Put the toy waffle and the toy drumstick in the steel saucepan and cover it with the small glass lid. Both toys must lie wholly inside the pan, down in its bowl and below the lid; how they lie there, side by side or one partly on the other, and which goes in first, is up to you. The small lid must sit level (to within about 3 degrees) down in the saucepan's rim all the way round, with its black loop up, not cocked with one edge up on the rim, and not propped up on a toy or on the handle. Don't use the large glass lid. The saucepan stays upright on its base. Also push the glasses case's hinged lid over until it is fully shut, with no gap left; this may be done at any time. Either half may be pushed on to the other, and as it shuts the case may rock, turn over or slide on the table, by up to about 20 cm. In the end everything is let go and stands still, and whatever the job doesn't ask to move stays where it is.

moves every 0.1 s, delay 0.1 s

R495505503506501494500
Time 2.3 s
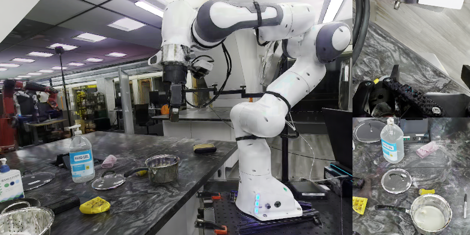C508 R492528398490599489511490401085e616469430

R491510505512503489500
R482517508512504489500
R473519510509505491500
R465522513505506494500
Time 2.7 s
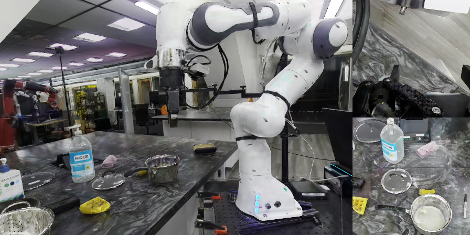C508 R490533400497600497508497400085e610465428

R460523516503507497500
R458524516503507498500
R457524516502507499500
R456523515502507499500
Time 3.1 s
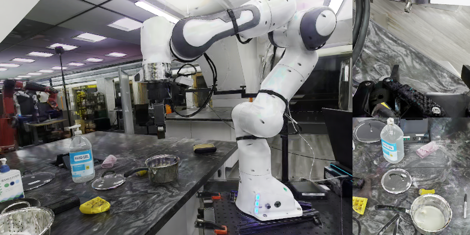C508 R480542404500600498502498400085e599458425

R456523516502507500500
R455522516502507500500
R454522516502507500500
R454522516502507499500
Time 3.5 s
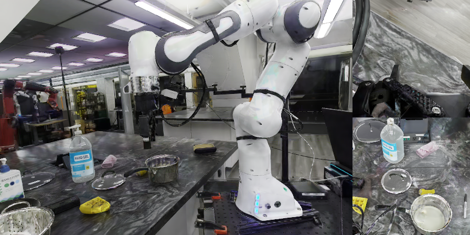C508 R470550409500600498495498400085e586454423

R454522516502507499500
R453523516501507499500
R453523516501507500500
R453524516501507500500
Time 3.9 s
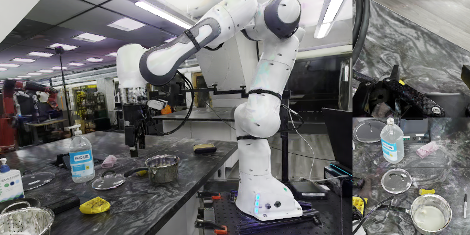C508 R459557413500600499489499401085e572451423

R453524516501507500500
R453525516501507499500
R453525516501507499500
R453526517501507500500
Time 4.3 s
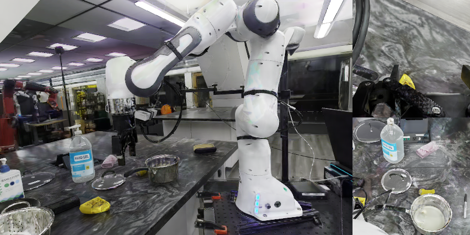C508 R448565417500600499482499402085e558451425

R453527517501507500500
R454529517501507500500
R455530517501507500500
R455531516501507500500
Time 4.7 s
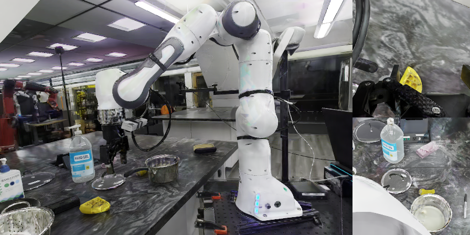C508 R437573421500600499476499403085e544453427

R456532516501507500500
R456532516501507500500
R457533516501507500500
R458534516501507500500
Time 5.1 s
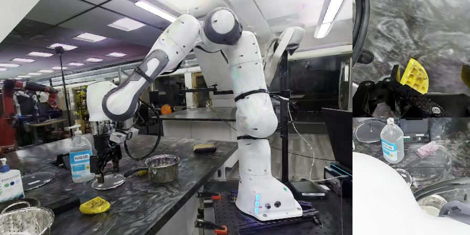C508 R427583425500600498470499405085e531458430

R460534515502507500500
R468526512502505500500
R471523511502504500500
R474519509501504501500
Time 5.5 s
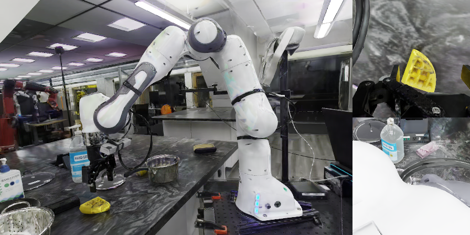C508 R419592428501600499465499406085e520463432

R476516509501504501500
R478515508502503501500
R483510507
R485509506
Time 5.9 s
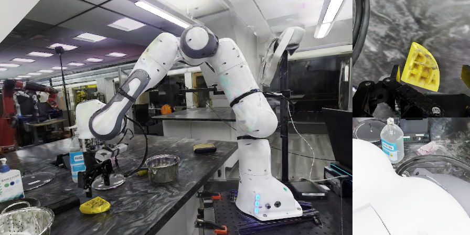C508 R415597430501600498462499407085e515467433

R486507505502502501500
R486507506
R487507506502502501500
R487507506
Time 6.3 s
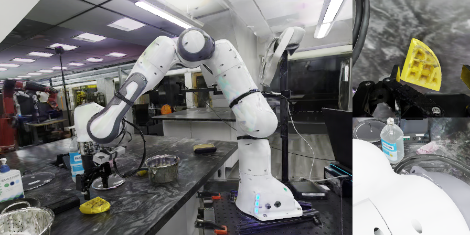C508 R413599431501600498461499408085e513469434

R487508506502502501500
R488506505
R490503504
R492501503
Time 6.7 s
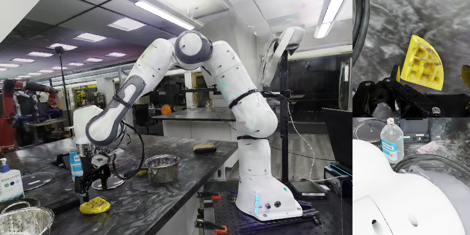C508 R412601431501600498460499408085e511470434

R493499503
R493499503
R493499503
R494500502
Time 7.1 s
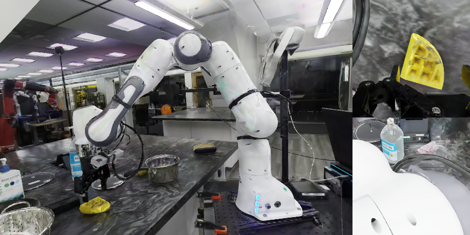C508 R410601432500600499460499408085e510471434

R496500501
R498501501
hold
hold
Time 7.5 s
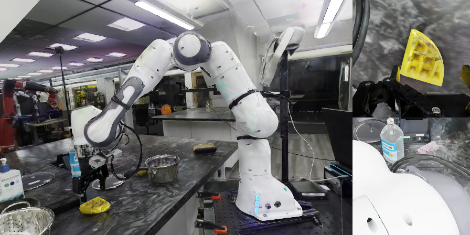C508 R410601432500600500460500409085e510472433

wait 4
R506510500500498500500
R512520500500496500500
R512530500500496500500
R511536500499497500500
R508534501
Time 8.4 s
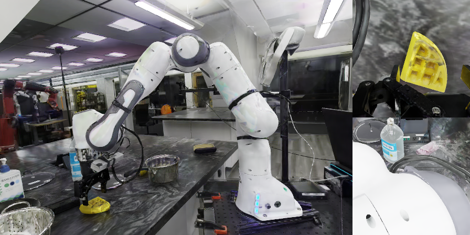C508 R411607432500600500461500408085e508473434

R505530501
R504519501
R503509501
R502502501
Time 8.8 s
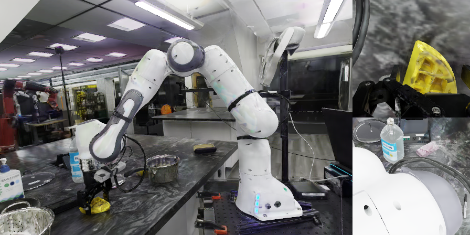C508 R412615432500600500461500408085e505477434

R502498501
R502498501500498500460
R502498501500498500460
R503498501500499500460
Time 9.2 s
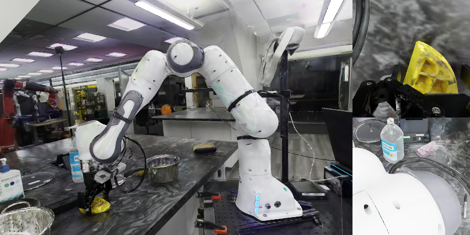C508 R412615432500600500462500408073e505477434

R503498500500499500460
R503498500500500500460
R503498500500500500460
R503498500500500500460
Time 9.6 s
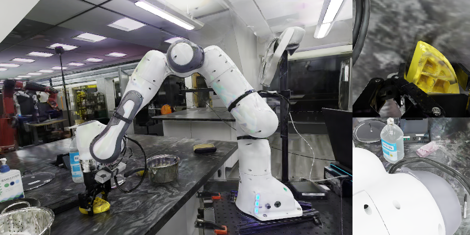C508 R412615432500600500463500407070e505477434

R503498500
R503498499
R502498499
hold
R500487501500498500490
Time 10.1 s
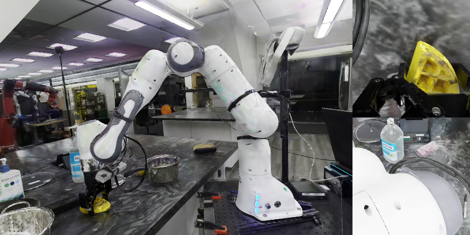C508 R413615432500600500463500407070e506476434

R498476502500496500490
R497463505500491500490
R498455508500488499490
R499451511499486498490
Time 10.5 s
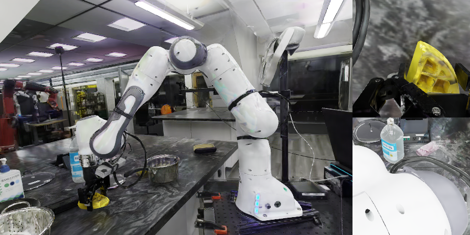C508 R411607433498600501470500405070e509473434

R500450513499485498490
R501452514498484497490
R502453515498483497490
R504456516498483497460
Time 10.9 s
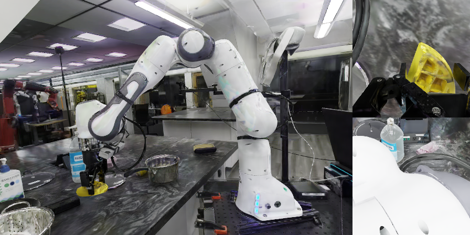C508 R411593439499600502486502401061e515467435

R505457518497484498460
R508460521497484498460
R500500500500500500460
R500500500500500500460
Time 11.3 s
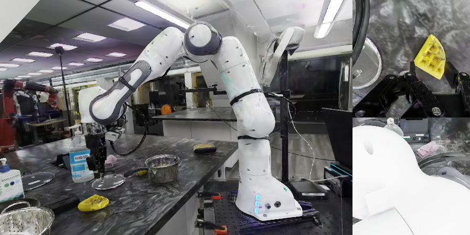C508 R413581445498600503499503400031e521463436

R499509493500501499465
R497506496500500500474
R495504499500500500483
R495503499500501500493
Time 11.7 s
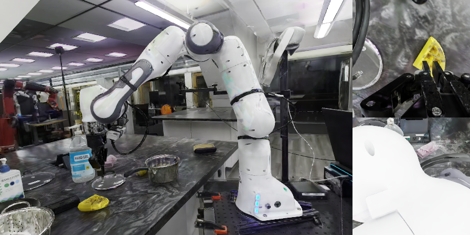C508 R414582444499600503499503400000e522463436

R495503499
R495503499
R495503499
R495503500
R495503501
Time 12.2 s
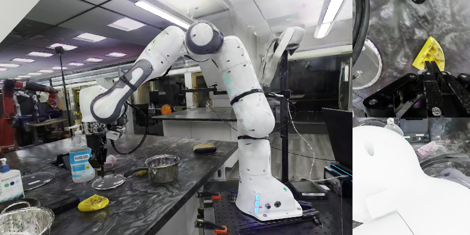C508 R414582443499600503499503400000e521463436

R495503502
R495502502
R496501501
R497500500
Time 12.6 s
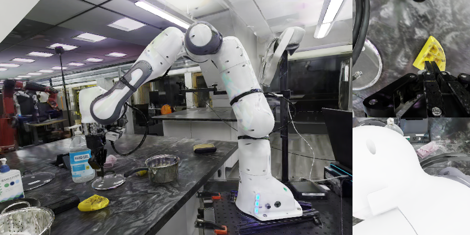C508 R413583444499600503498503400000e521464436

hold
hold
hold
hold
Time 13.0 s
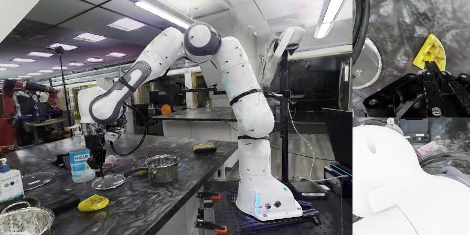C508 R412583444499600503498502400000e520464436

hold
R498506499500496500540
R494513497499493500540
R491519496499490499540
R487524495498489499540
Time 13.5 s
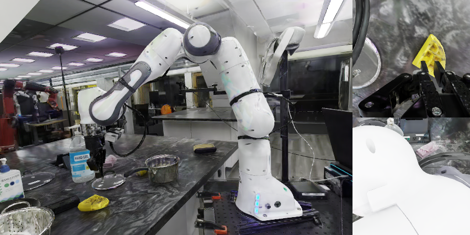C508 R412585443499600502502502400021e518465437

R484526496498488500540
R483526496498487500540
R483526497498487500540
R484524497498487500537
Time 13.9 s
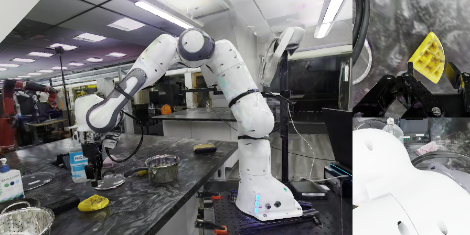C508 R408594441500600501513501401062e513470438

R486518498499490500528
R489515499499492500519
R491513499499494501510
R492512500499495501500
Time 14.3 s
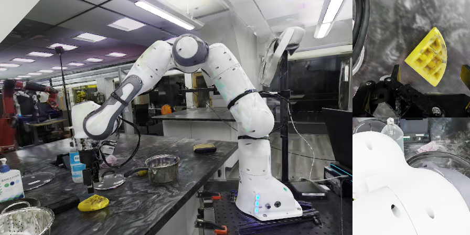C508 R406598441501600500518500402085e509473439

R494510500499495501500
R495509500499496500500
R496509500499497501500
R497510501
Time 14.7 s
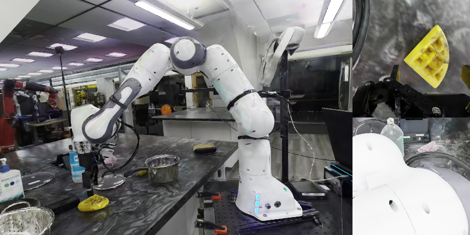C508 R405601440501600500520500402085e508474439

R497510501
R498507501
R498505501
R498502501
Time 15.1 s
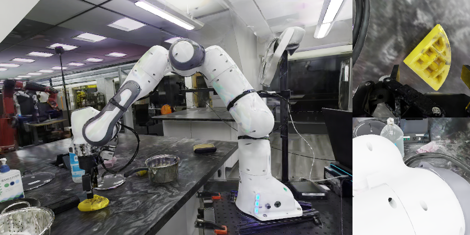C508 R405603440500600500520499402085e507475440

R498501501
R498500501
R498500501
hold
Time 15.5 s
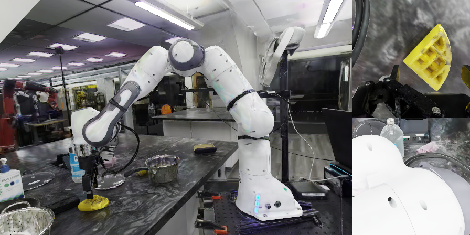C508 R405603440500600499521499402085e507476440

hold
hold
hold
hold
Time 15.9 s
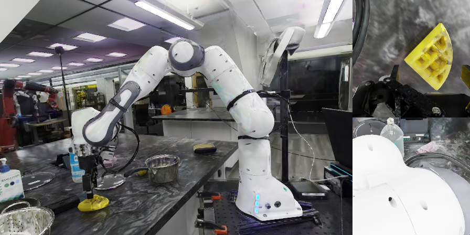C508 R404603441500600499522500403085e506476440

hold
R502505500500499499500
R503510500500497499500
R503514500500497499500
R502517500
R501518501
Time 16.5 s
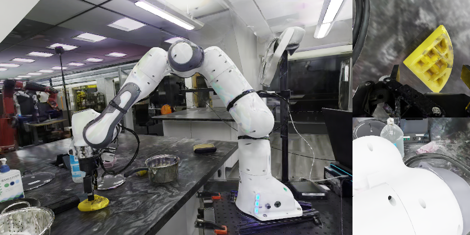C508 R405606440501600499525499403085e505477440

R501519501
R501513502
R500512503
R500510504
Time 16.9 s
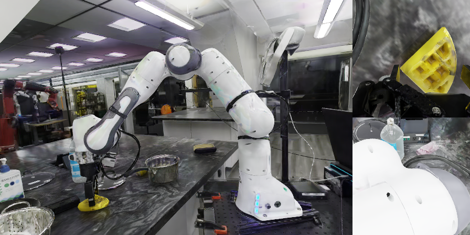C508 R405611440501600498525498403085e504479441

R499509504
R500507504
R500507503
R500508503
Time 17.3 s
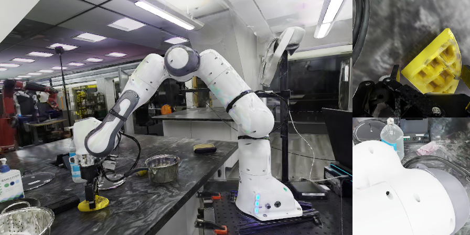C508 R405613440501600498525498403085e503480441

R500509503
R499508503
R499506503
R499503503
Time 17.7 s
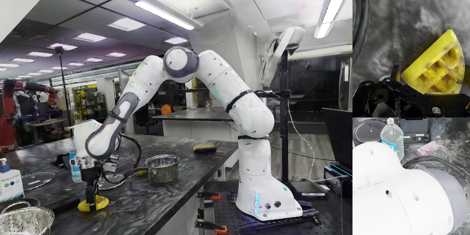C508 R405616440501600498525498403085e502481441

R499501503
R500500503
R500499502502500500460
R500500501502500500460
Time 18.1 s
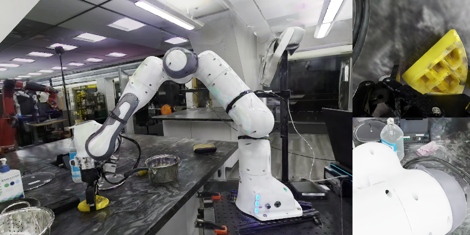C508 R405616441501600499526499403083e501482441

R500500500501500500460
R502500499501501500460
R502500499500501500460
R502500500500501500460
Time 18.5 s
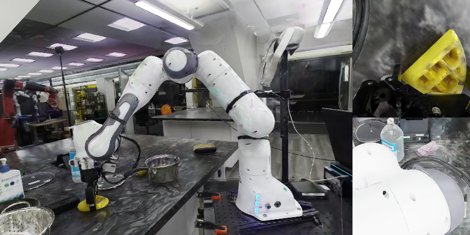C508 R405616441500600500526500403082e501482440

R502500500
R502500500
R502500500
R502500500
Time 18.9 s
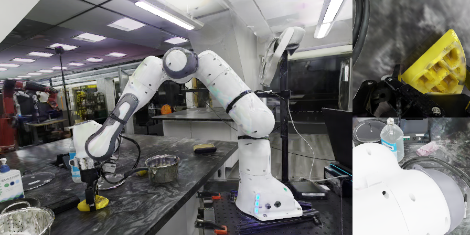C508 R405616441500600500525500403082e501482440

R502500500
R502500500
R502500500
hold
R502500500
R502500500
R502500500
R502500500
R502500500
R502500500
R502500500
R502500500
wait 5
R505489500
R509478499
R513465499
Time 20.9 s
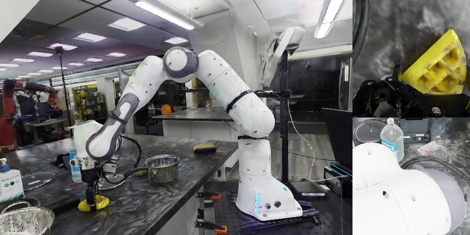C508 R406616441501600500525500403082e503480440

R514452498
R511444500500498500490
R508441502499496500490
R504442507499493499490
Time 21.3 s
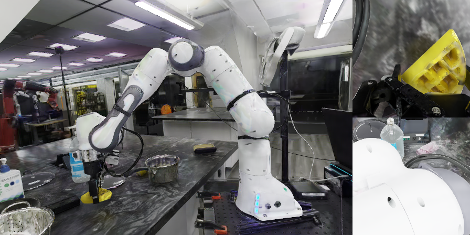C508 R409604442500600502526502403082e508474440

R502445512498490499490
R502449516497489499490
R503452519496489499490
R507456521496489500490
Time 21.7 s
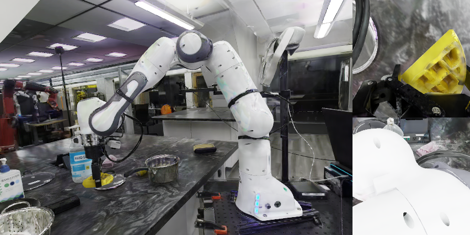C508 R411591448500600503534503406082e515468440

R510458523496488500490
R515462523496488500490
R520466523496488500490
R525470523497488500490
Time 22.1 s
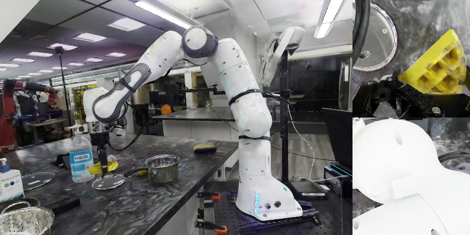C508 R414582458501600503544502410082e521464441

R528473523497488500490
R531476522497488500490
R532478521496488500490
R534481521496488501490
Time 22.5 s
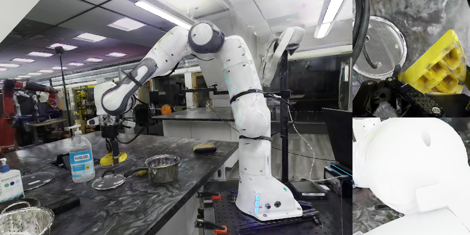C508 R423578468501600503553502415082e528460442

R534483521497488501490
R535485521497488501490
R535486521497488502490
R534488520497488502490
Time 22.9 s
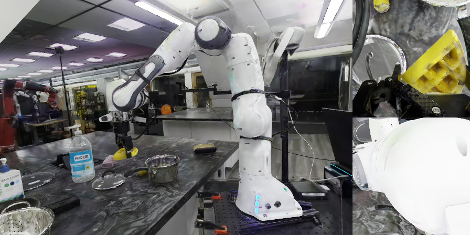C508 R435576476503600502562500421082e535457441

R534490520497488503490
R533491520498488504490
R533492519498488504490
R533493518498488504490
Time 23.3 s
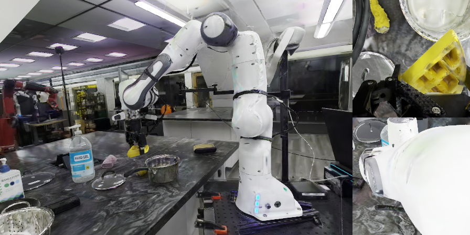C508 R448577484504600501570498428082e542455440

R533494517498488504490
R533495516498488504490
R531496514498488505490
R520494509499491505490
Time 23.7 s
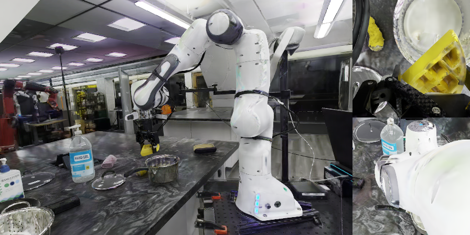C508 R460579490505600501577497436082e547453438

R516493507499492505490
R512493505499493505490
R510493505499493504490
R509493506499494504490
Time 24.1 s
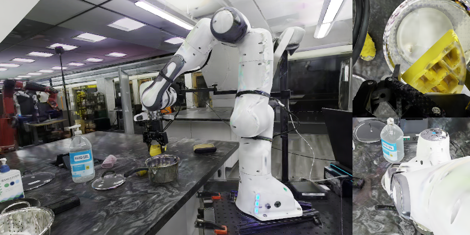C508 R468580492504600501581497441082e551452437

R503491505499496505490
R500491504499496505490
R498490504499496505490
R498490503499496504490
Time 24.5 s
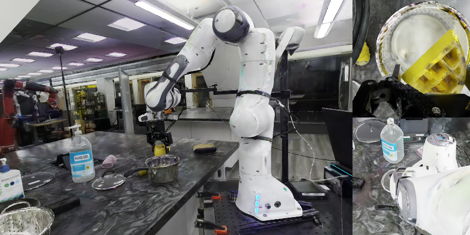C508 R472581493504600501582497444082e553452436

R498491504499496504490
R499491504499496504490
R499491505499496505490
R496490504499497505490
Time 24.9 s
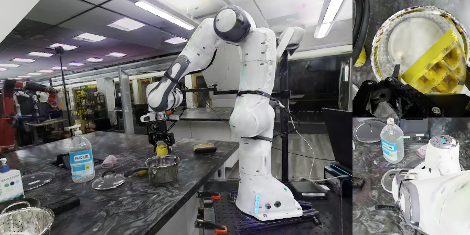C508 R475582493505600500584496446082e554452436

R493489504500498505490
R490489503500498505490
R489488502500498504490
R489489502499499504490
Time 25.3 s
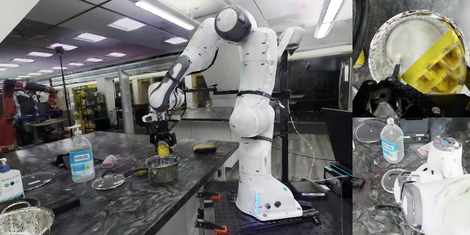C508 R476582494504600500584497446082e555451435

R489489502499499504490
R490490502499499504490
R492492503
R494495502
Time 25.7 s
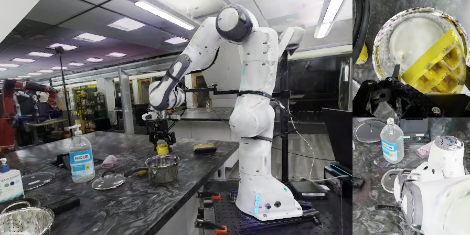C508 R474579494500600500585500447082e556451435

R496498502
R498501501
R500502501
R501502500
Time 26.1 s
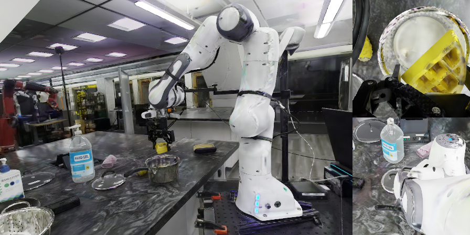C508 R473579494499600500585501447082e556451434

R501502500
R500502500
R500502500
R500502500
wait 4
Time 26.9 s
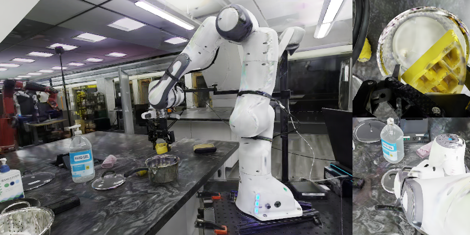C508 R473579494500600499585500447082e555451435

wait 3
R499512500
R498524500
R498537501
R497546501
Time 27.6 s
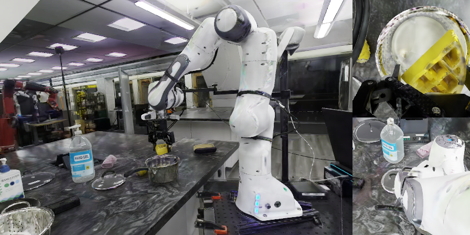C508 R473583494501600499585499447082e552452437

R498552501
R499553500
R500552500
R500550500
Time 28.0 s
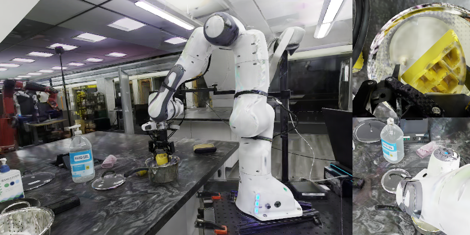C508 R473597494501600498585498447082e544455444

R500545500
R500540499
R500533499
R499528499
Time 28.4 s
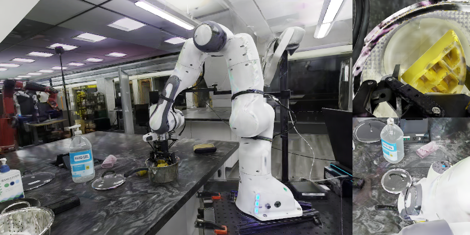C508 R473610494501600498584498447082e537459450

R499518500503499501490
R498510500503499501490
R497503501503499501514
R497500501503499501500
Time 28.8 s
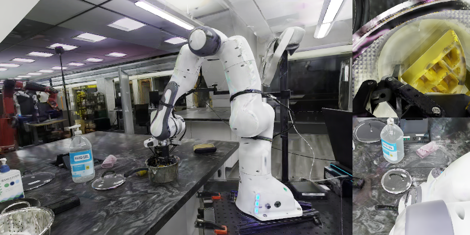C508 R473614494501600497584497446082e533461452

R497499501503499501500
R497499500503499501500
R497499501
R498499500
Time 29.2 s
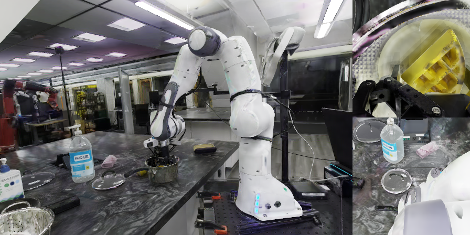C508 R473614494502600499585498448084e533461452

hold
hold
hold
hold
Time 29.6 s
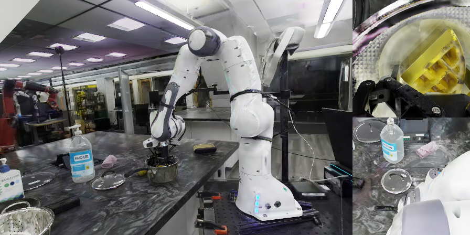C508 R472614494501600500585499447084e533461452

R501486499
R501473499
R501459499
R501445499
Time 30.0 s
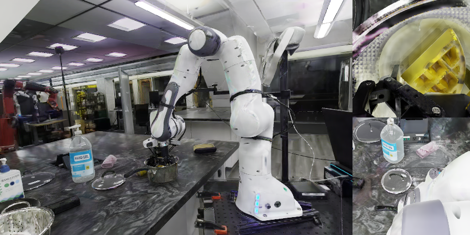C508 R472613495500600500585500447084e535460450

R503435497
R506432495
R505437494498500498475
R503443495497500498475
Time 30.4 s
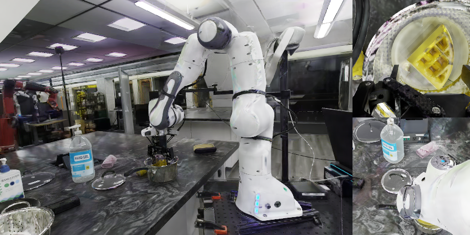C508 R470596497498600503585503447084e543455444

R492453500497500497477
R482461506497500497487
R472470511496500497500
R467477515496500496500
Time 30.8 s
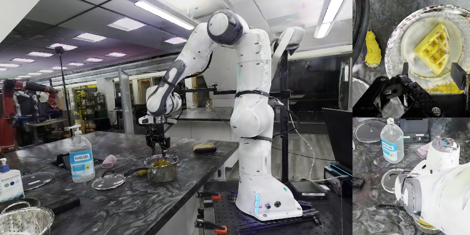C508 R466583499498600504585504447060e548453440

R463487517493500493500
R459495519491501490500
R457506521490501487500
R454514522489501486500
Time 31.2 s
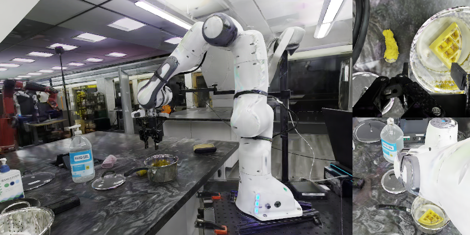C508 R455578506504600500584497446060e539457446

R455524521489500486500
R458529520489500486500
R468525514491500489500
R474525511492500491500
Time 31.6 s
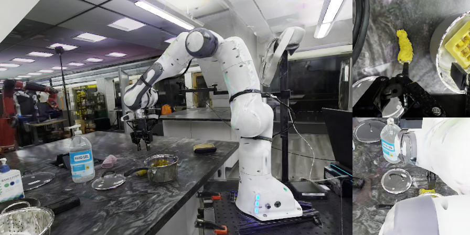C508 R445583511513599494583486446060e528464454

R480522507493500492500
R484519505493500493500
R486516503494500494500
R490511501495499495500
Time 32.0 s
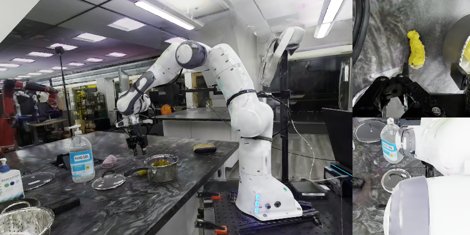C508 R440590515517598491582481447060e519472460

R493509499495499495500
R495508498495499495500
R496508498495499495500
R496509498495500496500
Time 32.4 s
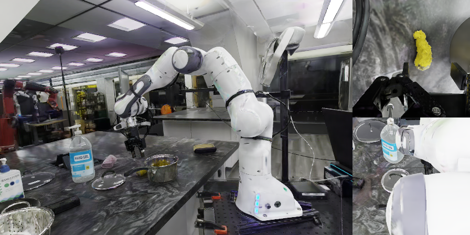C508 R438592515519598490582479447060e516476461

R497509498495500496500
R497509498495500496500
R498507497495500496500
R499504496495499496500
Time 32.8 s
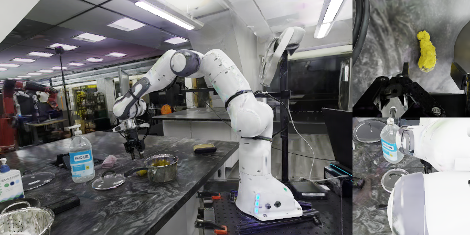C508 R437595516519598490582478447060e514478463

R500502495496499496500
R501500495496499497500
R502500495496499497500
R503500495496500497500
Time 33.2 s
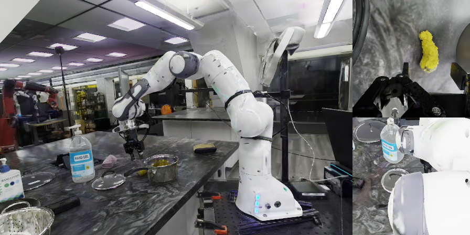C508 R436595516520597489582477447060e513479463

R502500495496500497500
R501501496497500499500
R499501497
R499501497
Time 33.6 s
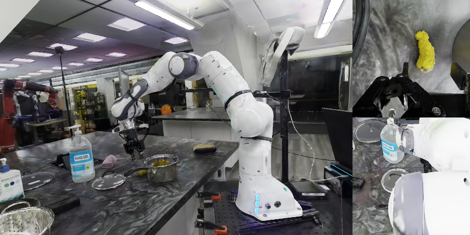C508 R437595516523597488581474447060e513480464

R499500497
R499499497
R499499497
R500499498
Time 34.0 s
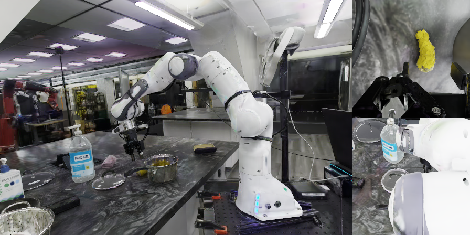C508 R437596515523596487581474448060e513480464

hold
hold
hold
hold
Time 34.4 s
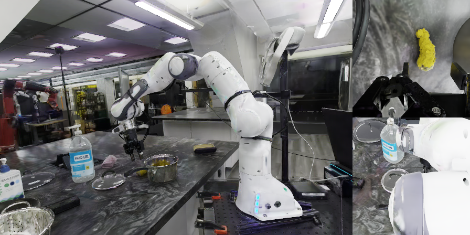C508 R437596515522596486581474448060e512481464

R502510499499497499500
R504520498499495498500
R506532496499495498500
R508541496500496498500
R508541497501497499500
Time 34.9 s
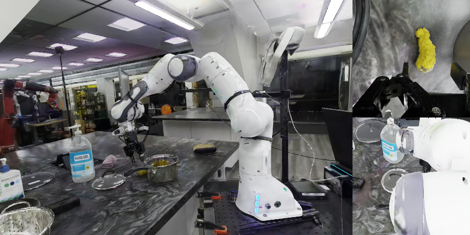C508 R438601514524596484583471452060e511482465

R508536499
R507529500
R507524501
R505516502503499501500
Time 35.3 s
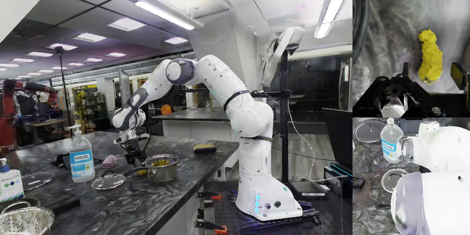C508 R439610512525596484583470452060e510485466

R504510503503499500500
R503506503
R502504503503499500500
R502504503503499500460
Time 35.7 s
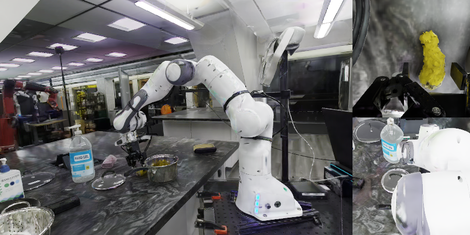C508 R440612512525596484583471452060e509486466

R502504503503499500460
R503504503502499500460
R503503502502499500460
R502501501501499500462
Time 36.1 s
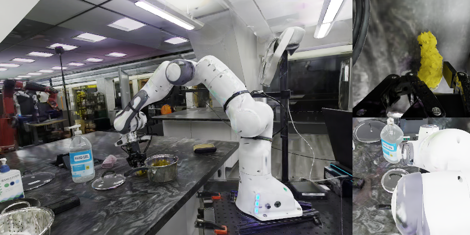C508 R440612513524596485583472453036e509486466

R502501501501500500464
R502501500501500500465
R502501500501500500465
R503501500
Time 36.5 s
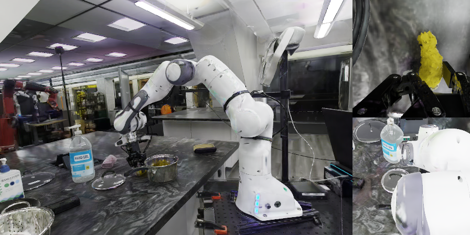C508 R440612513524596486584472453036e509486466

R503501500
R502501500
R502501500
R502490500
R502478500
R501465500
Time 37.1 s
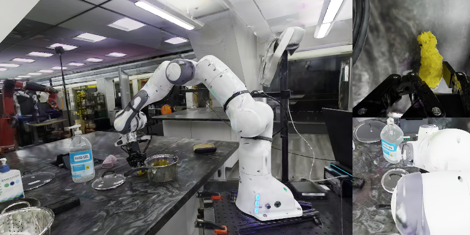C508 R440612513524596487584472453036e510485466

R501452499
R503444498500501501490
R504440497501502502490
R507441494502503503490
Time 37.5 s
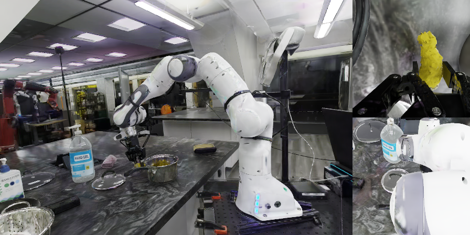C508 R438599515521597489585476452036e514479463

R511442491502503504490
R519447486502503504490
R526452482502504505490
R534462477502504505490
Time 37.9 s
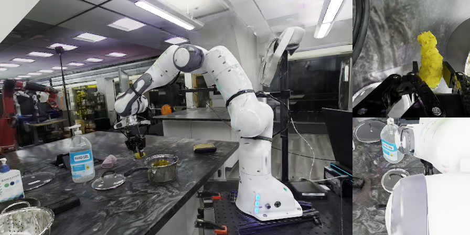C508 R441587514518598492585481451036e521471459

R540472474502504506490
R544482471502504507490
R546489470502504507490
R547492469502505507490
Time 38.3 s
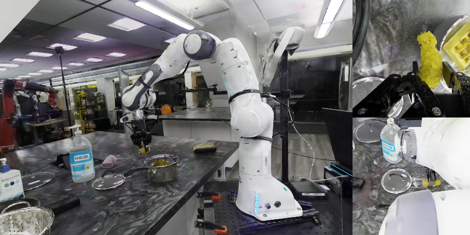C508 R451582508513599495585487449035e531462452

R545493470502505507490
R534491476502504506490
R529490479501504506490
R524490483501504506490
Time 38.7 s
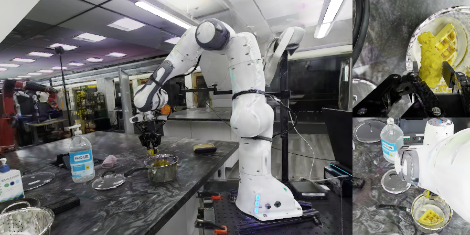C508 R462583501508600498585492448035e541456445

R521490486501504506490
R519491487501504505490
R513490490500504504490
R510490492500504504490
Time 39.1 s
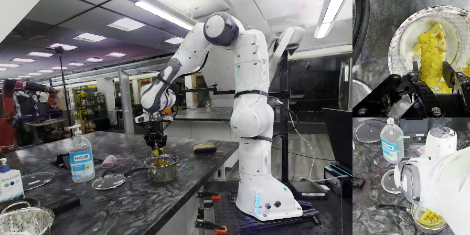C508 R468583498505600500584496447035e547453441

R508490494499504504490
R507491495499504504490
R507491495499504504490
R507491495499503504490
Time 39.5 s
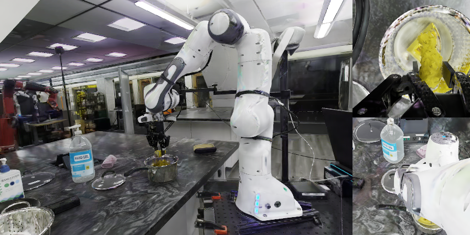C508 R471583496504600501584497446035e550453439

R506490495499503503490
R504490496499503503490
R501490497499503503490
R499490499499503503490
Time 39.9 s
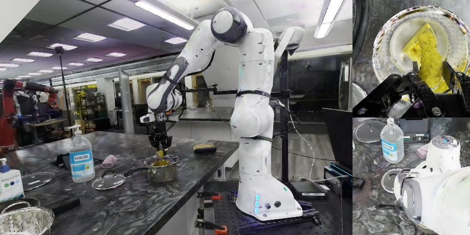C508 R473583495503600501584498446035e552452438

R498490500499503503490
R497490500499503502490
R497490500498503502490
R497491500498503502490
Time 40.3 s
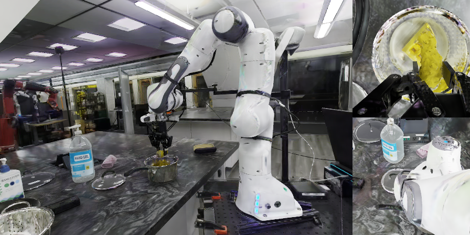C508 R473582495501600501583499445035e553452437

R498494500
R499496499
R500499498
hold
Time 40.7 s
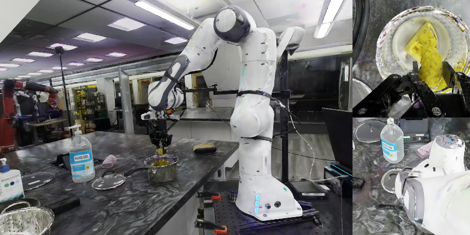C508 R472580495500600500582500443035e554452436

hold
hold
hold
R498500502
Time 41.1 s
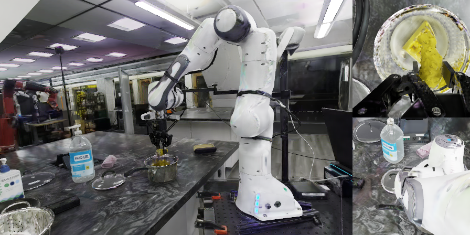C508 R472581495500600500582500443035e554452436

R498500502
R499500502
hold
hold
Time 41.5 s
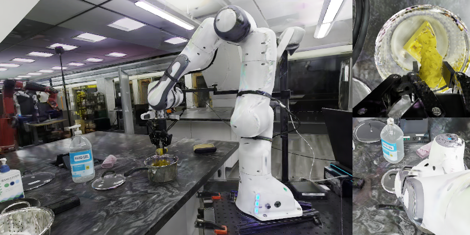C508 R472580495500600499582499443035e554452436

R499502500
R499502500
R499502500
R499502500
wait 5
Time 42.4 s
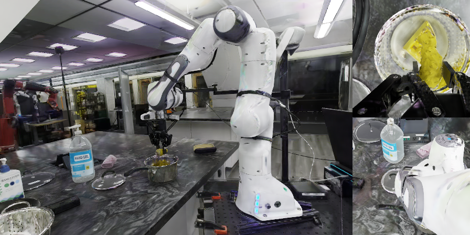C508 R472581495501600499582499443035e553452437

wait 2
R500512501
R501524502
R501538503
R501548503
R502549502
R503545501
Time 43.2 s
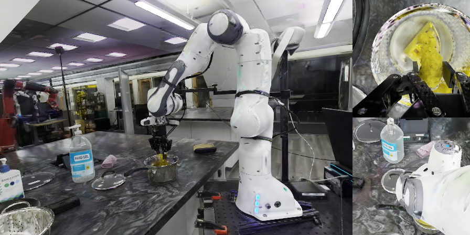C508 R472591496501600499582498443035e547454441

R502537500
R502530500
R502519500
R502510500
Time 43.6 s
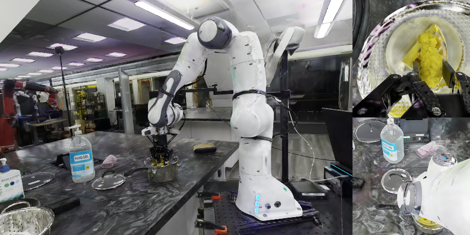C508 R472601496502600499582498443035e541456446

R502504500502499501519
R503504499501499501519
R503504499501499501519
R504504499501499501512
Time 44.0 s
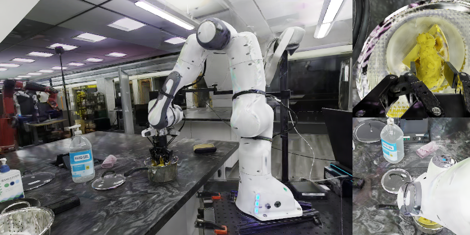C508 R472602496501600499582499443051e540456446

R503502499
R502499499
R501497500
R500497500
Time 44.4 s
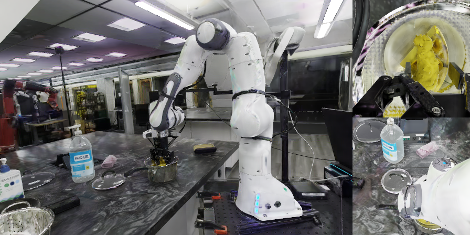C508 R472603496500600500583499444055e540456446

R500496500
R500497500
R500497500
R501497500
R501483500
R501471500
R501458499500500499492
R501450498500500499492
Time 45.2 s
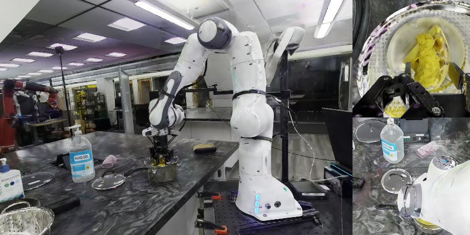C508 R472598496499600500583501444053e543455444

R490452497500501499494
R479458497499503498500
R466473497499504498500
R457486497499505498500
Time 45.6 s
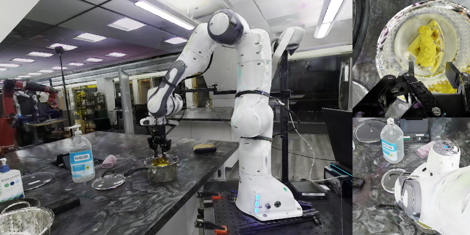C508 R468584495498600501583502444046e549453440

R450497497499505497500
R447505497498506497500
R444511498498506496500
R443514500498506496500
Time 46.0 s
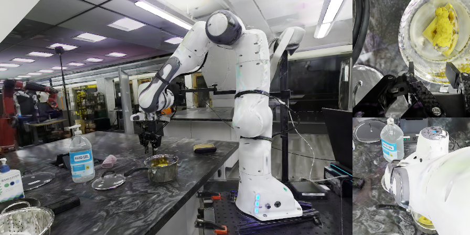C508 R455581494497600502581503441046e544454441

R443515500498506496500
R443516500498506496500
R443516500499506497500
R443517501499506497500
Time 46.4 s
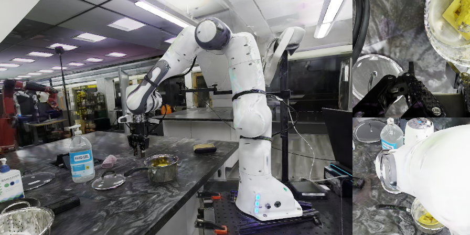C508 R440583493497600501578503438046e534458445

R444517501499506496500
R444518501499505496500
R443519501499505496500
R445520501499505496500
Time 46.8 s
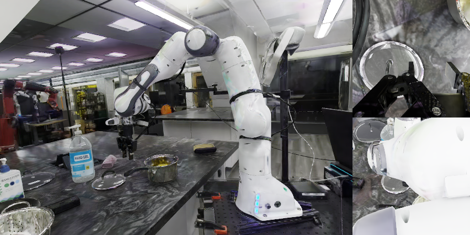C508 R426584492497600501576502435046e525464447

R458518502499505496500
R462518502499505497500
R467517503500504497500
R470516502500504497500
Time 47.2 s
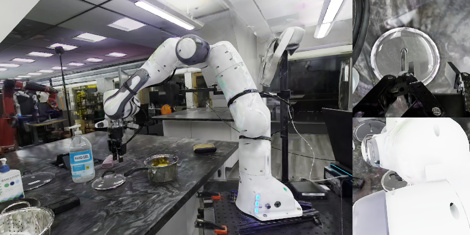C508 R415587491498600500575502433046e517469449

R473515501500504497500
R479514501499503497500
R482514502499503496500
R485513502499503496500
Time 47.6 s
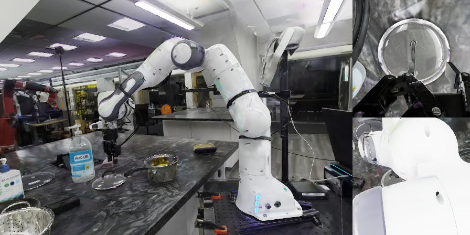C508 R409588491498600500574502433046e513473450

R485513502499503497500
R485514501500503497500
R485514500500503497500
R486514500500504497500
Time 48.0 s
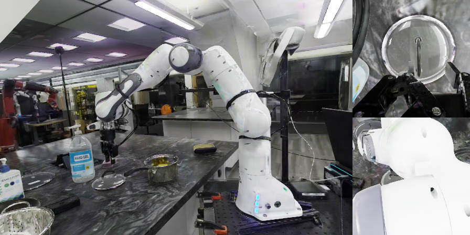C508 R406588491498600500574502432046e511475451

R488513500499503497500
R492513501499503497500
R494512502499503497500
R496512502499503497500
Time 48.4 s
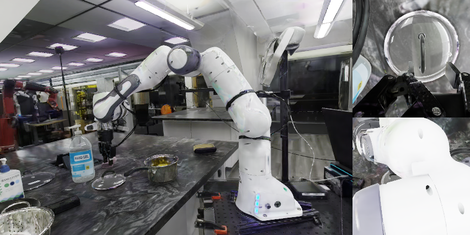C508 R404589491498600500573502432046e509477451

R497511501499503497500
R497511501499503497500
R497510501500502497500
R497508501
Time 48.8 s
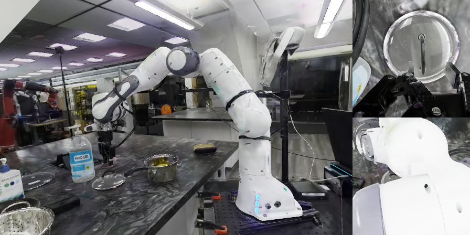C508 R404590491500600500572500430046e508478452

R498504501
R499501501
R500498501
R501497501
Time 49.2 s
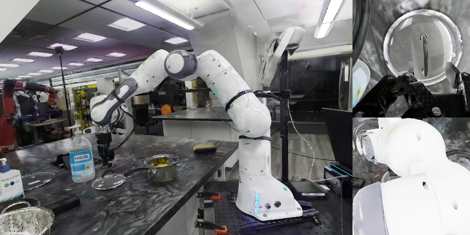C508 R403592491501600500571499430046e506480452

R502498500
R502499499
R502499498
R502499498
R502499499
R503499499
R503499499
R503499499
R503499499
R503499499
R503499499
R503499499
R502499500
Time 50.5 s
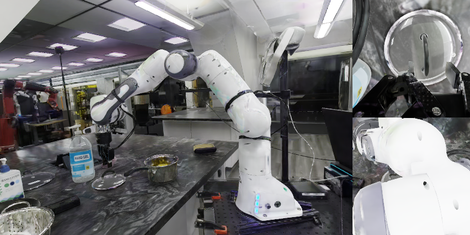C508 R403592491501600500571499430046e507480453

hold
hold
hold
hold
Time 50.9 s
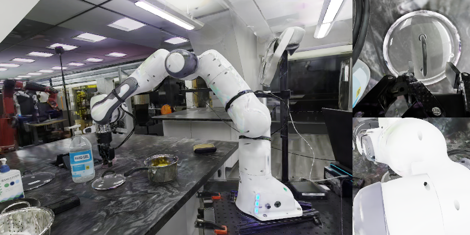C508 R404591491501600500571499430046e507480452

hold
R499508502500495501500
R498515503500490501500
R497522503500491501500
R496527503500494501500
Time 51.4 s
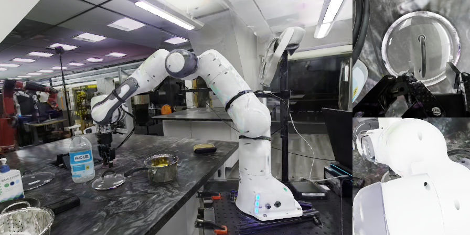C508 R405594491502600500576499435046e507480453

R494529503500497501500
R493530503
R492523503
R491516503
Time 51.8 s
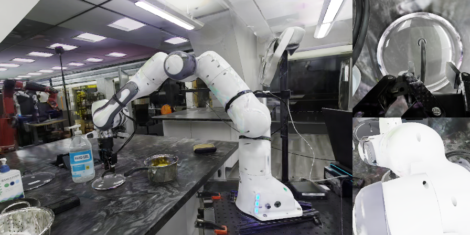C508 R405599491502600500577498436046e506481453

R491510503
R491507504
R491506504500499502460
R491506503500499502460
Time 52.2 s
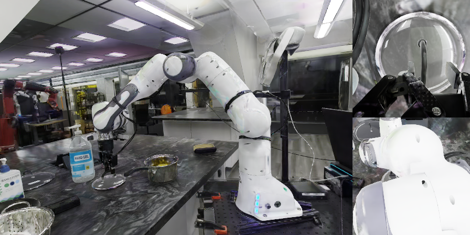C508 R405600491502600500577499436044e505482453

R492506503500499502460
R493505502499500501467
R495503502499500501476
R496501501499500500485
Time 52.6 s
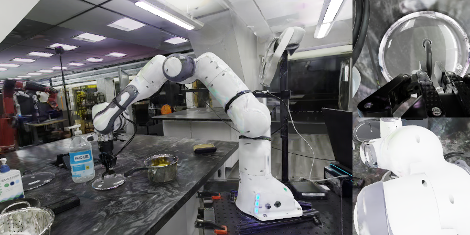C508 R404602492501600501577500436009e504483454

R497500500499500500491
R498500499499500500491
R499500498499500500491
hold
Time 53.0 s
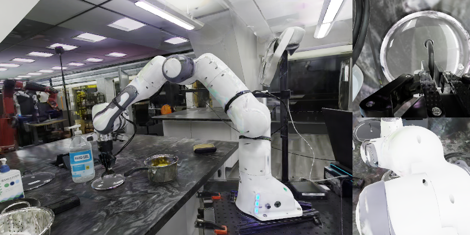C508 R403602492500600500577500437009e504484454

R501500498
R501500498
R501500498
R503489498
R505477498
R510464499
R515452500
R522443500
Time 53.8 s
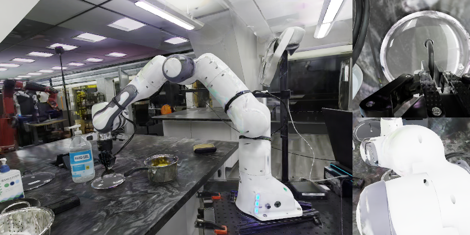C508 R403599492501600500578499437009e506482454

R529439499
R536442497
R542446495
R546451494
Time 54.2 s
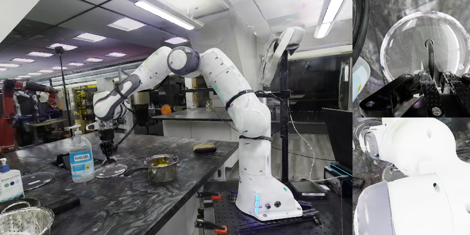C508 R408585494501600500578500437009e512475453

R549454493
R552457493
R554459492
R557462493
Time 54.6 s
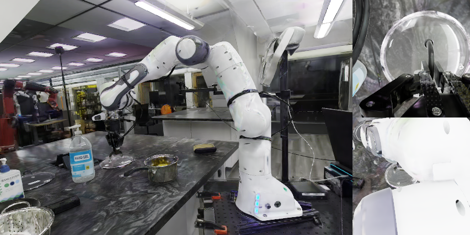C508 R418575495501600500578499437009e521467450

R558464493
R560468493
R561471493
R563476494
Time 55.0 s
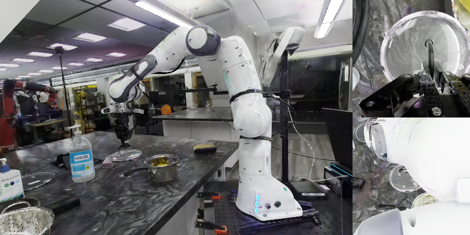C508 R430568495502600500578499437009e531460446

R563479494
R564484494
R563488494
R561494494500501503491
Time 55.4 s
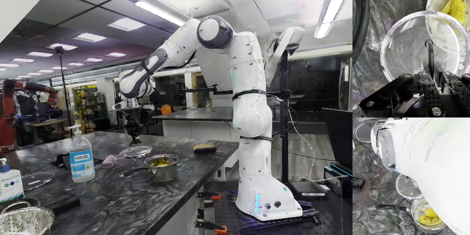C508 R447565495504600499578496438009e542455441

R557498494501501504491
R543498494501502504491
R538501494501502505491
R532501495501501505491
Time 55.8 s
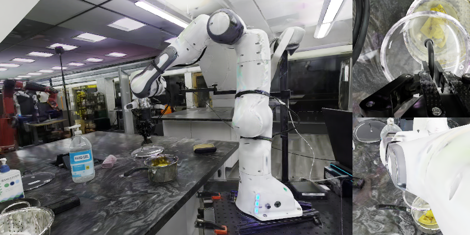C508 R457567495504600499578496437009e548453438

R530502497501501505491
R527501497501501504491
R521498497501501504491
R518497497501501504491
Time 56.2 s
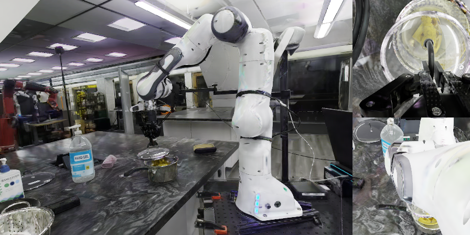C508 R464570494504600499578496437009e552452437

R516497498501501505491
R515497498501501505491
R516498498501502505491
R516497498501502504491
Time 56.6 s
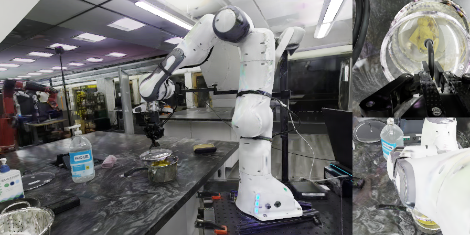C508 R466571495504600499578496438009e553452436

R515497498501502504491
R513495498501501504491
R510494498502501505491
R509492498502501505491
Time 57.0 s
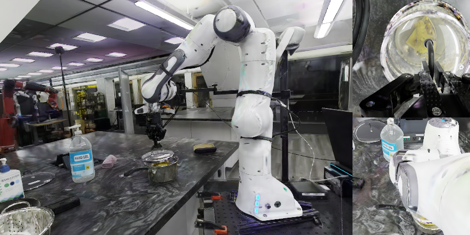C508 R468573495504600499578496437009e553452436

R508492498502501505491
R508491498501501504491
R508491498501501504491
R507492498501501504491
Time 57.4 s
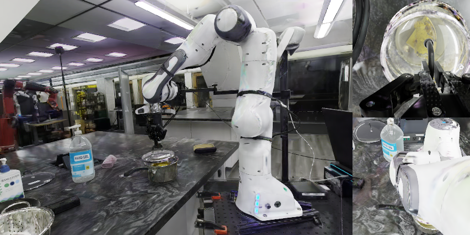C508 R469572495503600499578497437009e555451435

R504493497501501503491
R501495496
R498497496
R497500498
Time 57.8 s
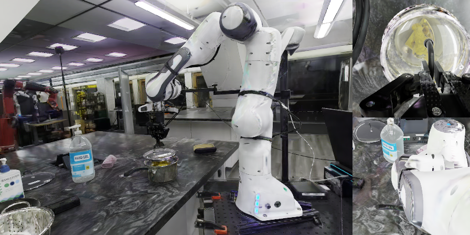C508 R471570494500600500577500437009e558451433

R496502500
R497502502
R498502502
R498502502
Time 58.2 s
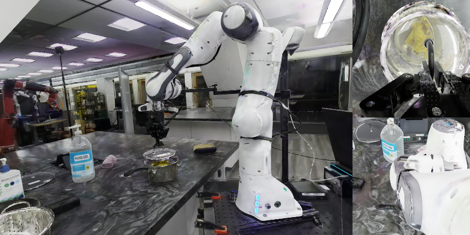C508 R470570494500600500577500437009e559451433

R498502502
R498502502
R498502502
R497501502
R497500502
R497499502
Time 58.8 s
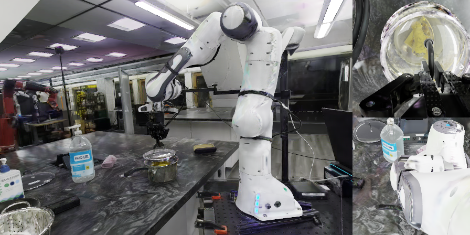C508 R470571494500600500577500437009e558451433

R498499501
hold
hold
hold
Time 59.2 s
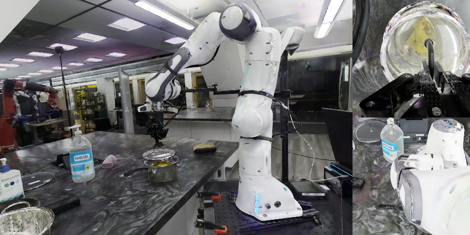C508 R469571494500600500577500436009e558451434

hold
R504502502504500506491
R507505505509500511491
R511510505510500514491
R518513502510499513491
R520514499507499508491
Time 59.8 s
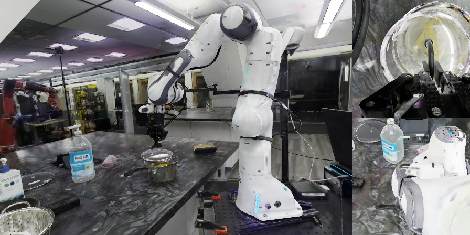C508 R468574497490599507576513436009e559451433

R517514497505498505491
R515508497504498502491
R514504497504497502491
R514500497503497501491
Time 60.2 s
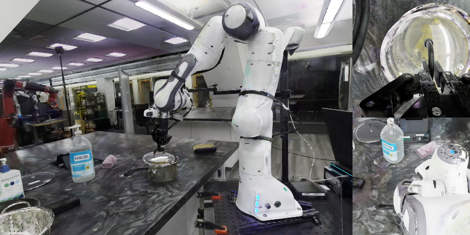C508 R470578496486599509575517435009e560451433

R515498496503497501491
R513500497501497498491
R510501499498497495491
R509504500496497492491
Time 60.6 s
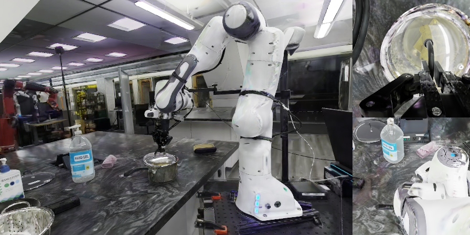C508 R471578495486599509574516435009e560451433

R507507502494497489491
R502509504493497489491
R499512506493497488491
R498511506495497491491
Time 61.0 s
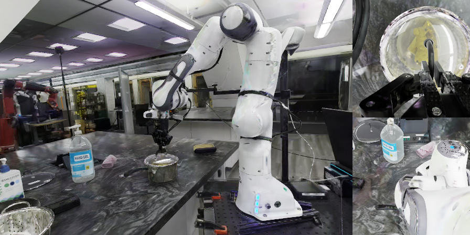C508 R472580495495600503575506435009e557451435

R497510506496497494491
R498506504498497497521
R500503502499497498521
R502503501499497499521
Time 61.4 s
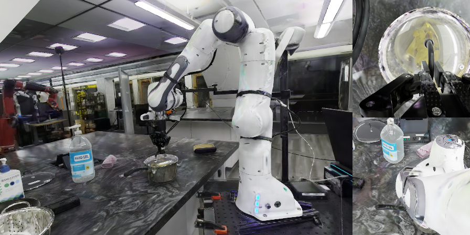C508 R471581497499600501576502435023e553452438

R504504499499497498512
R505504498499497498500
R505505498499497498500
R505504499499498498500
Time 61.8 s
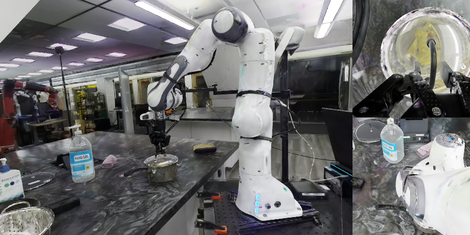C508 R471581497499600501576501436031e553452438

R504503499
R503502500
hold
hold
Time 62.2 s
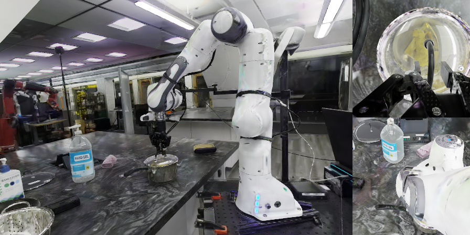C508 R471582496501600500577499436031e552452438

hold
R501487501500500500540
R500476501500500500540
R500463501500500501540
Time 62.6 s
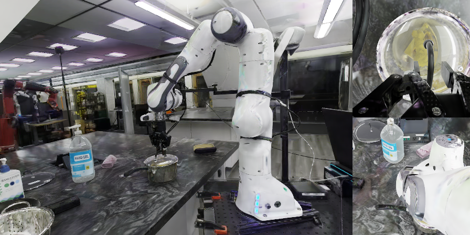C508 R471581497501600499577499436042e553452438

R501454500501500501540
R502452499501500501534
R503454497501500501525
R504467497501500501516
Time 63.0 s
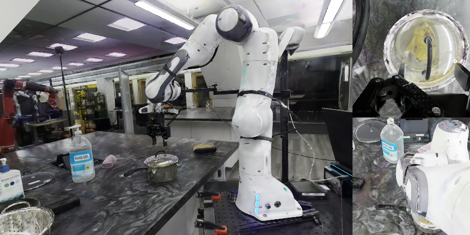C508 R471569497501600499577499436078e557451435

R504481497501500501507
R503492497
R503497497
R503499497
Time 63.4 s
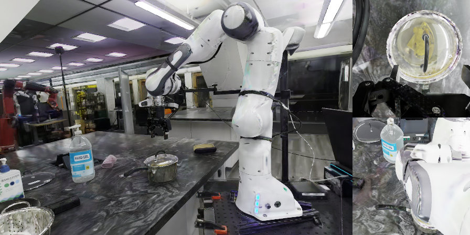C508 R471565497500600499577499436086e560451433

R503499497
R503499497
R503499497
R503499497
R502499498
R502499499
hold
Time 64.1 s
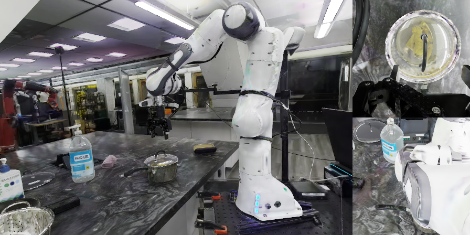C508 R472565497500600500577500437086e561451433

hold
hold
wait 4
R498501501
hold
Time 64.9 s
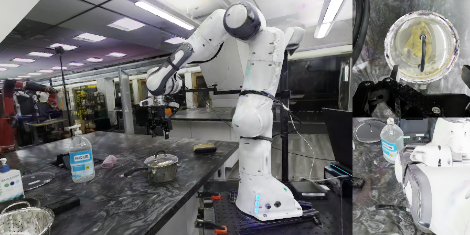C508 R472564497500600500577500437086e561451432

hold
hold
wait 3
R507504510500502500470
R515508520500505500470
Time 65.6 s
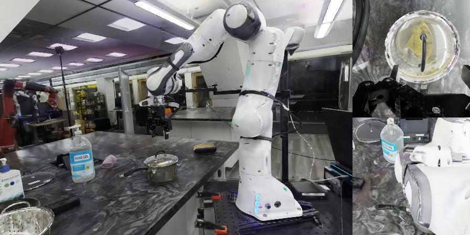C508 R472564497500600500577500436083e561451433

R523512530500507500472
R528515535500508499482
R530516537500509499492
R530516537500508500500
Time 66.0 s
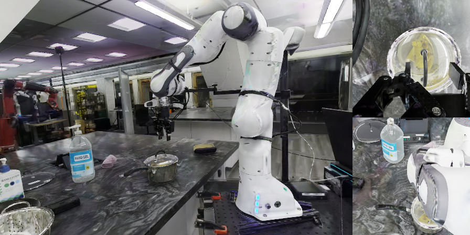C508 R479567506500600500571500430055e561451434

R529515537499508500500
R530515537499508500500
R529515537499507500500
R529514538500507500500
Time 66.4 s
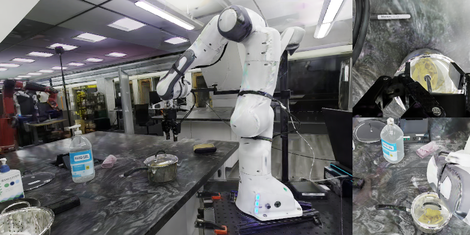C508 R488571516500600500564500423055e560451438

R528514538500507500500
R527513539500507500500
R527513540499507500500
R526513541499507500500
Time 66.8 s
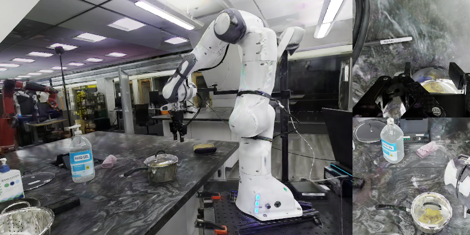C508 R497575526500600501556501417055e558452441

R526513542499507500500
R525514542499507500500
R524514541498507501500
R523514541498507501500
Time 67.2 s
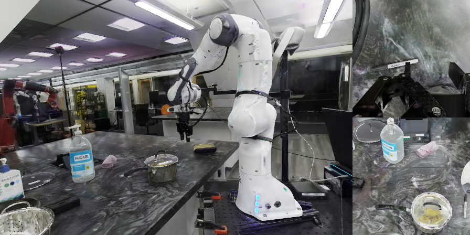C508 R507579537502600502549501413055e555453446

R523515542498507502500
R523515542498508502500
R523515542498508502500
R523515542499508502500
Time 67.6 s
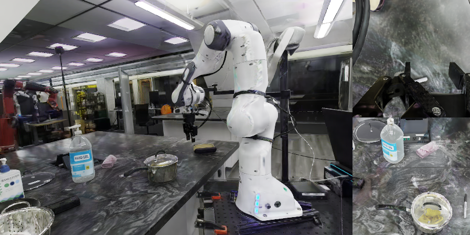C508 R515583548502600501541500409055e552455452

R523515543499508502500
R523516543499507502500
R524516543498507502500
R524517543498507502500
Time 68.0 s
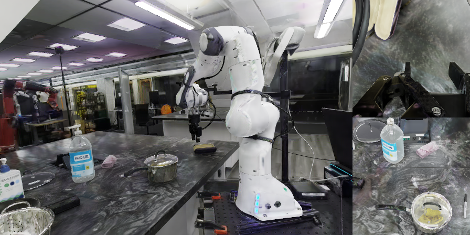C508 R524586558502600501532501405055e549459459

R524517543498508502500
R522517541498507502500
R515513531498505502500
R500500500500500500500
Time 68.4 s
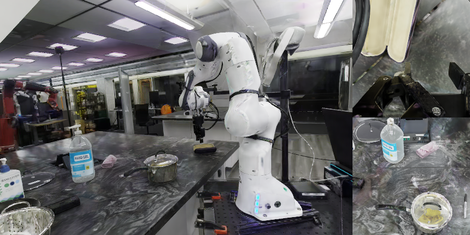C508 R529590566502600502527501404055e546462465

R500500500
R500499497
R500499497
R500499497
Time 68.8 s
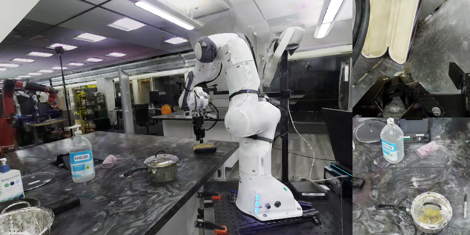C508 R529590566503600502527502404055e546462465

R500499497
R500499497
R500499497
R500499497
R500499497
R500499497
R500498498
R499498499
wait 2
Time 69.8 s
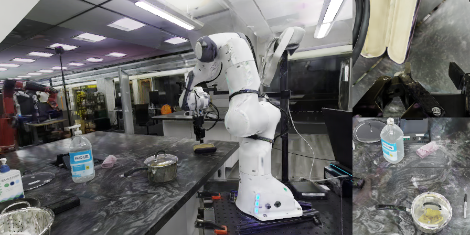C508 R529590566502600503527502404055e546462465

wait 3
R502504502501502498500
R503508504503504497500
R505511506505506496500
R507514508506507494500
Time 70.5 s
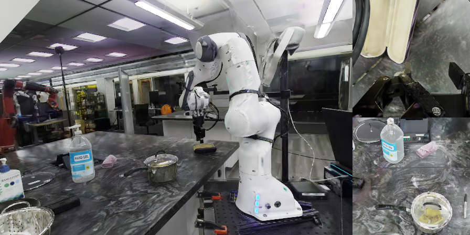C508 R529590566503600504526503403055e546462465

R508516510507507493500
R508517511507508493500
R508518513508508493500
R508518514508508493500
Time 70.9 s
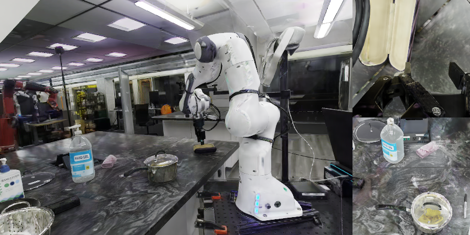C508 R531593567507599509520507402055e545462465

R506514512506506494500
R506513512506506494500
R505512512506506495500
R506512512506505495500
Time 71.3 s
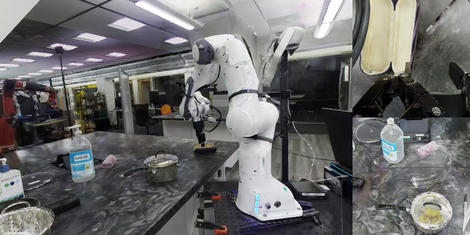C508 R532596568512599513515511402055e542464466

R506513511506505495500
R506513511506506494500
R506513511506506494500
R504510510505504495500
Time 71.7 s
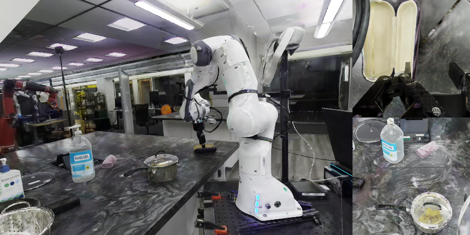C508 R534598569516598516512514402055e540465467

R503508510504503496500
R502506509503502497500
R503504509502502498500
R502504509502502498500
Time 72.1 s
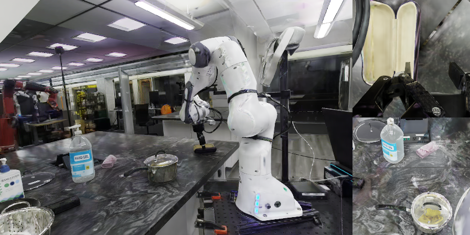C508 R534599570517597517511515402055e539466467

R502504509502501498500
R501503508502501498500
R501503507
R500502506
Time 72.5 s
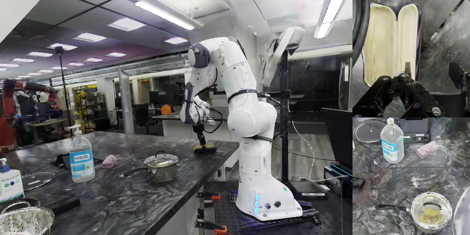C508 R535600571518597518510516402055e538466468

R499500504
R499499502
hold
hold
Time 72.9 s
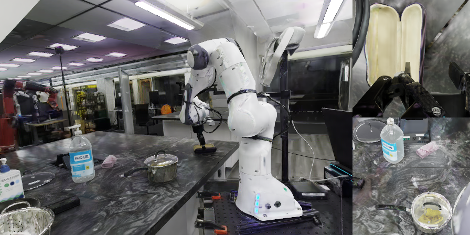C508 R534600572519596519510517402055e537467468

hold
R501499498
R501500498
R500500498
R500500498
R500500498
R500500498
R500500498
R500500498
R500500498
R500500498
R500500498
R500503503496501500500
R499507507493501500500
R498510514491502500500
R496514520490502500500
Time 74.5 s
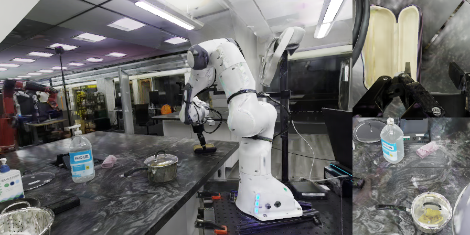C508 R535601571521597513509512401055e537468470

R495519523490501500500
R494523522490501500500
R494527519492500501500
R493529516494500501500
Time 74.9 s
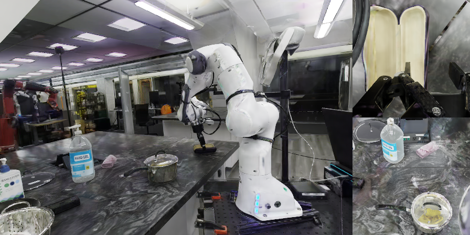C508 R536604575522597504507503400055e535473475

R494529512496499502500
R494529509497499502500
R494521507498500502500
R494515507
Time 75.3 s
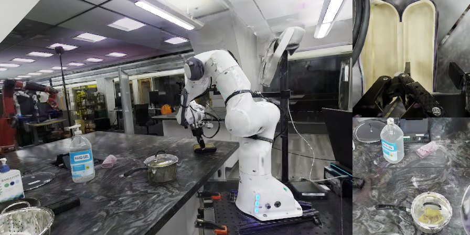C508 R536611576523597501507499400055e534477479

R493509508500500503500
R493505509500500503488
R493503509500500504488
R494502509499500503479
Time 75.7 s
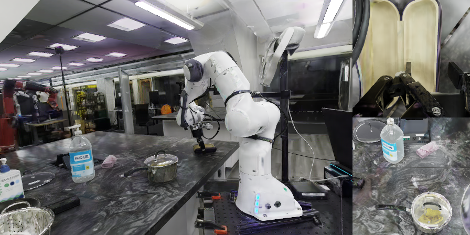C508 R535611577524597501507499400044e533478480

R494501509498500503489
R494499508496500503482
R494498508495500503491
R494499509494500503485
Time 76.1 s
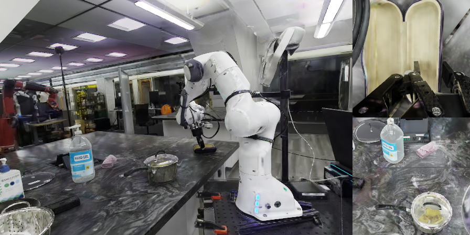C508 R535609577524597499506497400025e533479481

R493500509493499503493
R493504509492499503487
R493506510491499503493
R493509510491500503484
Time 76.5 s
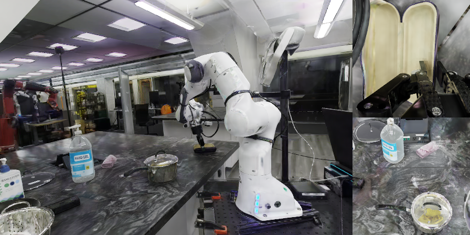C508 R536607578524597492507491401011e534480482

R492510511491500502489
R492513510491500502491
R491515508490499503492
R491517508490499503493
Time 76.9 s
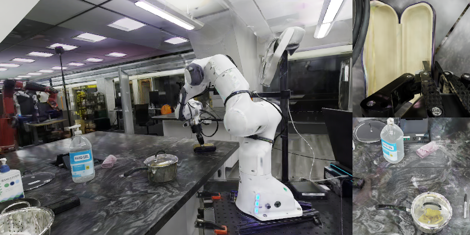C508 R536606579525596485506483402007e534483485

R492518508490499503494
R492519507492499503494
R492520507495500503494
R492520506497500504494
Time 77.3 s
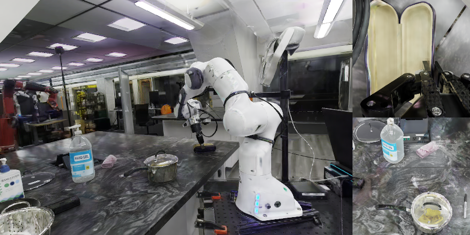C508 R536605580525594478506476403007e534487488

R492521505498500504494
R492521505498500504494
R492521504498499504494
R492521504499499504494
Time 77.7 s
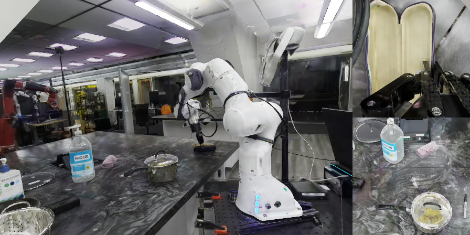C508 R536605580526594477506475403007e534487489

R492521504499499504494
R492521504499500504494
R491519499499500504494
R491517494499500504494
R490516483498500504494
R488514472497499504494
R487513460495499504494
R486512450494500504494
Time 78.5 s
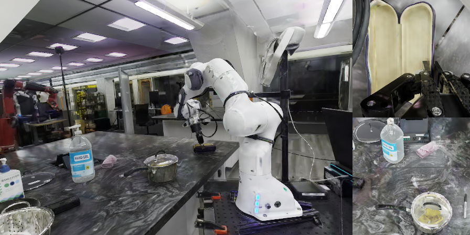C508 R535605577525594476506474404007e534486488

R486511445493500503494
R486510442493500503493
R484510443492500503493
R483510446492501502493
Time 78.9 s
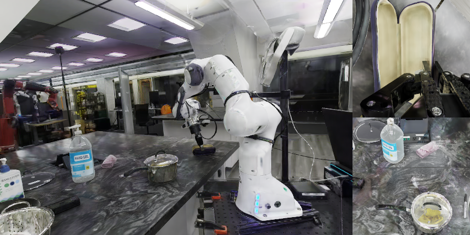C508 R532605566525592471507468405007e534482484

R486509456493501502493
R485510462492501502493
R485511466492501502494
R485511470492501502494
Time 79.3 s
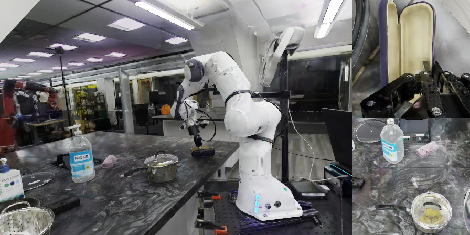C508 R529604557525590465508463408007e534479481

R485512475491501501494
R485513478490501501494
R486514485489502501494
R488515494488502502494
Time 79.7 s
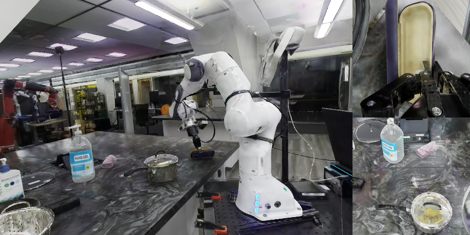C508 R528604551526587459508455411007e533480482

R490516503488502502494
R491517508488502503494
R491518510488501503494
R492519511488500503494
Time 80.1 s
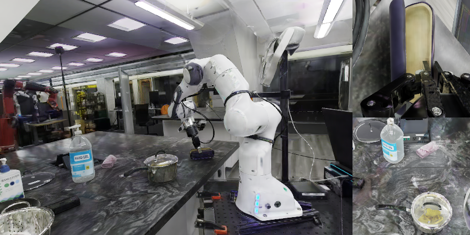C508 R527603551527582450506446416007e532484485

R492520510491500503494
R491521508494500504494
R491520507497500504494
R491520506499500504494
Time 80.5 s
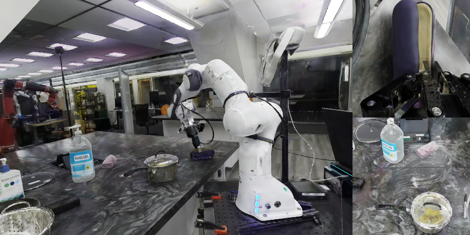C508 R527602552528578444505441420007e532489489

R491521506499501504494
R491521506499501505494
R491521506499501505494
R491521505500501505494
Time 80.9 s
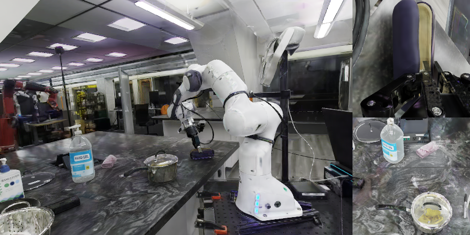C508 R527602552528578444505440420006e532489489

R491521505500500505494
R491521505500500504494
R491518507504500505494
R491516508508501505494
R491516506514501506516
R492516502518502507516
R500500500500500500516
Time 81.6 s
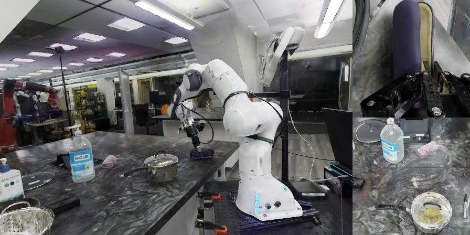C508 R527602554527580447506443418019e532489489

R500500500500500500507
R501500502
R499502506
R499502507e499508505
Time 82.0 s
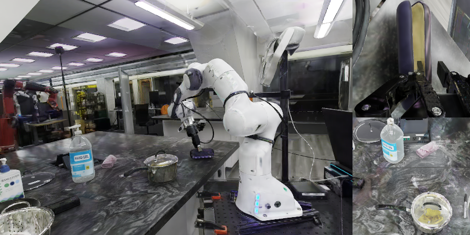C508 R527601553527580446506443418023e533488488

R499503506
R499504506
R499504506
R499504506
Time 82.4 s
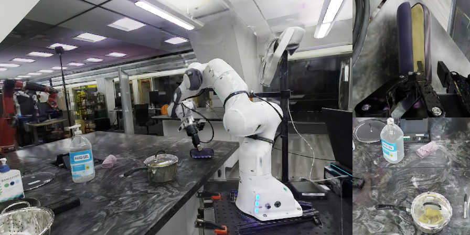C508 R527601553527580446505443418023e532488488

R499504505
R499504504
R499503502
hold
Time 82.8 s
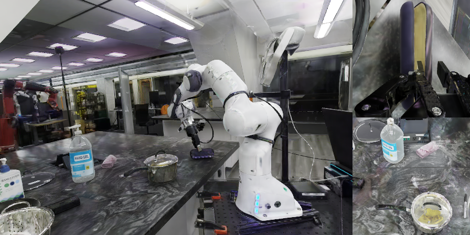C508 R527602555528579446505443418023e532490489

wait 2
R499499498
R499500497
R499501496501500501500
R499502494503500502500
R499503492505501502500
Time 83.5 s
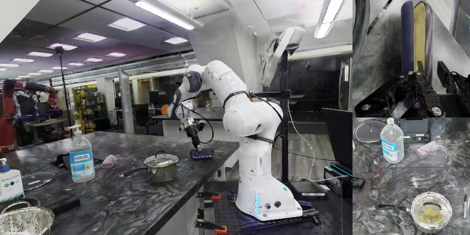C508 R527602555528579446505443418023e532490489

R499504490507501503500
R499503486509501503500
R499501484510502503500
R499499483511502503500
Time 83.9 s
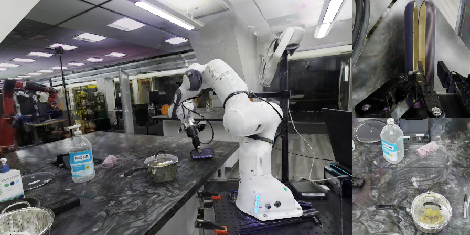C508 R527605555526583451507448415023e533487488

R499497483512503503500
R500497483513503503500
R500496483514503504500
R500496483514503504500
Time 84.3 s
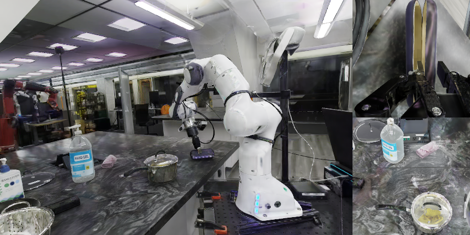C508 R527605555523588459508457410023e534481483

R500496483514503504500
R500496484514503504500
R501494486514503504500
R501492487514503504500
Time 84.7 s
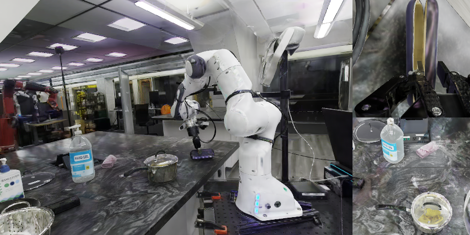C508 R527605554519594471508469405023e536474477

R501487488514502504500
R501483488515502504500
R501477488515502504500
R501472487515502504500
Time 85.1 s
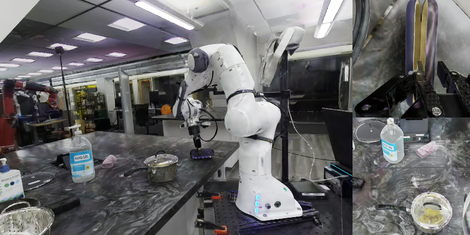C508 R527603555515597481507480402023e539469472

R501468484513501504500
R501465482512501505500
R500466477510501505540
R500467472508501506540
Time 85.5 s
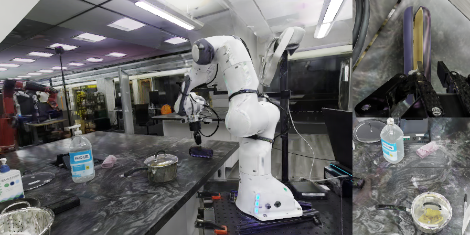C508 R527594553511599492507491401030e545462463

R499472467507501506540
R498476465506501506540
R497479464505501506540
R497481463505501507533
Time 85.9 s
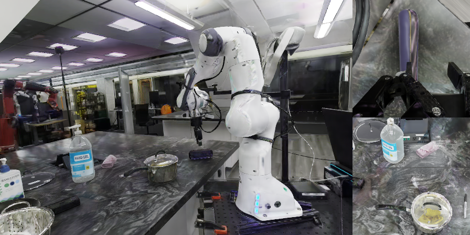C508 R526588547506600494507494400066e552457455

R496482465505501506524
R497483466505500506515
R497488473505500505506
R498492480504500504500
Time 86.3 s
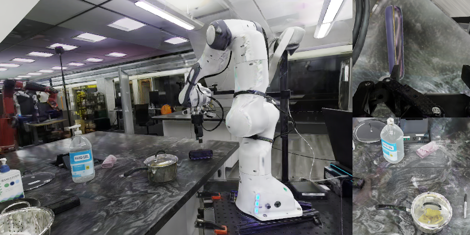C508 R526583541501600496508496400085e557454449

R498496485504501502500
R499498489503501501500
R498499491503501501500
R498499492503501501500
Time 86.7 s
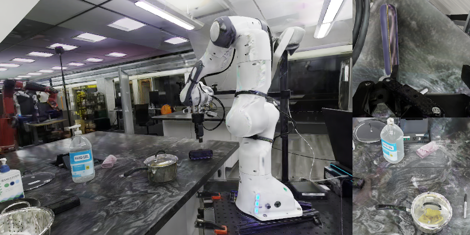C508 R526583540501600497507497400085e559453447

R498499492
R499498494
R500498496
R501499499
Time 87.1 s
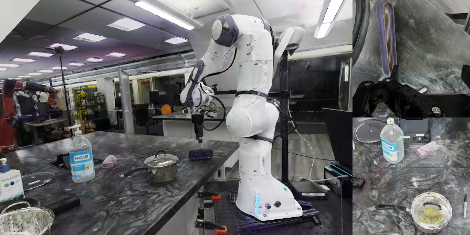C508 R525583537500600499507499400085e560452445

hold
R501501502
R500501502
R500501502
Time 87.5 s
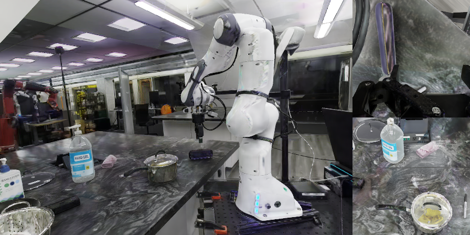C508 R525583537500600500507500400085e561452444

R500501502
R500501502
R500501502
R500501502
R500501502
R500501502
R500501502
R500501502
R500501502
R500501502
R499500502
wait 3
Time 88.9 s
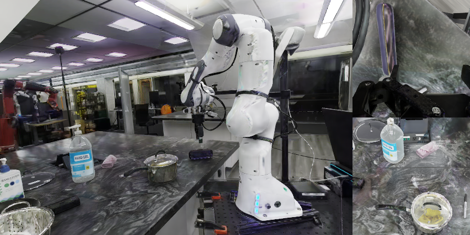C508 R525583538500600500506500400085e561452445

hold
hold
hold
hold
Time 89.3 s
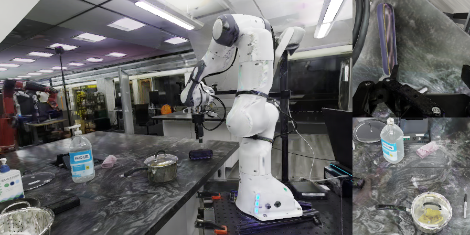C508 R525583538500600500507500400085e561452445

hold
hold
hold
hold
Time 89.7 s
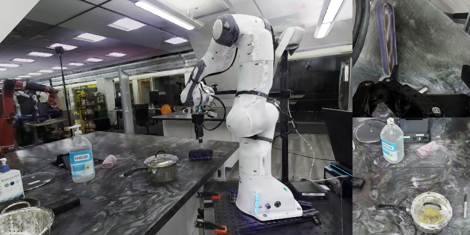C508 R525583538500600500507500400085e561452445

hold
hold
hold
hold
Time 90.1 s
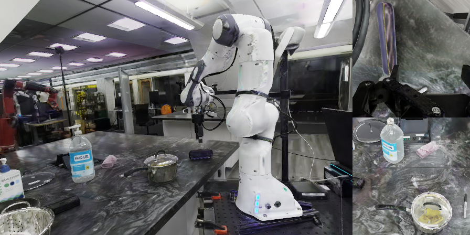C508 R525583538500600500507500400085e561452445

done
